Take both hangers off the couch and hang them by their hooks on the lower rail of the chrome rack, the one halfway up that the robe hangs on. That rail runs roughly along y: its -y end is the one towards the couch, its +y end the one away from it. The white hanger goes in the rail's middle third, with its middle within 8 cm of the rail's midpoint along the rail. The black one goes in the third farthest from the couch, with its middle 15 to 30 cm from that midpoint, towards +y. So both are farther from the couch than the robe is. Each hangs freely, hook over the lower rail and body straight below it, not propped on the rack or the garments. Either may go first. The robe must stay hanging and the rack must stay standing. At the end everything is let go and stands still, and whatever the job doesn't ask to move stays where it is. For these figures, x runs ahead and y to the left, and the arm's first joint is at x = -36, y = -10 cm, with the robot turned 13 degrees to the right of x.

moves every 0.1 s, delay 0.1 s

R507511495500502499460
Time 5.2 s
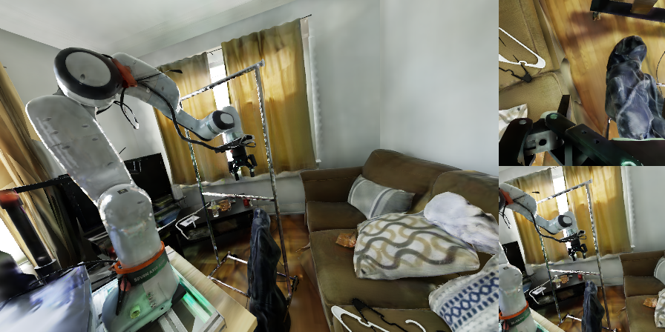C512 R483557428506597475415518550084e400453363

R514522490500504499460
R526539482499511496460
R537551475497517494460
R546562470496526491460
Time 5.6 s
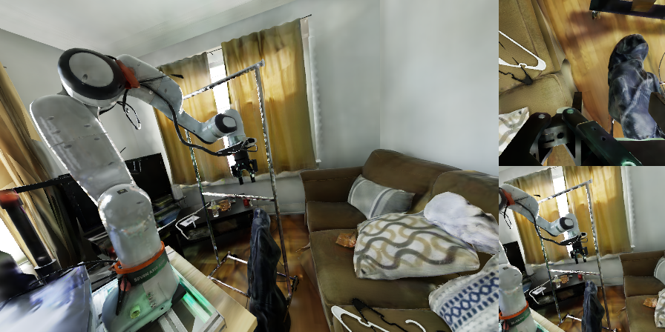C512 R486563425505597475418519554059e403453365

R552568468495532489469
R555570467496536487477
R556571466496537486486
R558570467497538486495
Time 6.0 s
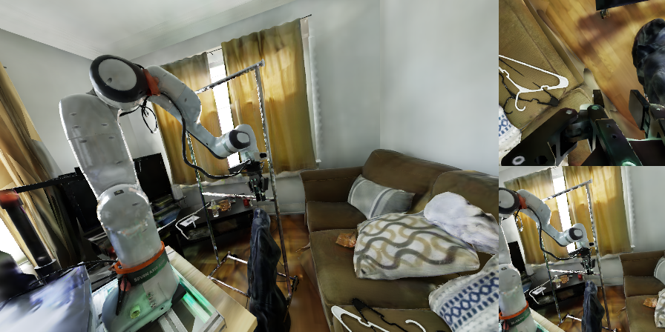C512 R499582415506595469441528576026e414456373

R559569468498538486500
R560569468498538485500
R561570467499538485500
R560572467499538485500
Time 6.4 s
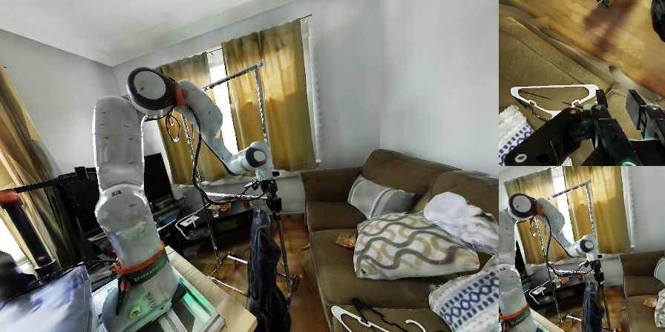C512 R513602404505594466478534591023e430464381

R560573467500537485500
R559575467500536485500
R558576468501536485500
R556578469503537485500
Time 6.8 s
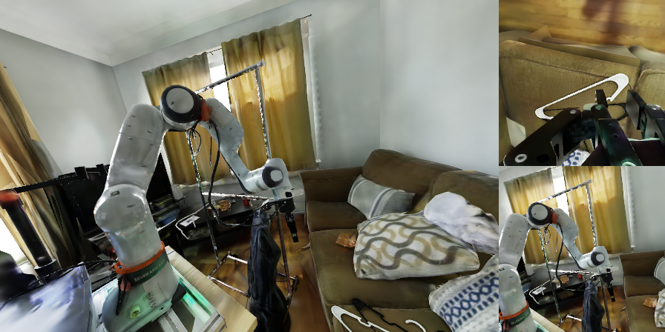C512 R527623393506593465517534592023e446477388

R555579469504537484500
R554581469505536484500
R552582468505535484500
R551583468506534484500
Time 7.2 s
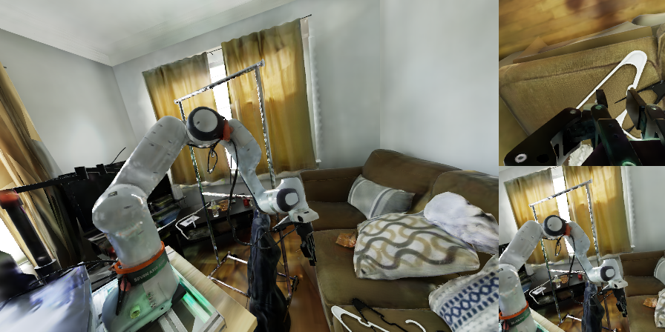C512 R539644383507594466554525580023e459495392

R550584469507533484500
R547587471507531485500
R544590473507528485500
R536586481506522488500
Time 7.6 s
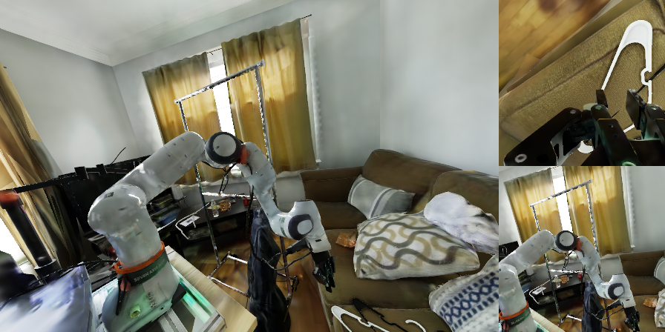C512 R550667373510595470580510559023e469517391

R529582488505516490500
R522567495504511493500
R519554500503507495500
R516535503502504497500
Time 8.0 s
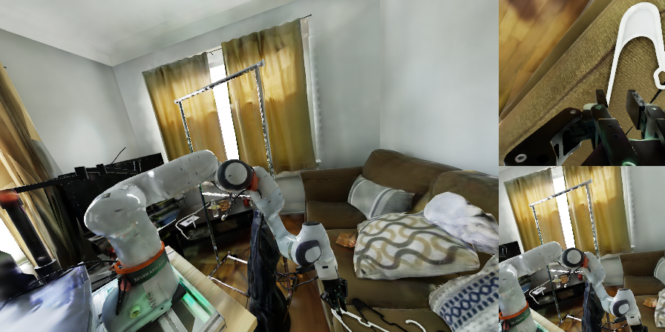C512 R555688367513595471589502546023e473538387

R514520503502503498500
R511510502502502499500
R508504501
R505503500
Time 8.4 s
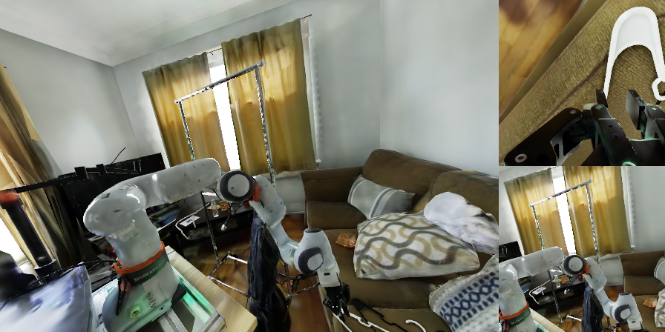C512 R558694368515595472589499545023e473547386

R503503500
R500504500
R499504500
R499503500
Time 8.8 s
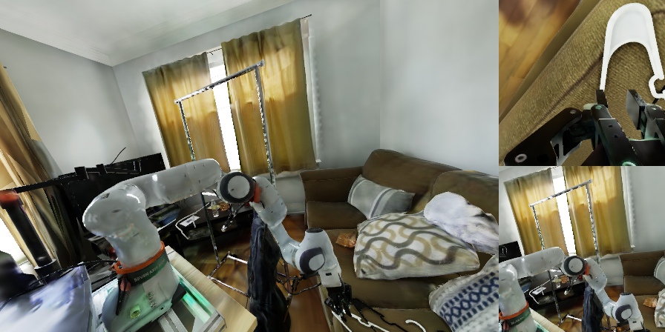C512 R559695368515595472590498544023e473547385

hold
hold
hold
hold
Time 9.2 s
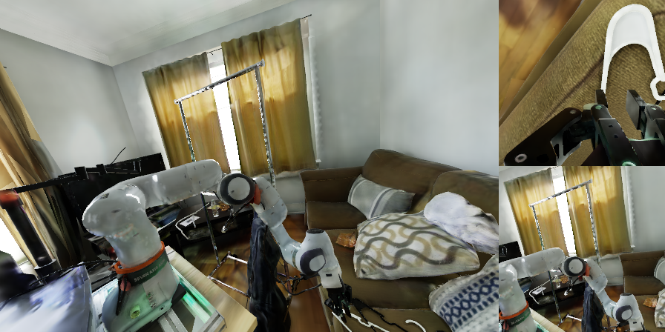C512 R559696368515595473590499543023e473548384

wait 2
R499502499
R499505499499500501500
R499508499
R500510499
R501510499499500501500
R502511498
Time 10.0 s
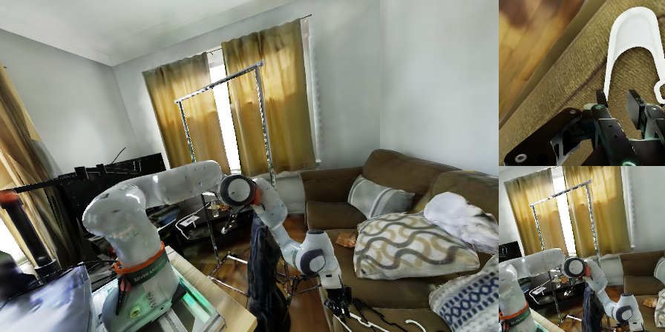C512 R558697368513595472590500543023e473550384

R503511498499500501500
R503511497
R503512498499499501500
R503511498
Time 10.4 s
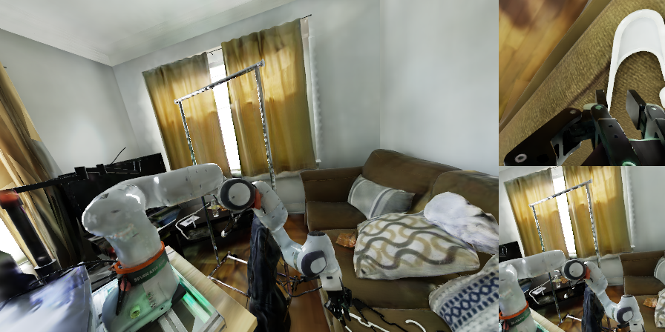C512 R558700367512595471590502543023e472553383

R503511498499499501500
R503511498
R503511498498499501500
R504512498
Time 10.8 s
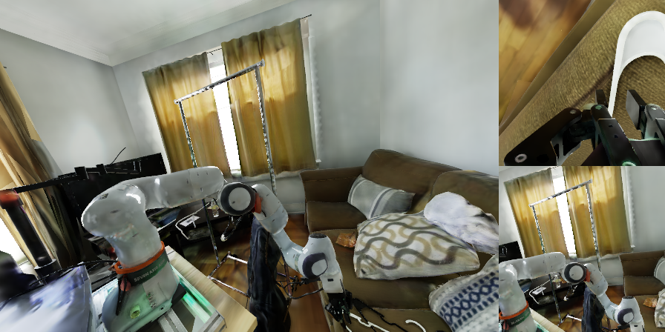C512 R558702367510595471590504543023e472556382

R504511498e498516489
R504510498e499514489
R504509498
R504508497
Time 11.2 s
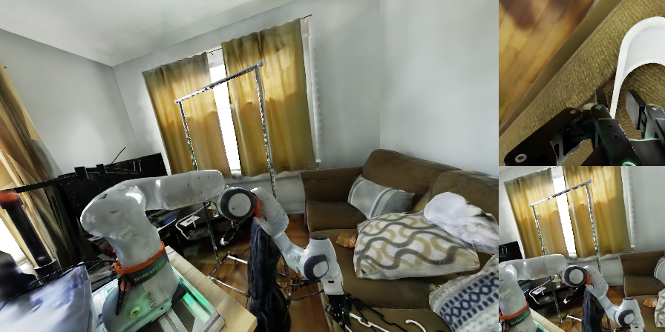C512 R558705367509595470590505543023e471560381

R503507498
R502507499
R502507499
R502506499
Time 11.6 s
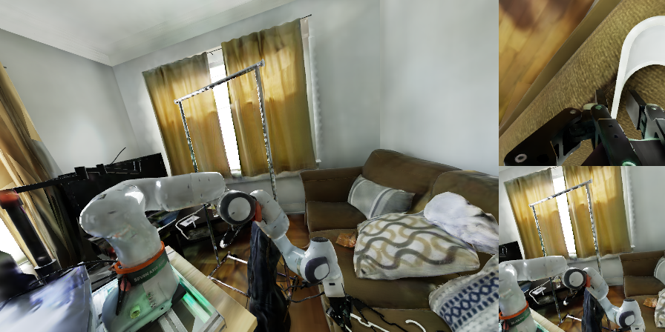C512 R558707367509595471590505543023e471562379

R503504499
R503503499
R503502499
R502501498
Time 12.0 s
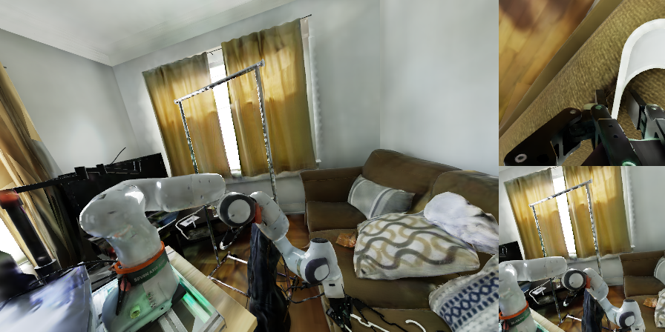C512 R558708367509595471590505543023e470563379

R502501498
R501501499
hold
hold
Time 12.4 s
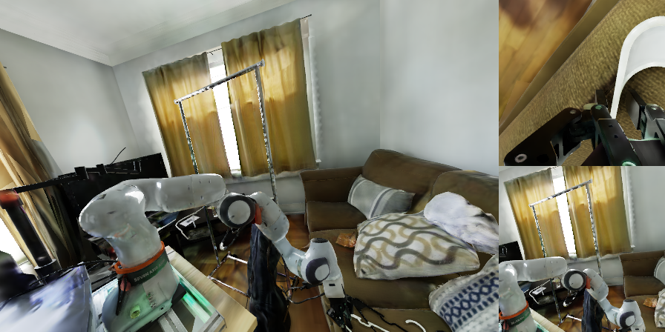C512 R558708366510595470590505543023e470564378

hold
hold
hold
R499501500500500501476
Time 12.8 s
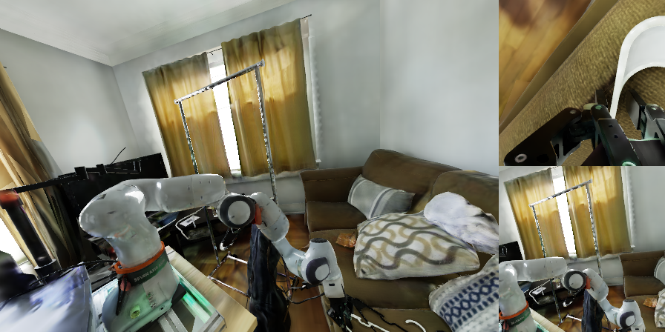C512 R559708366510595469590504543023e470564378

R499501500500500501476
R499501500500500501479
R499501499500500500488
R498501499500500500493
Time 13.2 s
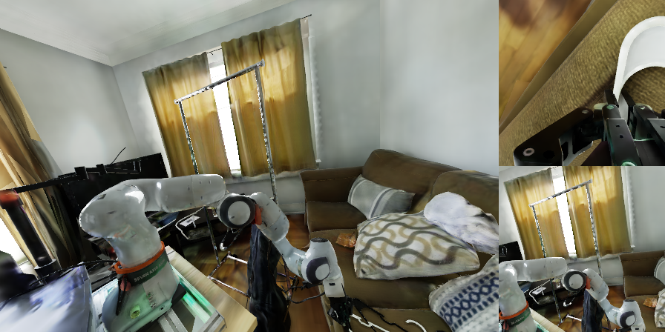C512 R559708367510595469590505543006e470564378

R498501499500500500493
R499501499500500500493
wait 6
R499490499
R499479499
R498456499501498502493
R498435499501497504493
R495410501503490512493
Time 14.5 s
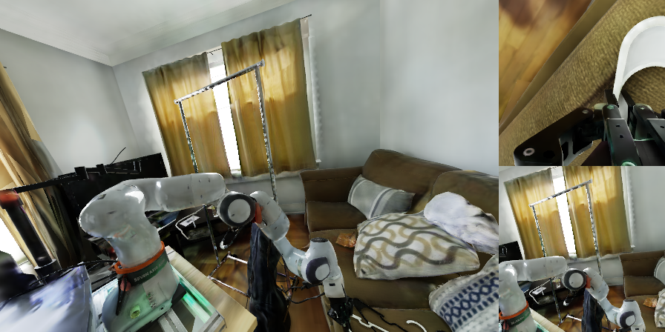C512 R559706365510595469590505543006e471560378

R490393503506484519493
R480386502510477527493
R472384499513471531493
R465388498516467531493
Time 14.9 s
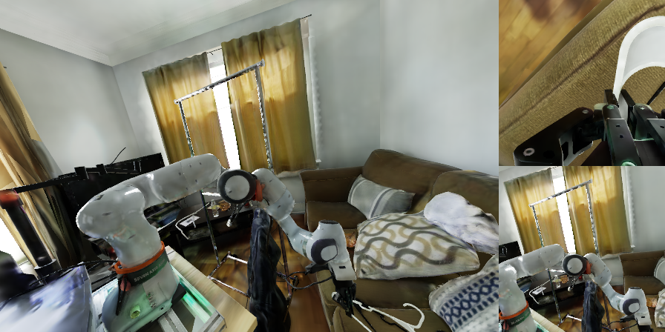C512 R560683364499597474581516556006e476538375

R461395497517465530493
R458405497519464528493
R457414498519463527493
R457423497521462525493
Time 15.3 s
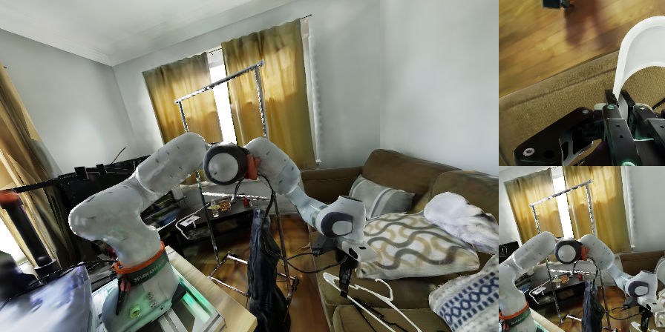C512 R553655362476596487553524581006e476517363

R458430496522462524493
R459448496523463523493
R461464495523464522493
R473497498518474515493
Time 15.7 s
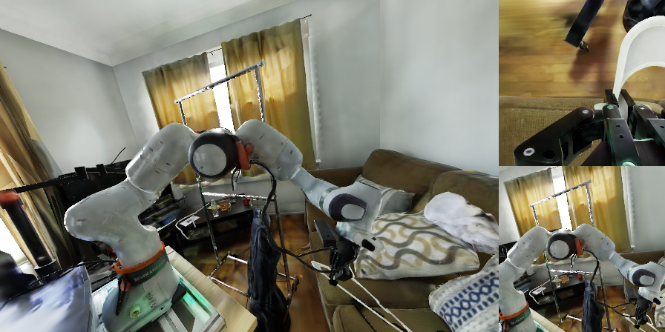C512 R542638359456589496516513598006e474509355

R485524501512483509493
R495536504506490504493
R499538505503494502493
R497527505502496500493
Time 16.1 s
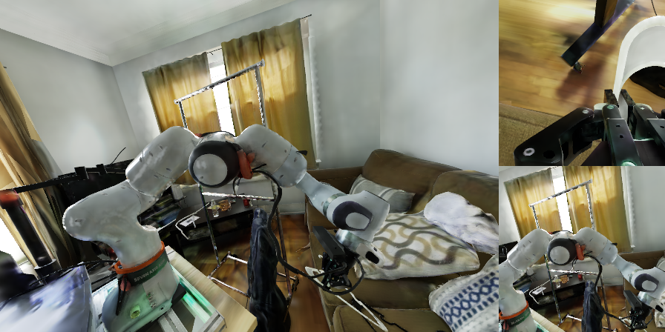C512 R535642358447585499499501600006e475512352

R494515504501496499493
R486504503501497498493
R477498502500497498493
R466495501500497498493e490463503
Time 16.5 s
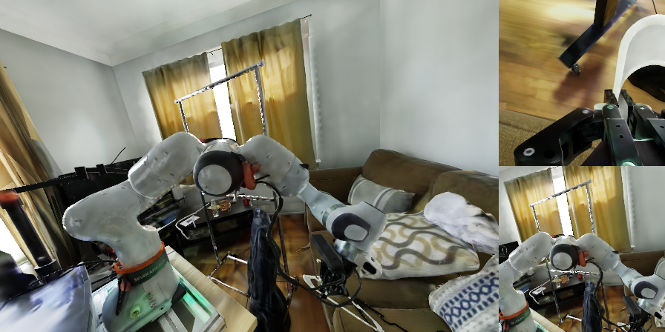C512 R533650358446584499498500600006e476516351

R458491500500497499493
R453487499
R451485497
R450484496
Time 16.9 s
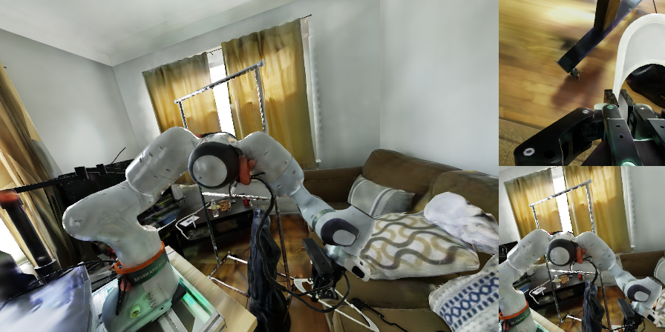C512 R524652359446584499497500600006e474511351

R449484495
R449484495
R449484495
R456480495
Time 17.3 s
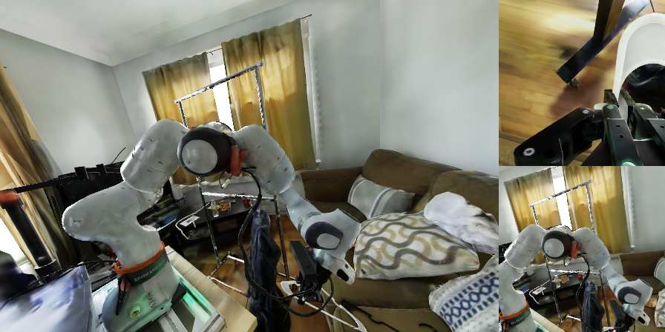C512 R512652359446584499496499600006e471504350

R462476495
R486470496499500493493
R508466498499500488493
R539468500500500477493
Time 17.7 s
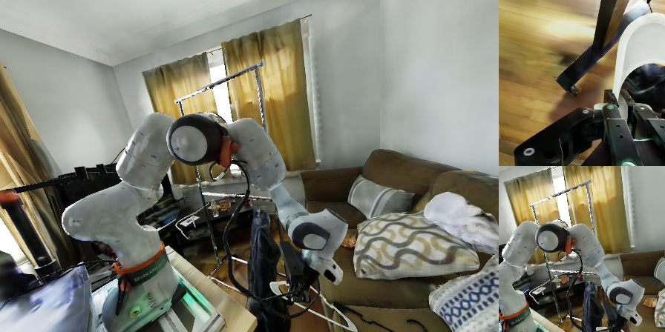C512 R505649358447585499496499600006e468497349

R561472502500500468493
R575476503501500462493
R580478503500500459493
R575481502500501462493e493487512
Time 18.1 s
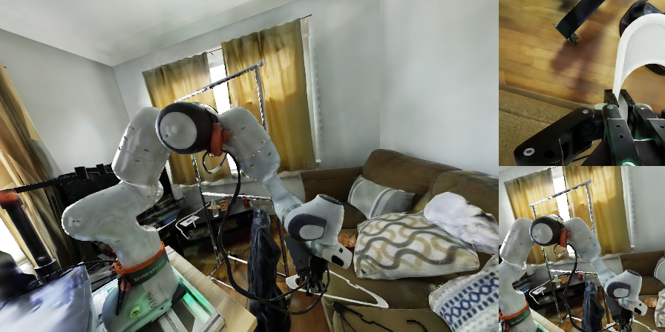C512 R526645359476597501496498600006e465491350

R568482502500501465493
R554484502499501471493
R544487504499501476493
R526491503499501485493
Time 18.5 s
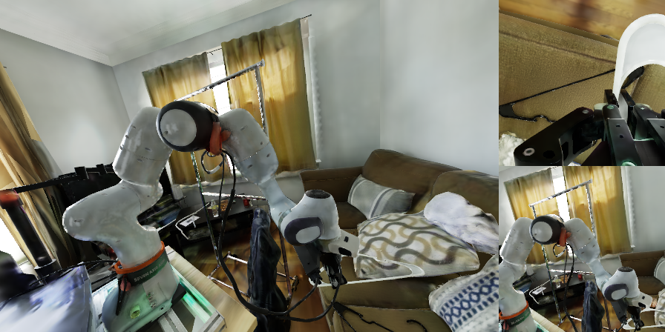C512 R547642359511599502496499600006e465491351

R513493502499500491493
R505493500499500496493
R503492498499501497493
R502492498499501497493
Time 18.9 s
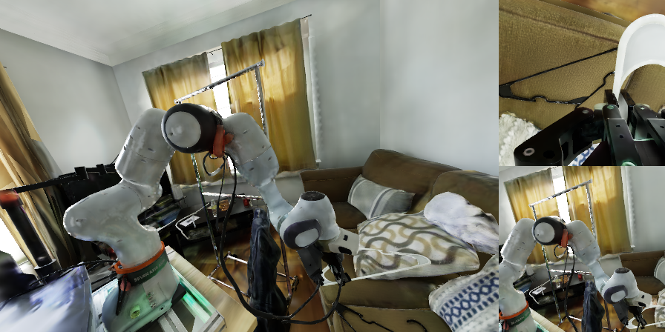C512 R552642360519598502495499600006e466492353

R502492498499501497493
R500493499
R498494500
R496495501
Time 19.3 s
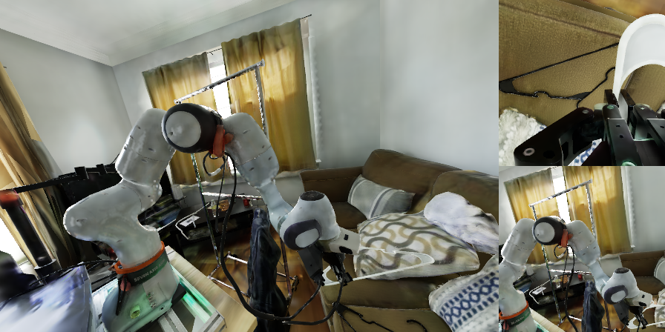C512 R553641359521598501496499600006e466492353

R496495501
R496495500
R498496499
R499498499
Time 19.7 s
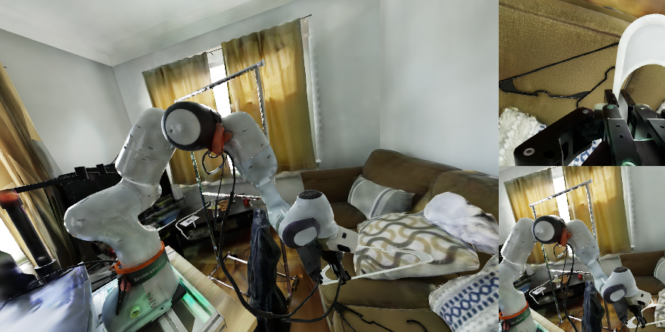C512 R552640360521598501496500600006e466491354

hold
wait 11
R489490503499499502493
R477479506498499503493
R460463512496498507493
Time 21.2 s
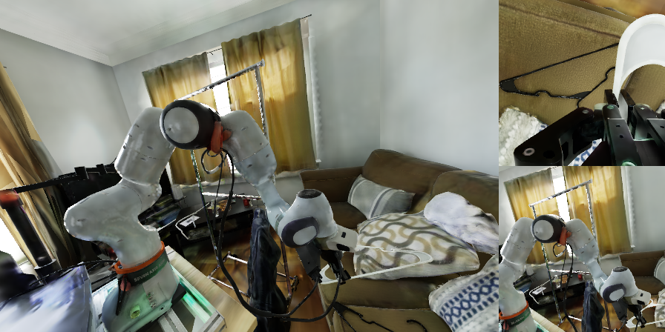C512 R551639360521598501496500600006e464490355

R446448517494497510493
R435435522493496513493
R428428523492495515493
R423427524493494516493
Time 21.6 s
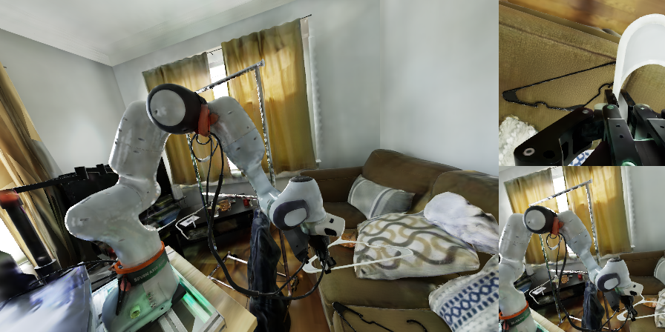C512 R540628365511599497492504600006e456479358

R421429525495494517493
R420432526499493517493
R421435528502493517493
R421439530506491517493
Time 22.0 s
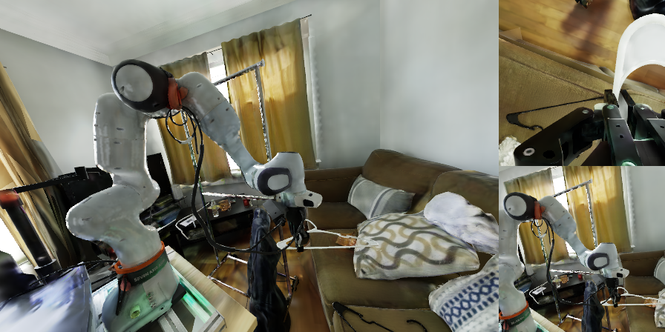C512 R520609373494599491485508599006e439465362

R421441531509490516493
R421444533513490517493
R421446534516490518493
R421450537519489519493
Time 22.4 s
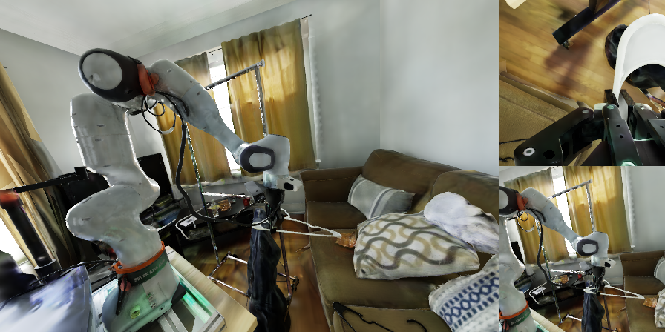C512 R499594382475597497477498597006e422457364

R422453540522489520493
R422458545524489521493
R422462548526489523493
R429470548525490521493
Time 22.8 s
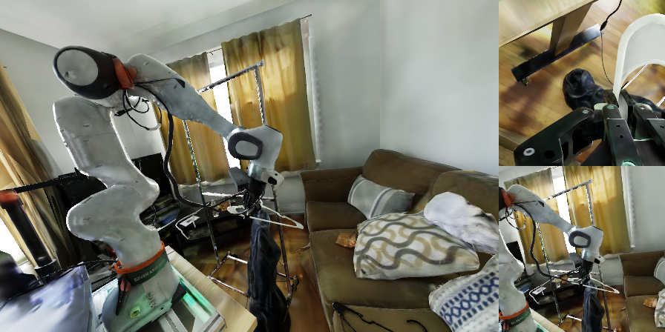C512 R476580393453588510472474593006e409454365

R437477546524492520493
R452484538520494516493
R462489532517496513493
R478493523513497507493
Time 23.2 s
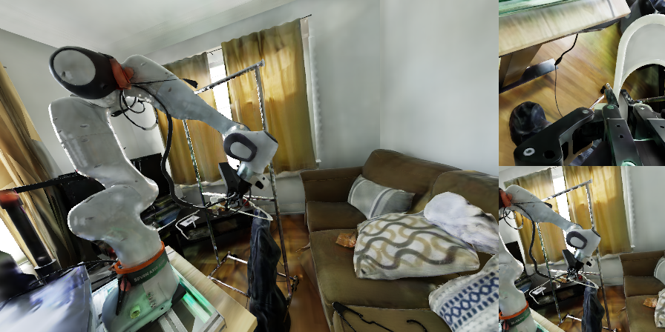C512 R457574403435573521473453584006e407454365

R489495517510499504493
R497496513508500502493
R500496512507500501493
R501497511507500500493
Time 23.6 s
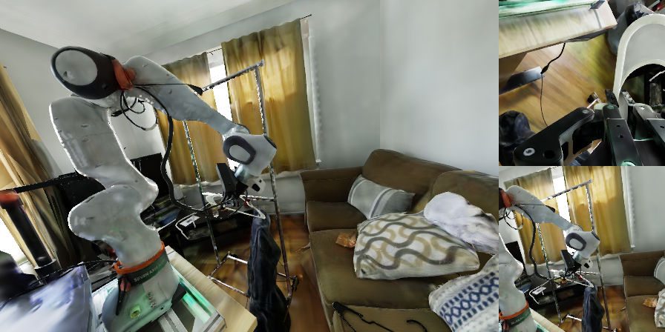C512 R453574406432569523474448581006e407454366

R501497511507500500493
R501497509505500500493
R501498506503500500493
R501499503
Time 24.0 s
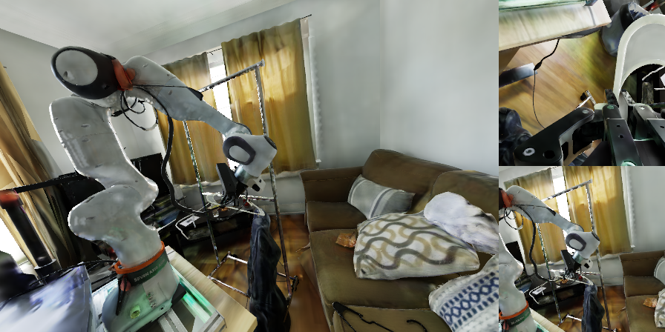C512 R453573408432568526474444579006e407454365

hold
hold
hold
hold
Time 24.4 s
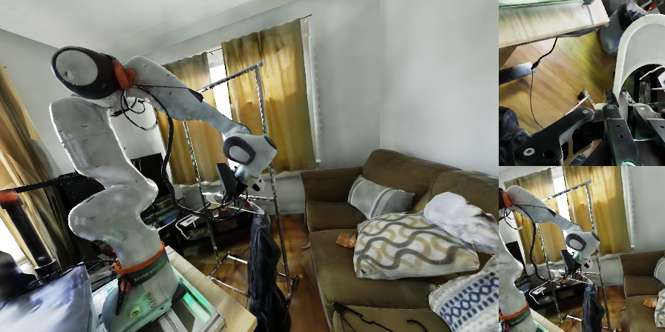C512 R453573409432568527474443578006e408454366

R490501509501500502493
R480502518502499504493
R464508533505498510493
R452514542507496514493
R442522551509497519493
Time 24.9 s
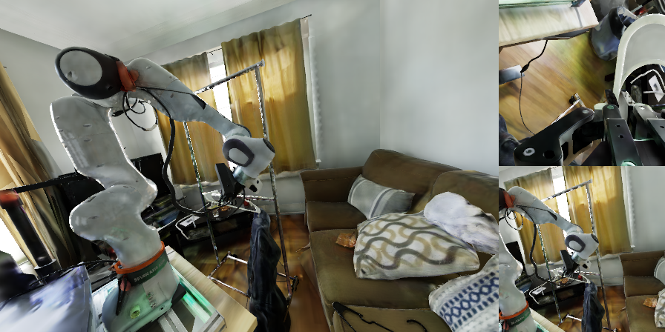C512 R448573415428563529477438575006e409454366

R437527555511497523493
R436533557511501524493
R437538557510504524493
R438543556507509522493
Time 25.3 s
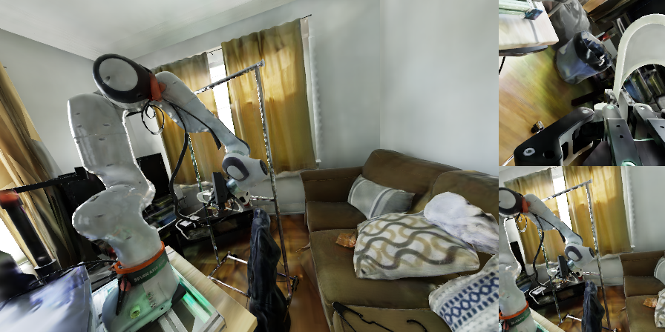C512 R430578433416542534491426567006e421458371

R438547555505512521493
R437549553503515519493
R436550550501517518493
R435552548498520516493e549550537
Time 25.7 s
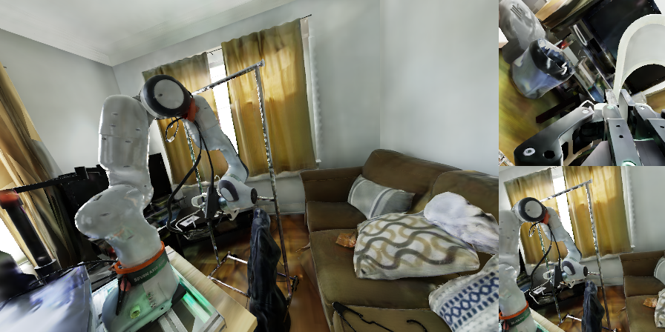C512 R412590451414520548516422561006e438468379

R435553546496522514493e544556540
R435556543494523511493
R434558541491524509493
R445564542491523506493
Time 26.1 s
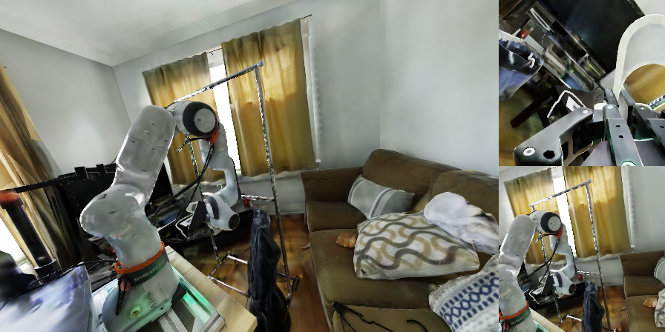C512 R395604467427509567541427555006e451483391

R455570543491522504493
R481573543494515501493
R502575543498510499493
R521569544501505497493
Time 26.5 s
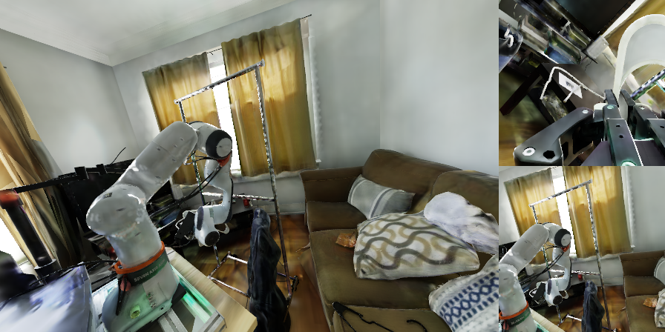C512 R384622479442511581555432549006e458502402

R533564544502503496493
R537552545503501495493
R536541546504499494493
R535527547505498493493
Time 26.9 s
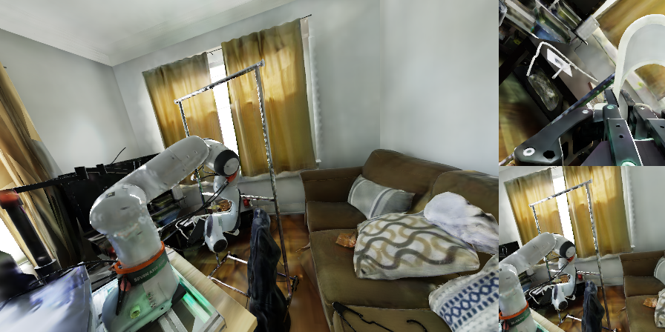C512 R396639492449511586555428542006e460519408

R535517548506498492493
R529504543508498488493
R523495538511499485493e492502510
R509494525513500481493
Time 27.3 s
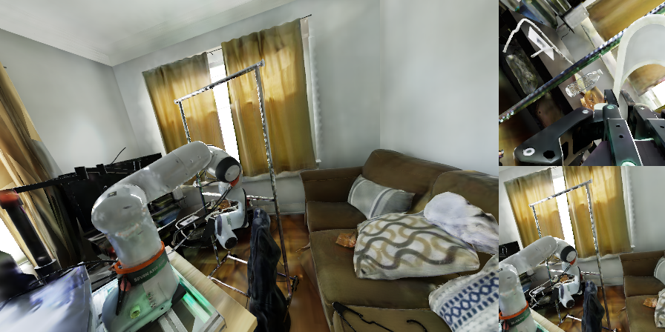C512 R409642506453508588548419533006e460526410

R498496515514502480493
R489507507514503480493
R485517502514504480493
R487531502513504481493
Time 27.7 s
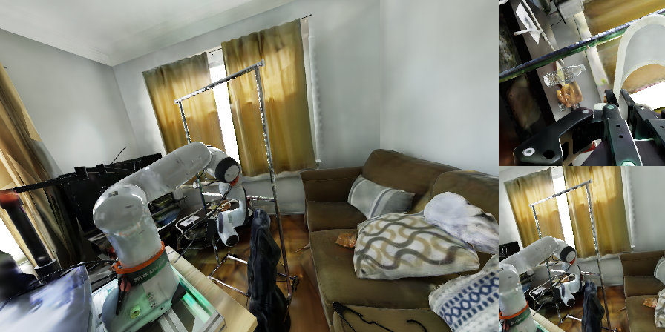C512 R412641512456505590530407520006e458527412

R491540504513504482493
R497545508512504485493
R500546512510503487493
R503542514508503489493
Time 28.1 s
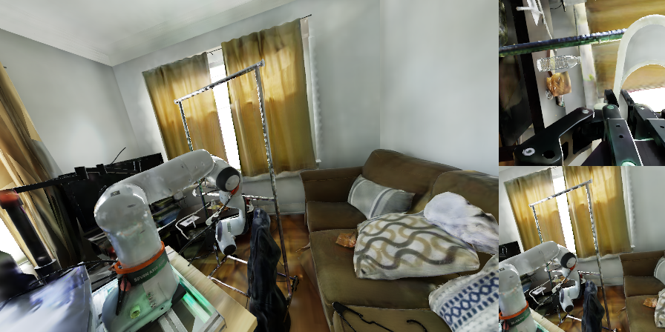C512 R411651512461502592513401507006e457538414

R504538515507502491493
R503530514505501493493
R503525512504501495493e481526511
R499516509503500497493e485517510
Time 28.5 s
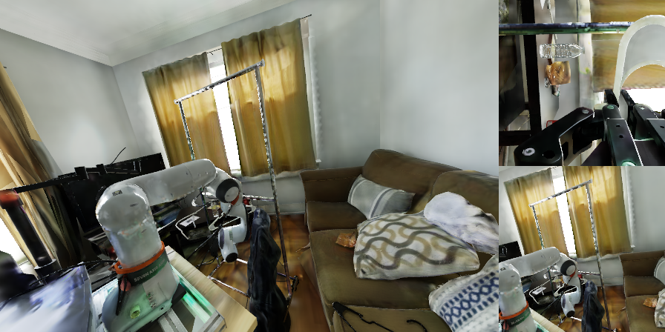C512 R413662515464499593503400501006e454549415

R496509507
R494504505
R494501503
R495501502
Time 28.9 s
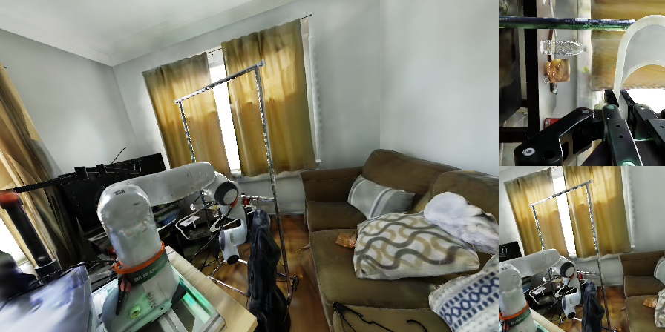C512 R414664516464498593500400498006e451552417

R496501500
R496501500
R498501500
hold
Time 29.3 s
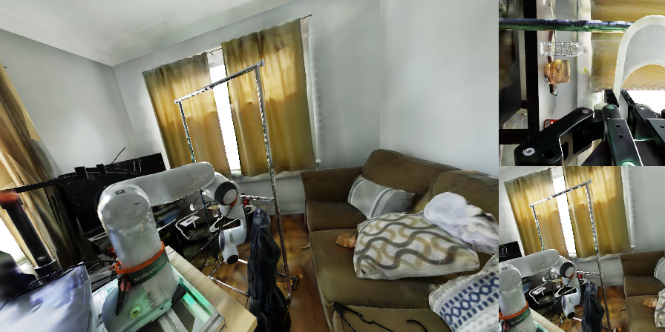C512 R413665517464498593501400498006e451553417

hold
hold
hold
R500499500500500501517
R500499500500500501517
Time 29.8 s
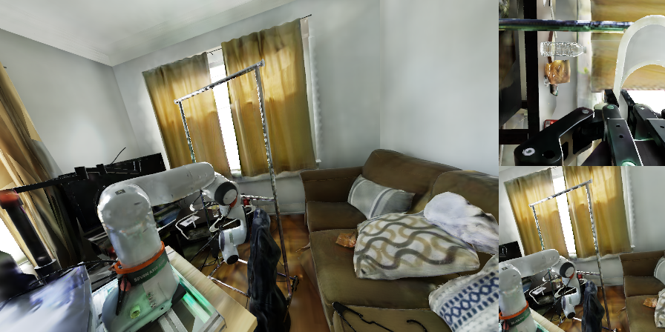C512 R413665517464498593501400498006e451553417

R500500500500500501517
R500500500499500501509
hold
hold
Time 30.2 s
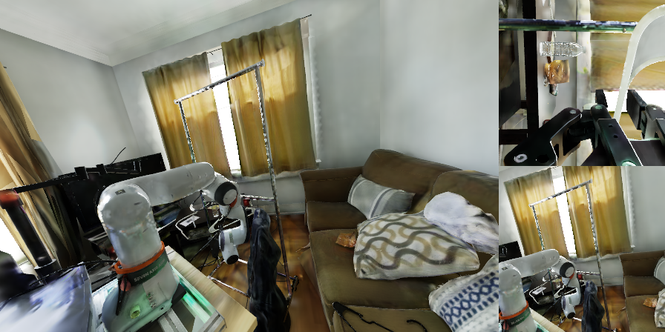C512 R413665517464498593501400498023e451553417

hold
hold
hold
hold
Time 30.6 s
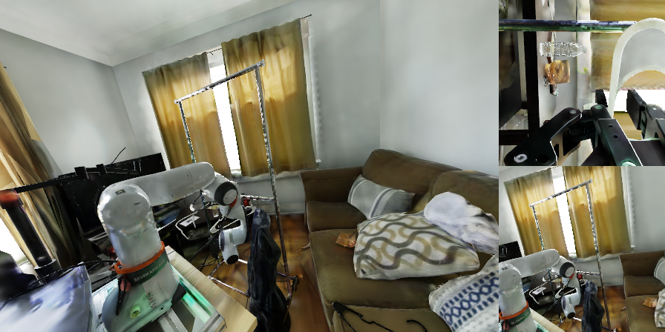C512 R413665517464498593502400498023e451553417

hold
R502500495
R504500491
R503499482
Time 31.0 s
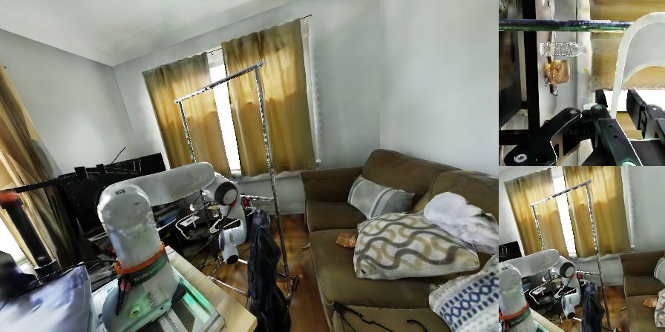C512 R413665517464498593502400499023e451553417

R500496473
R488485460499500501500e511476496
R478473450499500501500e515465494
R490460438489504506500
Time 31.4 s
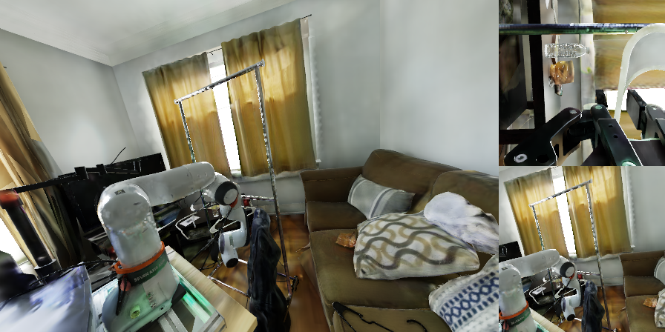C512 R412666510464499593503400500023e452551416

R508450430479508511500
R533443426471511515500
R549440423465511519500
R558440424463511521500
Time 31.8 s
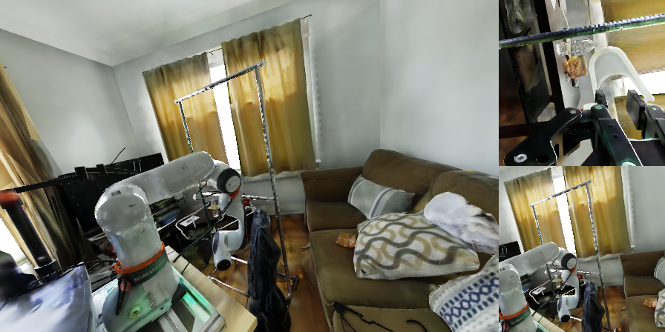C512 R414659494471512595517403517023e458536411

R559440425463511522500
R557443427465511521500
R554445428467511521500
R552449428469512520500
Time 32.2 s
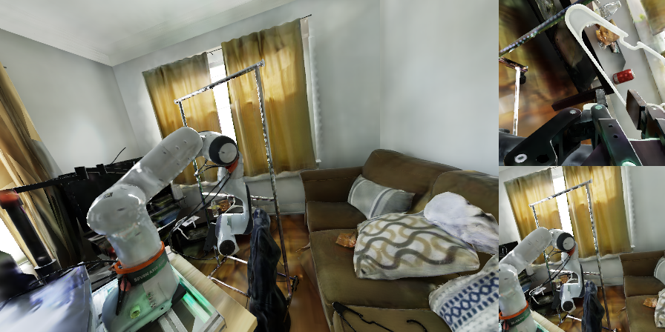C512 R435647475478538590542421544023e461506399

R551452427470512520500
R552456427472512518500
R553460427473512516500
R555466428473512514500
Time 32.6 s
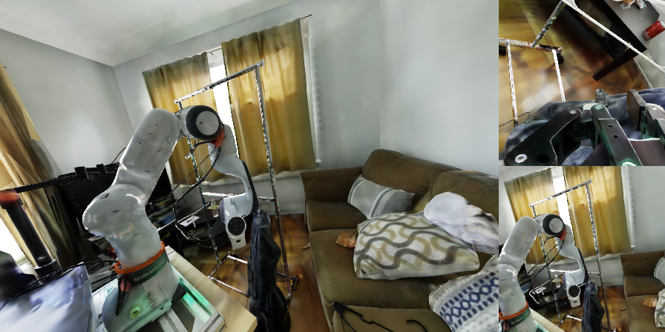C512 R453636456479559578564447556023e453484389

R555471428474512513500
R558479430474512511500
R560486432474512510500
R563496435473512507500
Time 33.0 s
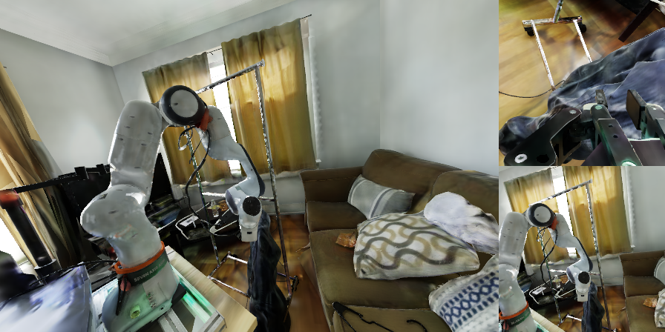C512 R472630436479574564577472557023e445473382

R567503439473511506500
R569513444474510504500
R571520448474508502500
R572531451474507500500
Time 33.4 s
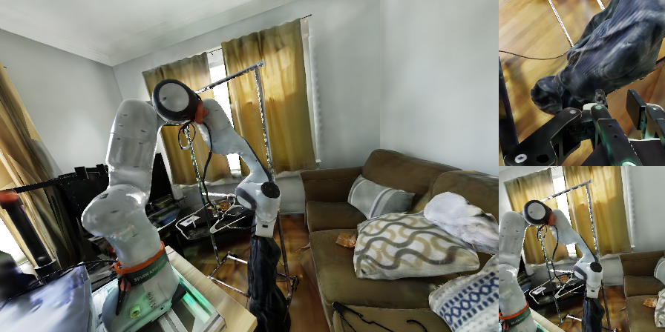C512 R492629418481587545586492551023e445472380

R572540452475506500500
R572549453476505498500
R573554453477504497500
R573559453478503495500
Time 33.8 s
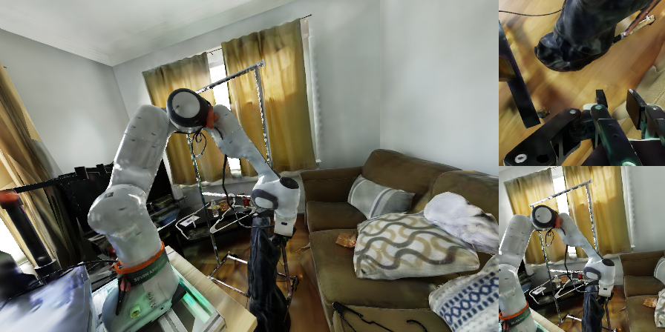C512 R513636404485596525590502543023e451480386

R572561453480502494500
R571565454482502492500e538575517
R569568454483501491500e537579510
R567572456485501490500
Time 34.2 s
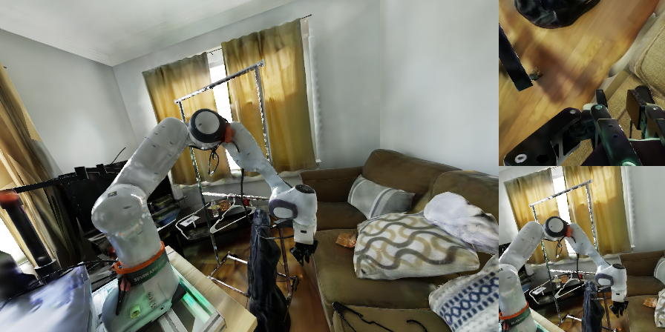C512 R533650391493600507593503538023e460497393

R565576457487500489500
R561581458489500489500
R558585460490499489500
R547584467492499490500
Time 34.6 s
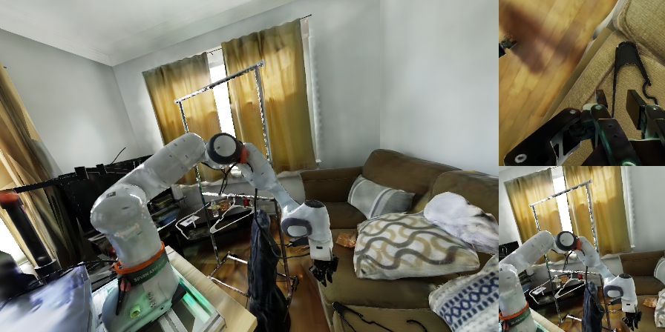C512 R550667379505600494594497534023e468518394

R539582473494498492500
R527571482496498495500
R520559487498497497500
R514540491499497498500
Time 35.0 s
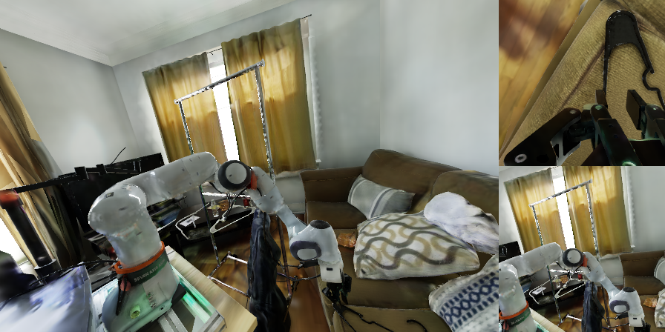C512 R559687373513598488594492534023e471541392

R510525492
R507515492
R505509492
R502508491
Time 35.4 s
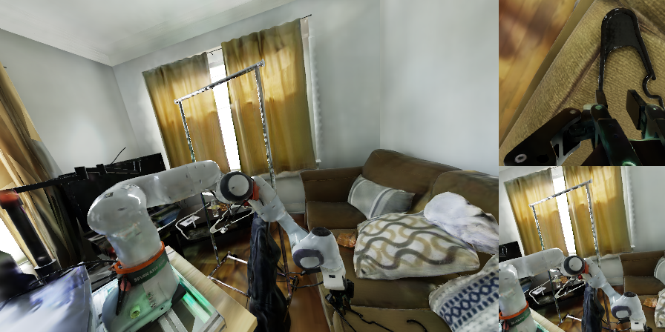C512 R562693373515598488593490535023e471549390

R499508491
R497507494
R497505499
R497503503
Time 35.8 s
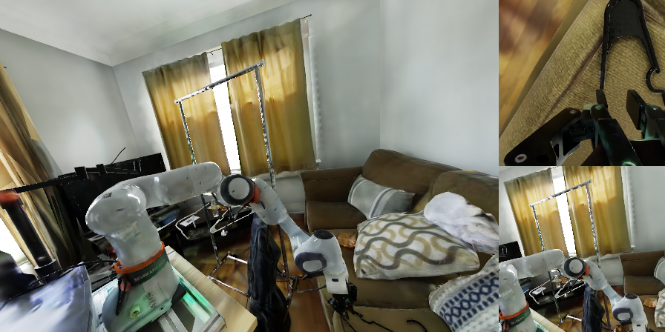C512 R563695370515598487593491536023e471551388

R498500505
R498499504
R499498501
R499498500
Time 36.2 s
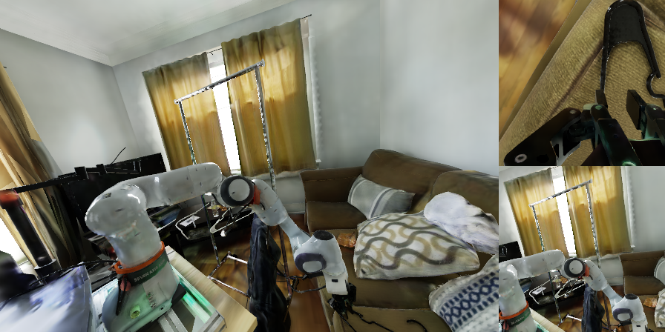C512 R562696371515598488593490536023e471552387

R499498499
R499498499
R499498499
R499498499
R499498499
R499498499
R499498499
R499498499
R499498499
R499499499
R499499499
R498500499
R498500499
R498503500
R498506500
R499508500
R500511500
R500511501
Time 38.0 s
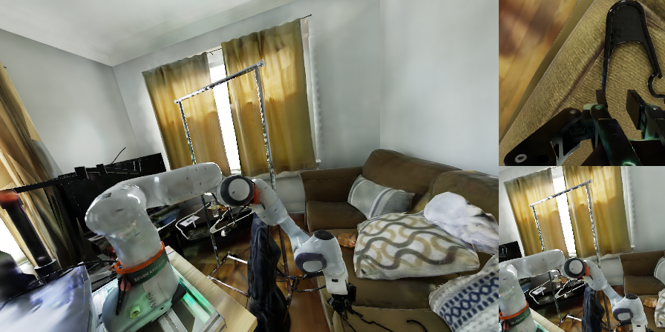C512 R562696371514598488593491536023e471552387

R501514501
R503516501499500498500
R504517502
R506518503e498522491
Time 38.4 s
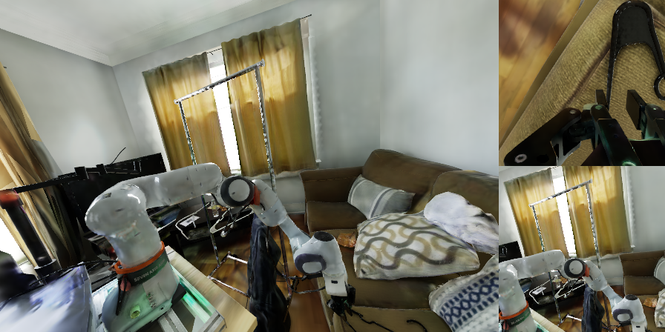C512 R561697370513598488593492536023e471552387

R507516503e498520490
R508517503500501497500
R508518504501501497500
R508519504501501496500
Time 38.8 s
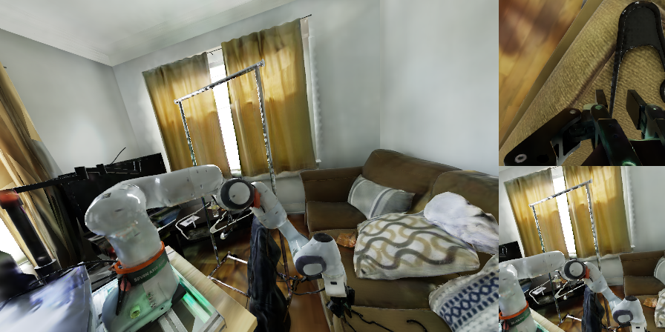C512 R560699370513598486593493537023e471555386

R508520505501501496500
R508518505501501497500
R508518505501501497500
R509517504501501497500
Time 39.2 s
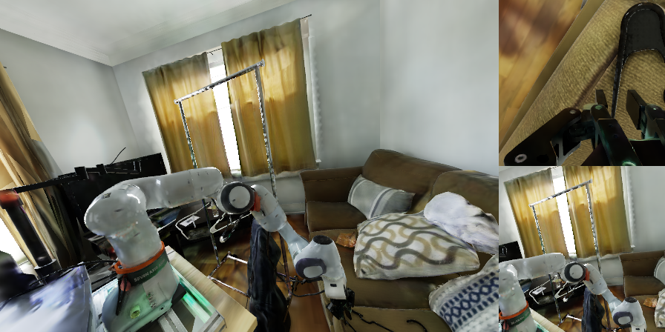C512 R560702370513598486593493537023e470557385

R508518503500501497500e497523485
R507519503500501497500e496524484
R507518503501501497500
R507517504502501497500
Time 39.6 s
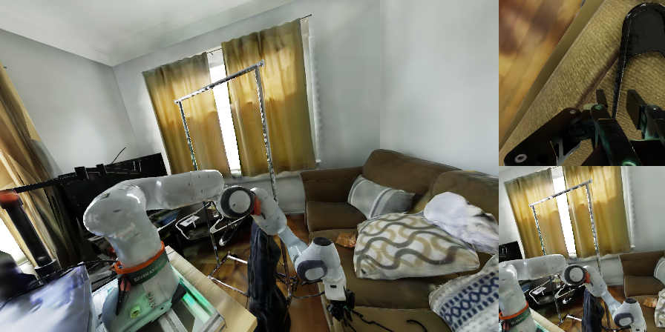C512 R560705370513598484593493537023e470560384

R507516505502501497500
R506517506502501497500
R505517506502501497500
R504518506502501497500
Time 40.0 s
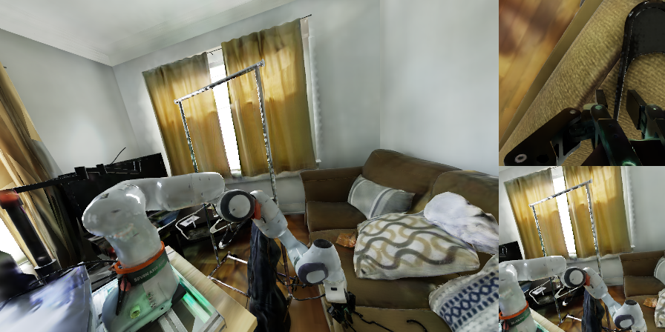C512 R561707370514598485593493537023e470562382

R504518505502501498500
R505515505
R500500500500500500500
R500500500
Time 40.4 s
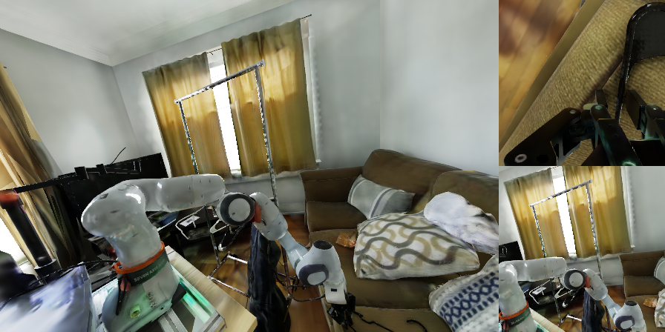C512 R561708370514598484593493537023e469564381

hold
R499501502
R498501503
R498501502
R500502503
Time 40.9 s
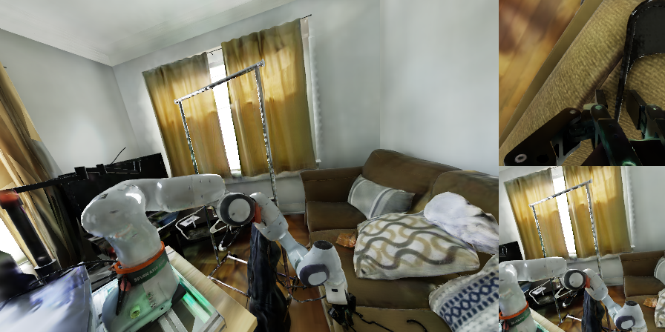C512 R561708369514598484592493538023e469564380

R503503504
R504504503
R504506503
R504508503
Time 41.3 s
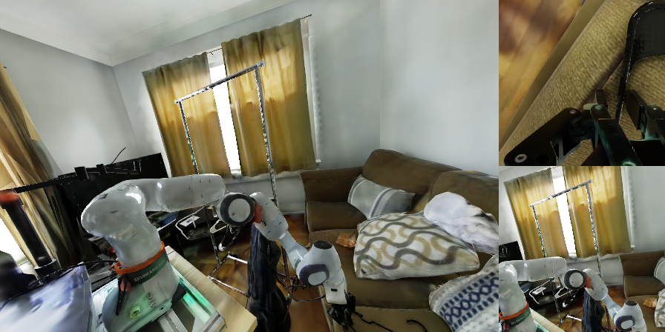C512 R561708370513598484593493537023e470564380

R504510503
R505510503
R505510503
R504510503
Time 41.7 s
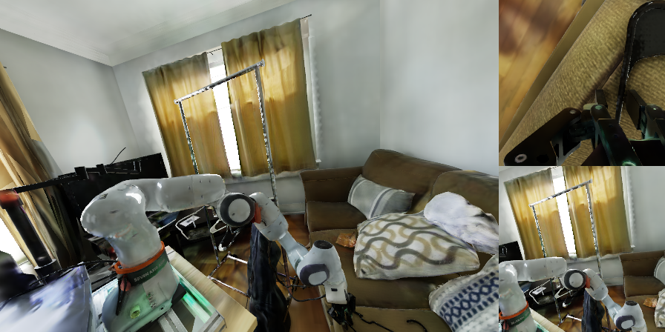C512 R561708370513598484593494537023e469564380

R504510503
R504510503
R504509503
R500500500500500500500
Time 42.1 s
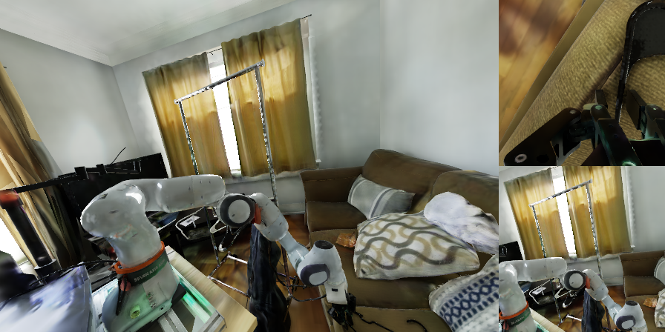C512 R561708370513598484593494536023e469565380

hold
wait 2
R500500500501500501494
R500501500503500502494
R500500501504500503495
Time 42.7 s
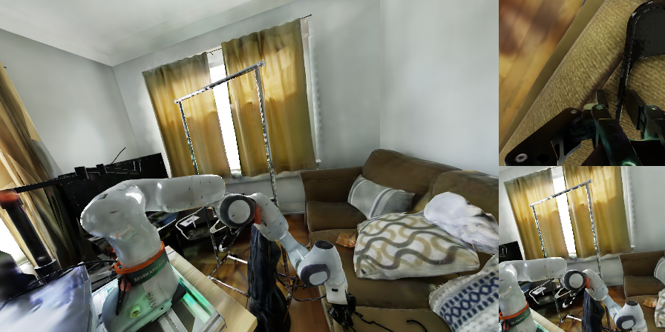C512 R561708370512598484593495536020e469565379

R501501502506499503500
R501501502505498503500
R501501502503498503500
R501501503502497502500
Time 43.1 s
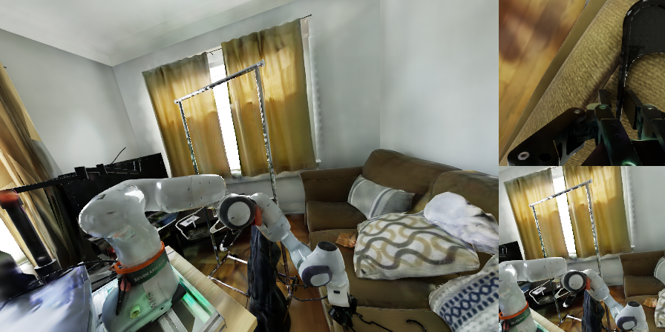C512 R561708369510599487594495534017e470564377

R501501503501497501500
R500500500500500500500
hold
hold
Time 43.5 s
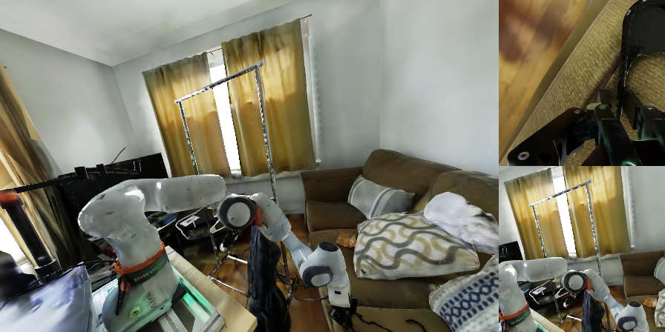C512 R560708369509599488594496535017e470564377

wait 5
R500500500500500500482
R500500500500500500482
R501500500500500500485
R501500501500500499493
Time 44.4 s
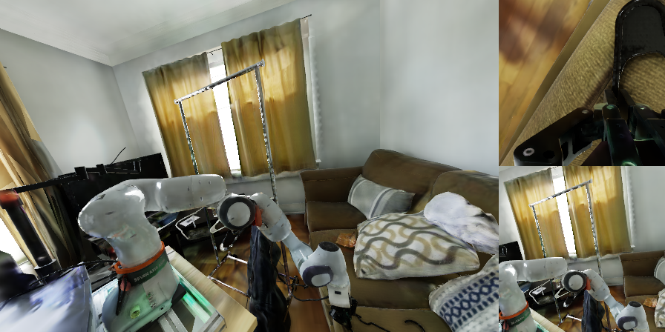C512 R560708369508599488594497534006e470564377

R501500501500499499494
R501500501500499499494
hold
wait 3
R502509499
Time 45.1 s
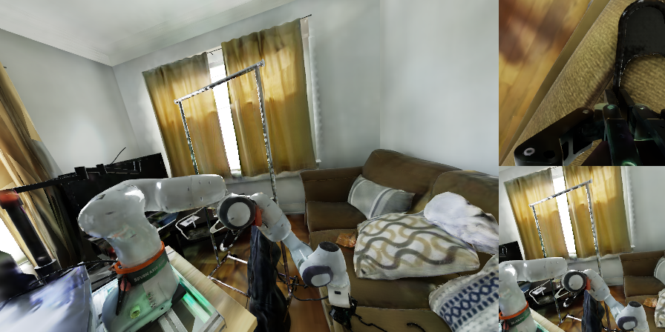C512 R560708369508599488594496534006e470564377

R502509498
R502509498
R502507498
R502507498
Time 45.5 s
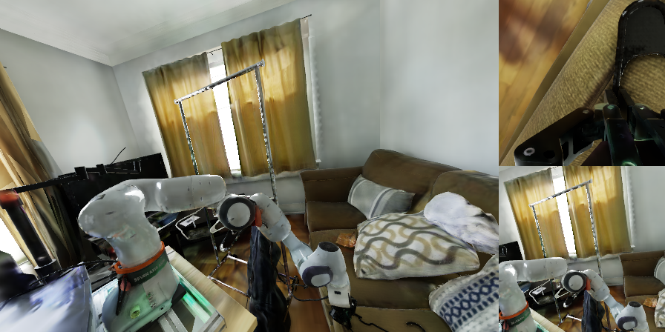C512 R560709369509599488594496534005e470564377

R501505498
R501504499
R501504499
R500500500
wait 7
R500489500
R500478500
R496456501500500501494
R491436503501500503494
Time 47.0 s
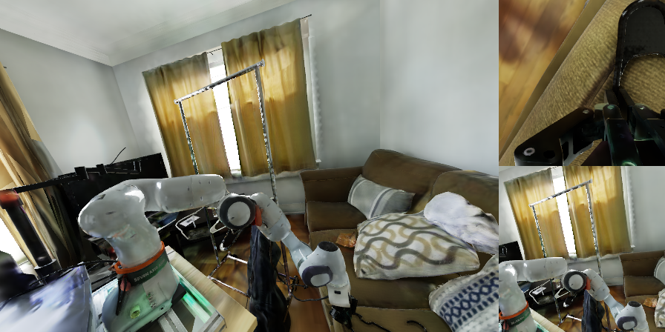C512 R561707369510599488594494535005e471562378

R479416509503499508494
R466402515505497512494
R450398523507496515494
R436397527509495518494
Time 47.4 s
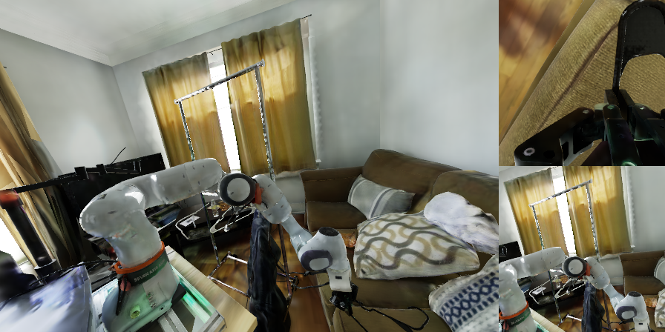C512 R562689371509599489593496537005e474543381

R426400530510494519494
R422402531511493519494
R420405530512492518494
R420406529512492517494
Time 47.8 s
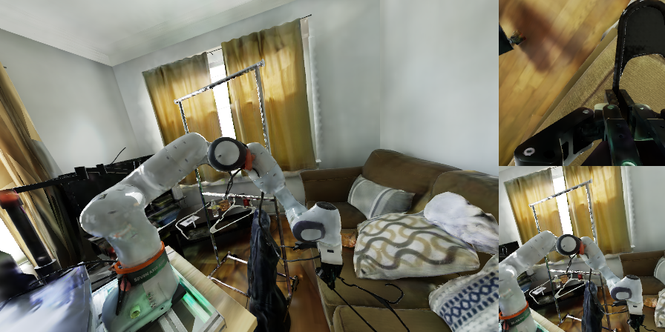C512 R549664379494600498591506542005e472514382

R421408528513492516494
R422409527513492515494
R422410527514492513494
R423411526514492512494
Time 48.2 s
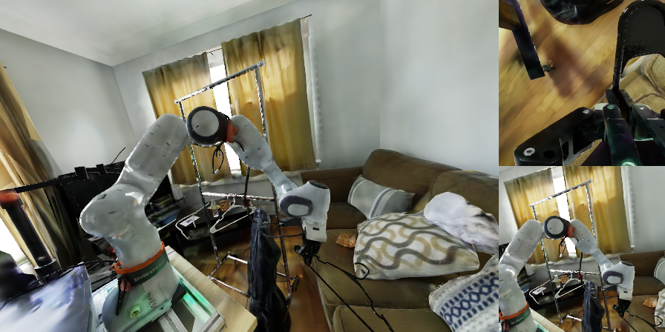C512 R530641388479598508585514550005e462491380

R422413525515492511494
R422414525515492511494
R421418525515492511494
R420420525515491511494
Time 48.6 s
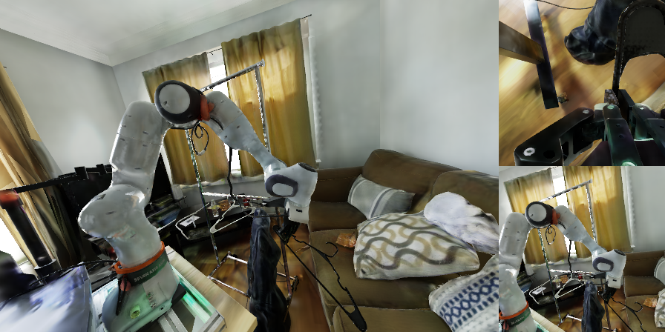C512 R511619398468593520579515559005e448474375

R418425526515491511494
R417429527515490512494
R415435528515490513494
R415440529514489514494
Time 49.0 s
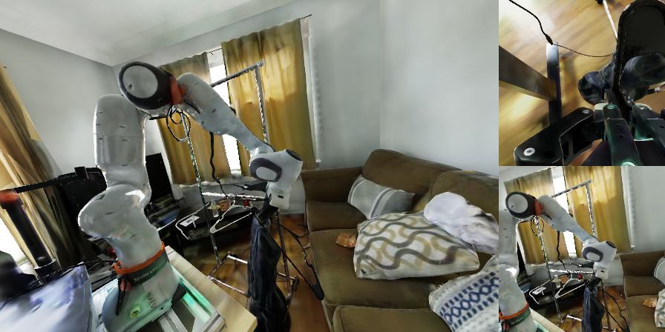C512 R489600409454584530571514569005e434463371

R413448530514489515494
R413454532514488516494
R411462534514488517494
R410468535513487517494
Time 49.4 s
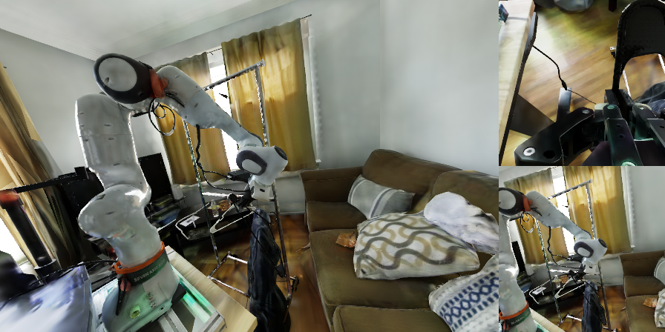C512 R465586421438569537560513579005e423458369

R410475536513487517494
R410481536513487517494
R410487536513488517494
R411492536513489517494
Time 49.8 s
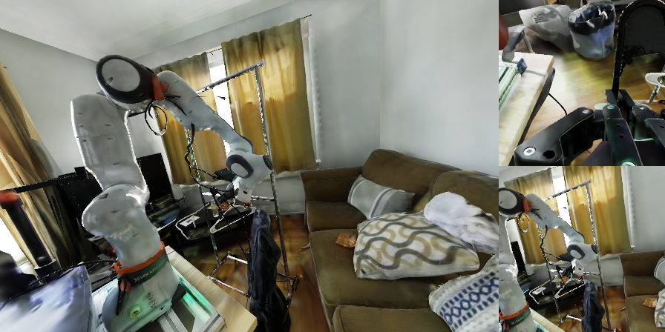C512 R439580434422551537548509588005e420457372

R412500535512490516494
R413506535512491515494
R422510532511493513494
R431513528510495510494
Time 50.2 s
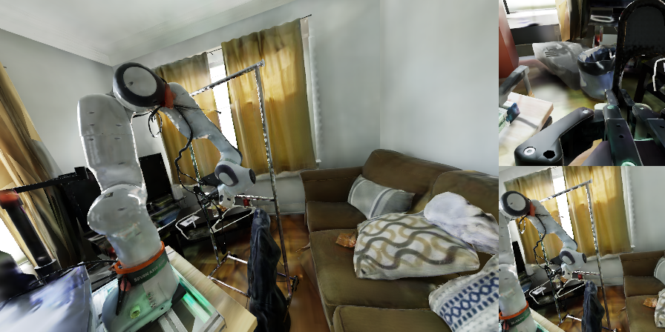C512 R413580447412533535538502592005e421459378

R449513522508497507494
R461512516506498505494
R478507509503499503494
R490504503
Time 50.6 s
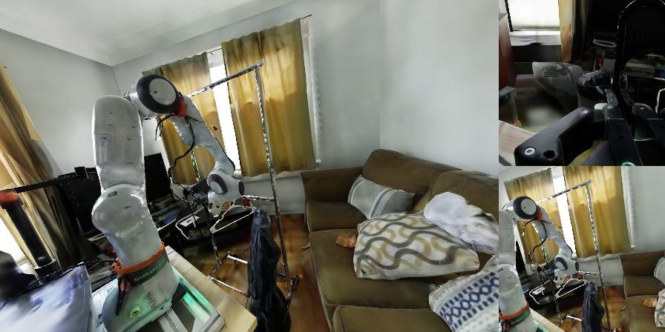C512 R396583455409522535535496593005e425462385

R498501500
hold
R501498499
R501498499
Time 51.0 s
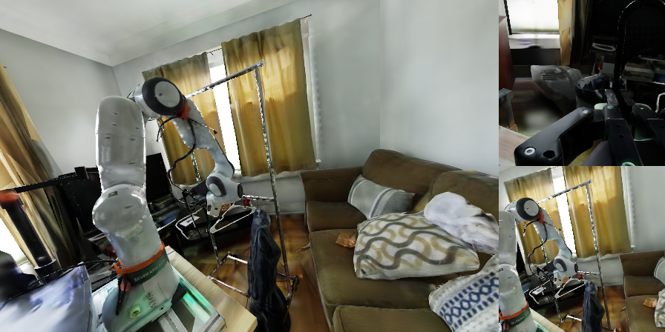C512 R394584456409520536535495593005e426463386

R501498499
R501498499
R501498499
R501498499
R501498499
R501498499
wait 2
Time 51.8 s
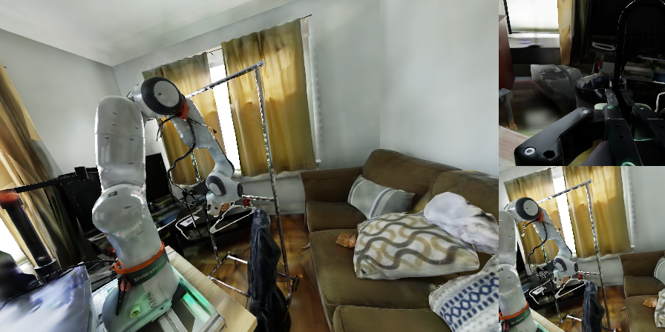C512 R395584456409521536536495593005e425463386

R500500498
R499501498
hold
hold
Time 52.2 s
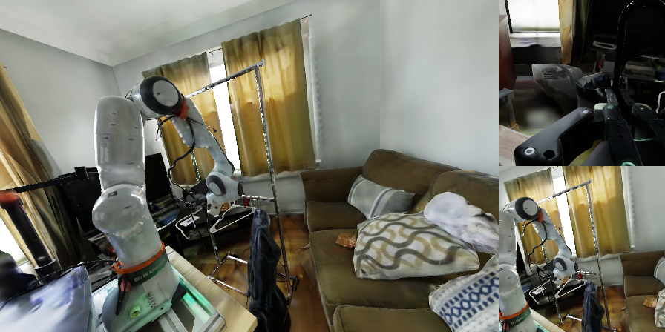C512 R395584456409522535535496594005e425463386

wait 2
R488505505
R476510511502500501494
R458519520505500502494
R443526527508501503494
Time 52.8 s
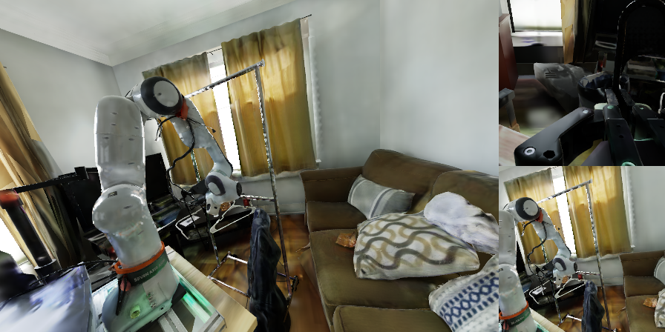C512 R392584457409522534534495594005e425463387

R430535533512503502494
R424541537516505500494
R424546541519508495494
R426549545521511490494
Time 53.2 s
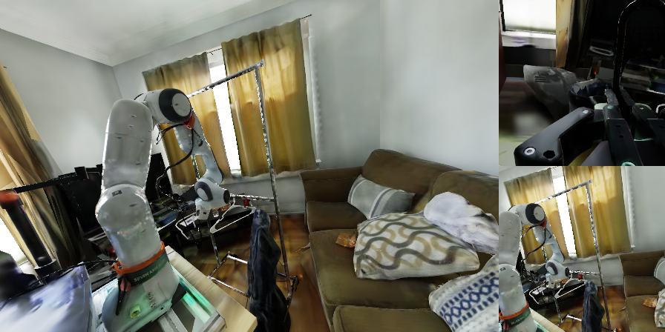C512 R373592466409519538535486592005e426468396

R434551551521514484494
R440552554521516479494
R450553555517518474494
R458554554514518471494
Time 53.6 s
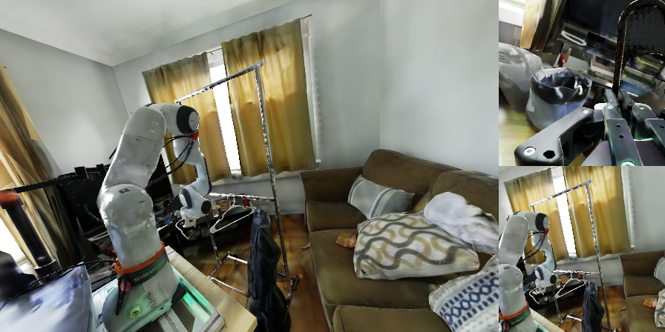C512 R353603480419523554544462581005e425476409

R476562554510517471494
R491570555508515472494
R514578549506511478494
R532585542505508484494e497564544
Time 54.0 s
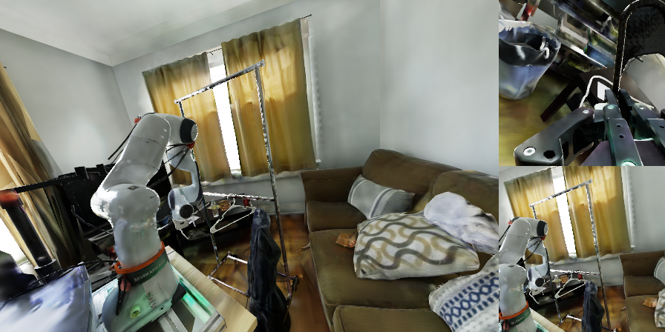C512 R345615496437534570544442568005e418484420

R545584539504505488494
R550578539504504490494
R547564543505502492494
R542552546507501492494
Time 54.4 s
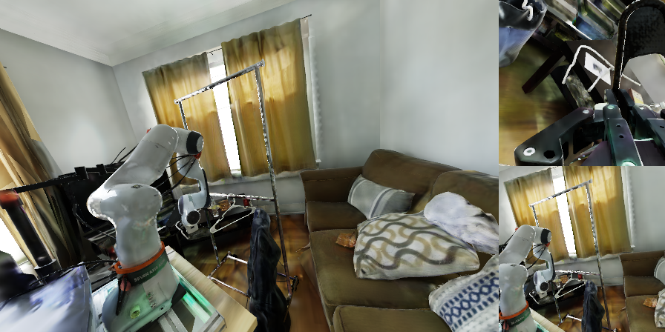C512 R359632509446537575543435563005e419497428

R536536550509500491494
R531524551510500490494
R516512546514501487494
R502504540517502483494
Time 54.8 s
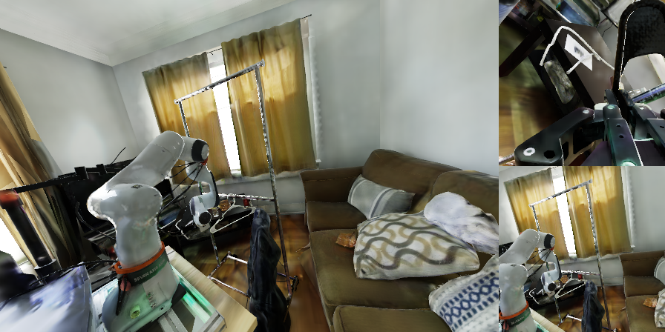C512 R372637525450533580540427555005e422507432

R486509525518504481494
R477517512518505480494
R476535502517506480494
R480550497516506479494
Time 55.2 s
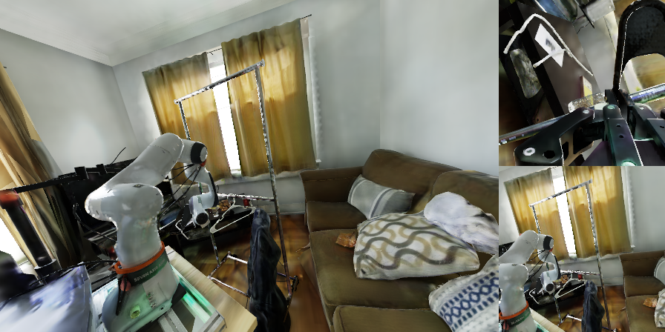C512 R369633534457524587531413539005e418510434

R490562496513506480494
R498568498512506482494e494568513
R504566500509506484494e501567509
R508562502508506486494
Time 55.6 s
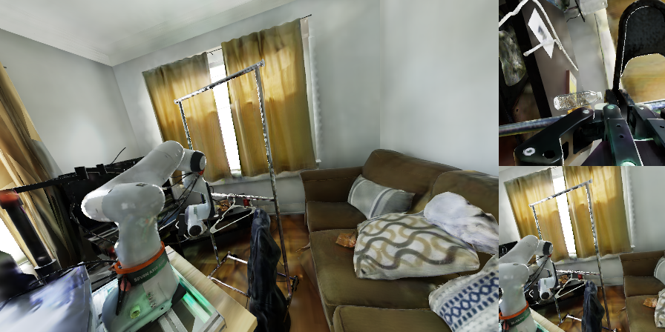C512 R364643534463517591520405526005e414521438

R510554502506505488494
R508547501504505490494
R505537499502503491494e506537499
R503529497501503493494e506527498
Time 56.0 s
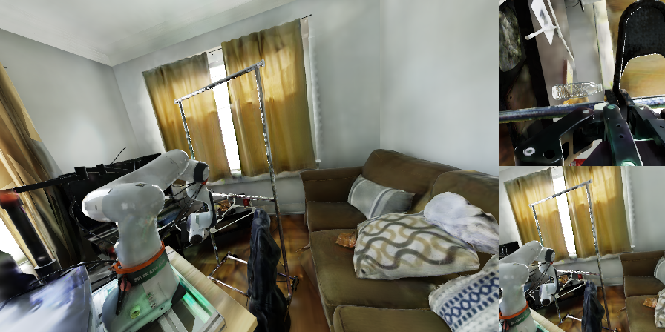C512 R366653536468514594514403519005e415532439

R502524495500502494494
R501522493499501494494
R499522491499500494494
R497522490499499494494
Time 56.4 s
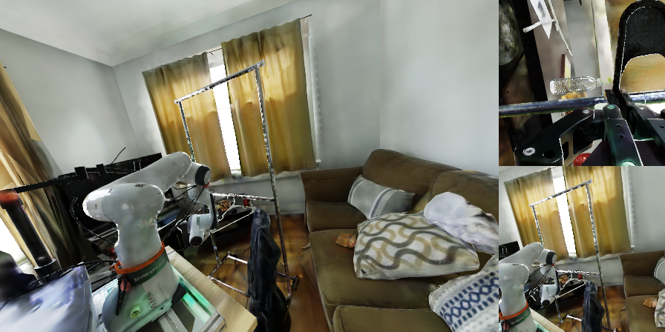C512 R367654537470513595513402517005e417536438

R497520491499499495494
R498515494499500497494
R499508498
hold
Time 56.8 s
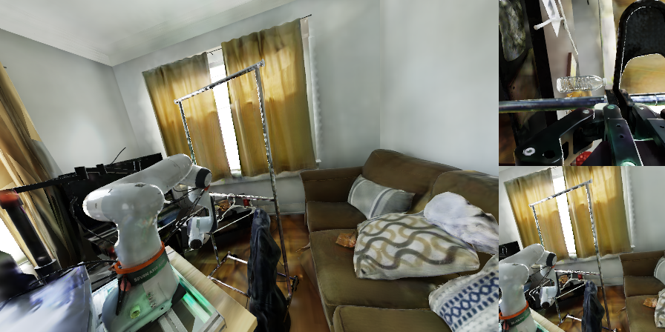C512 R367659535471515594509402518005e417539438

hold
hold
hold
hold
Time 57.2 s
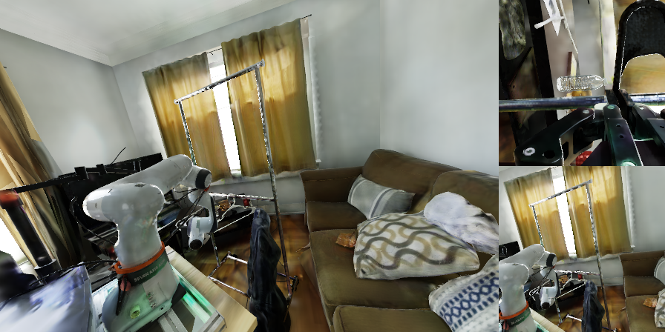C512 R367659535471515594509402518005e416540438

hold
hold
hold
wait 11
R501499499500500500539
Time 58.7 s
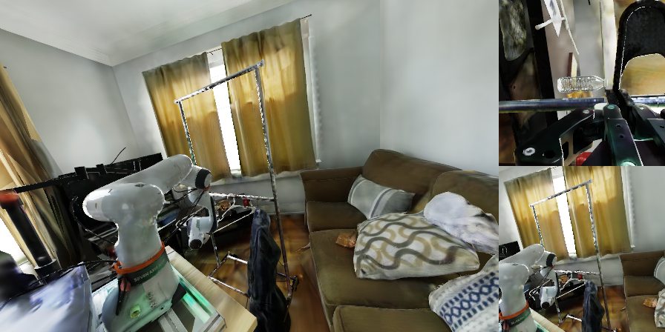C512 R366659535470515594508402518005e416539438

R501499499500500500539
R501499499500500500538
R501499499500500500529
R502500499500500500521
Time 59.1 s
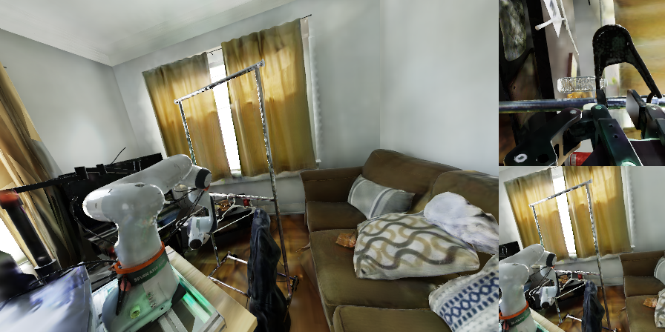C512 R366659535470515594508402519027e416539438

R502500500500500500513
R501500500500500500505
hold
hold
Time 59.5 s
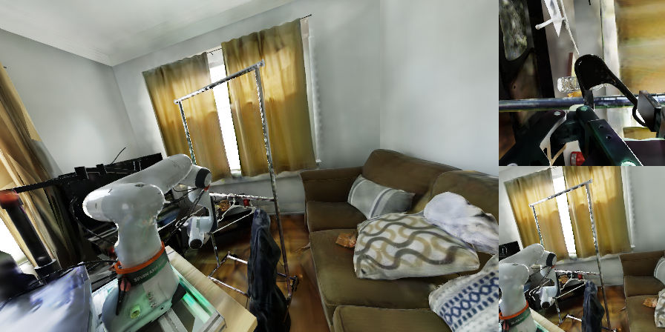C512 R367659535470516594508402519044e416539438

hold
hold
hold
hold
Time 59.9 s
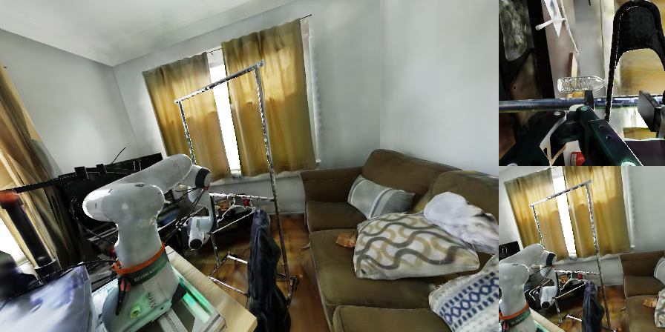C512 R367659535470516594508402519044e416539438

hold
hold
hold
R502499496
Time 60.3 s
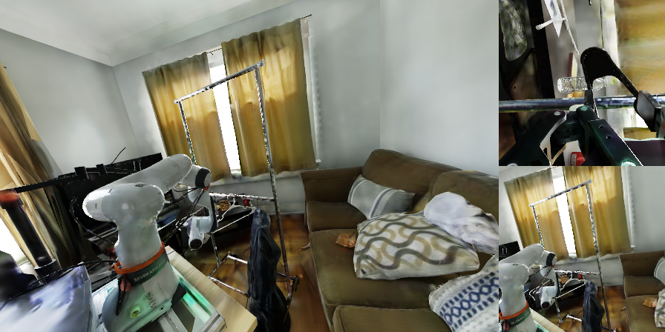C512 R367659535470516594508402519044e416539438

R504498492
R500493481
R495487472e523489494
R480474467e525483494
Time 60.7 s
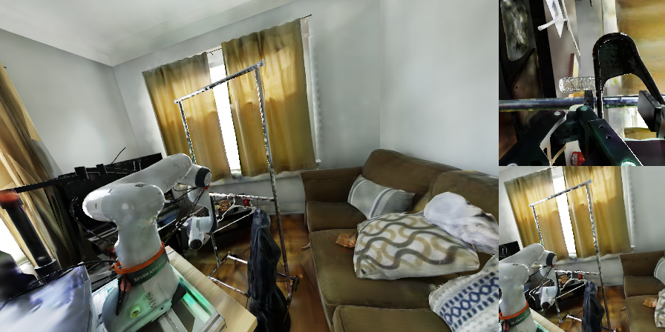C512 R366659532470516594508402520044e417537438

R468463466
R462447471
R462436475
R472440483502501498500e526467489
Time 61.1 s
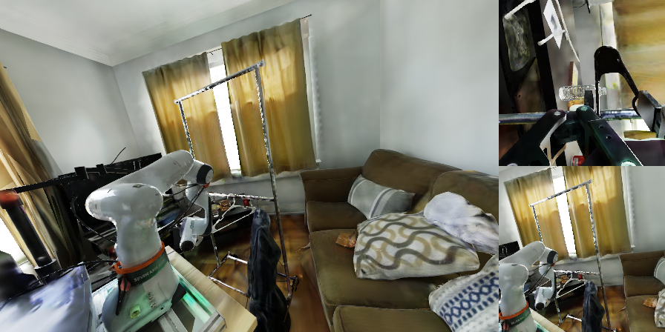C512 R357652524469517594510403520044e421532437

R484447488502501497500e530474488
R497464494502501497500
R506480498501501497500
R506490501
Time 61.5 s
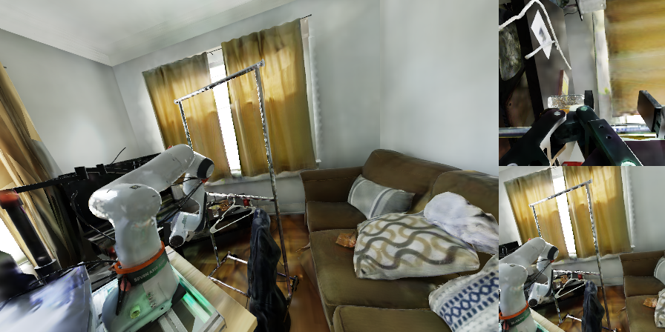C512 R350639520469516594510402520044e424524435

R502493503
R499492504
R498492505
R499493505
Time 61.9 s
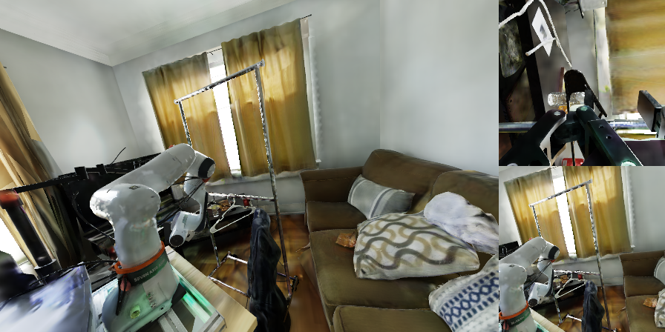C512 R351638519470516594509402520044e426524434

R501496504
R502498502
hold
hold
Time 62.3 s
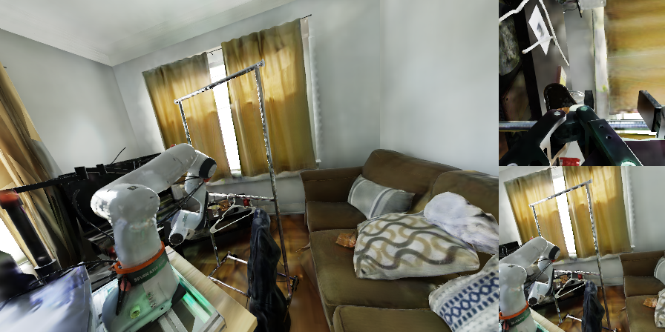C512 R351636520470516594508402519044e428523434

R498501499
R497501499
R498501499
hold
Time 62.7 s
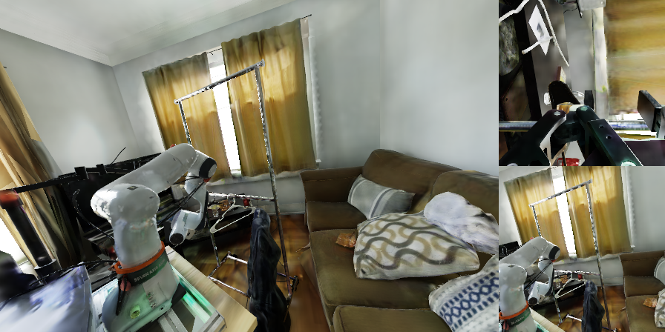C512 R351636520470516594507402519044e428523434

hold
hold
hold
hold
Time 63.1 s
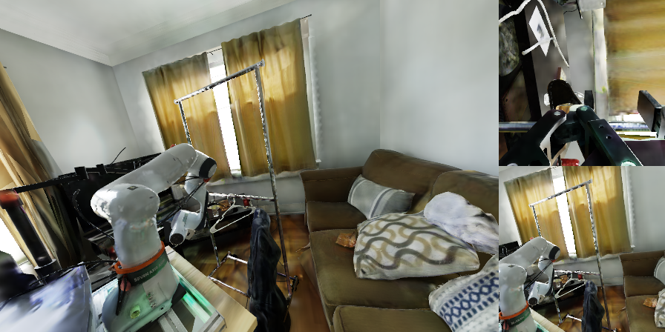C512 R351636520470516594507402519044e428524434

hold
hold
hold
hold
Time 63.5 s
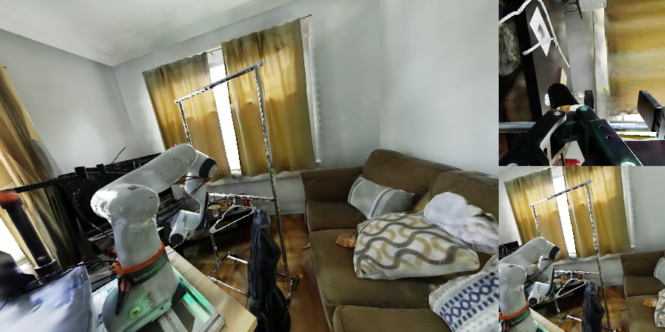C512 R351637520470516594508402519044e428524434

hold
hold
hold
hold
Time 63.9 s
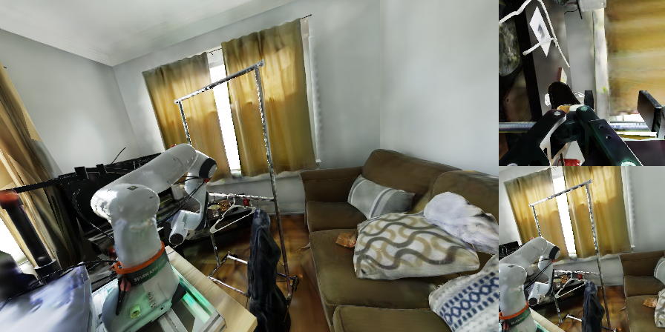C512 R351637520470516594508402519044e428524434

hold
hold
hold
hold
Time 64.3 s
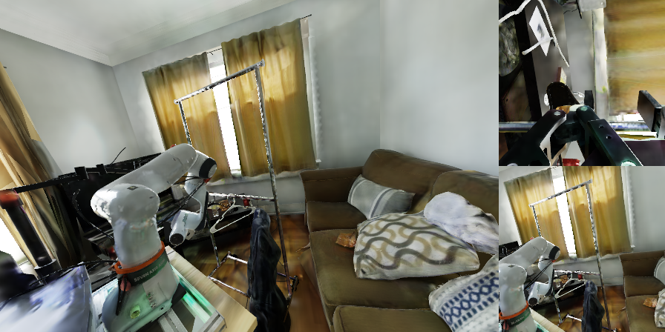C512 R351636520470516594508402519044e428524434

hold
hold
hold
hold
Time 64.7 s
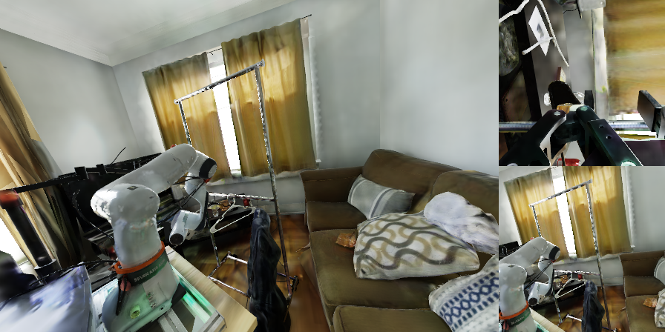C512 R351636520470516594508402519044e428524434

hold
hold
hold
hold
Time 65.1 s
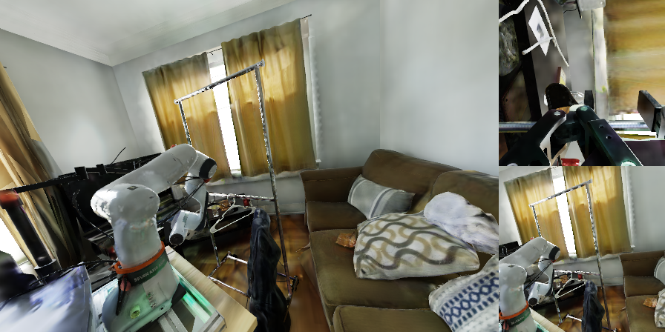C512 R351637520470516594508402519044e428524434

hold
hold
hold
hold
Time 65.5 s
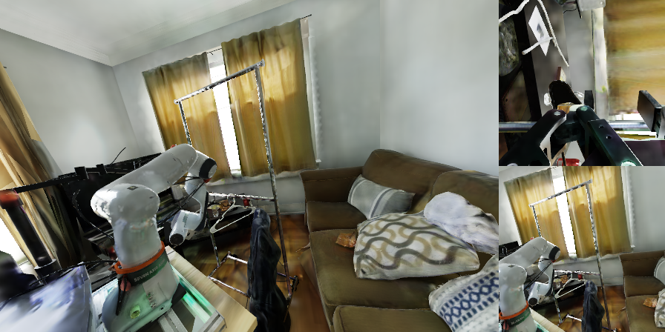C512 R351637520470516594508402519044e428524434

hold
hold
hold
hold
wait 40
done
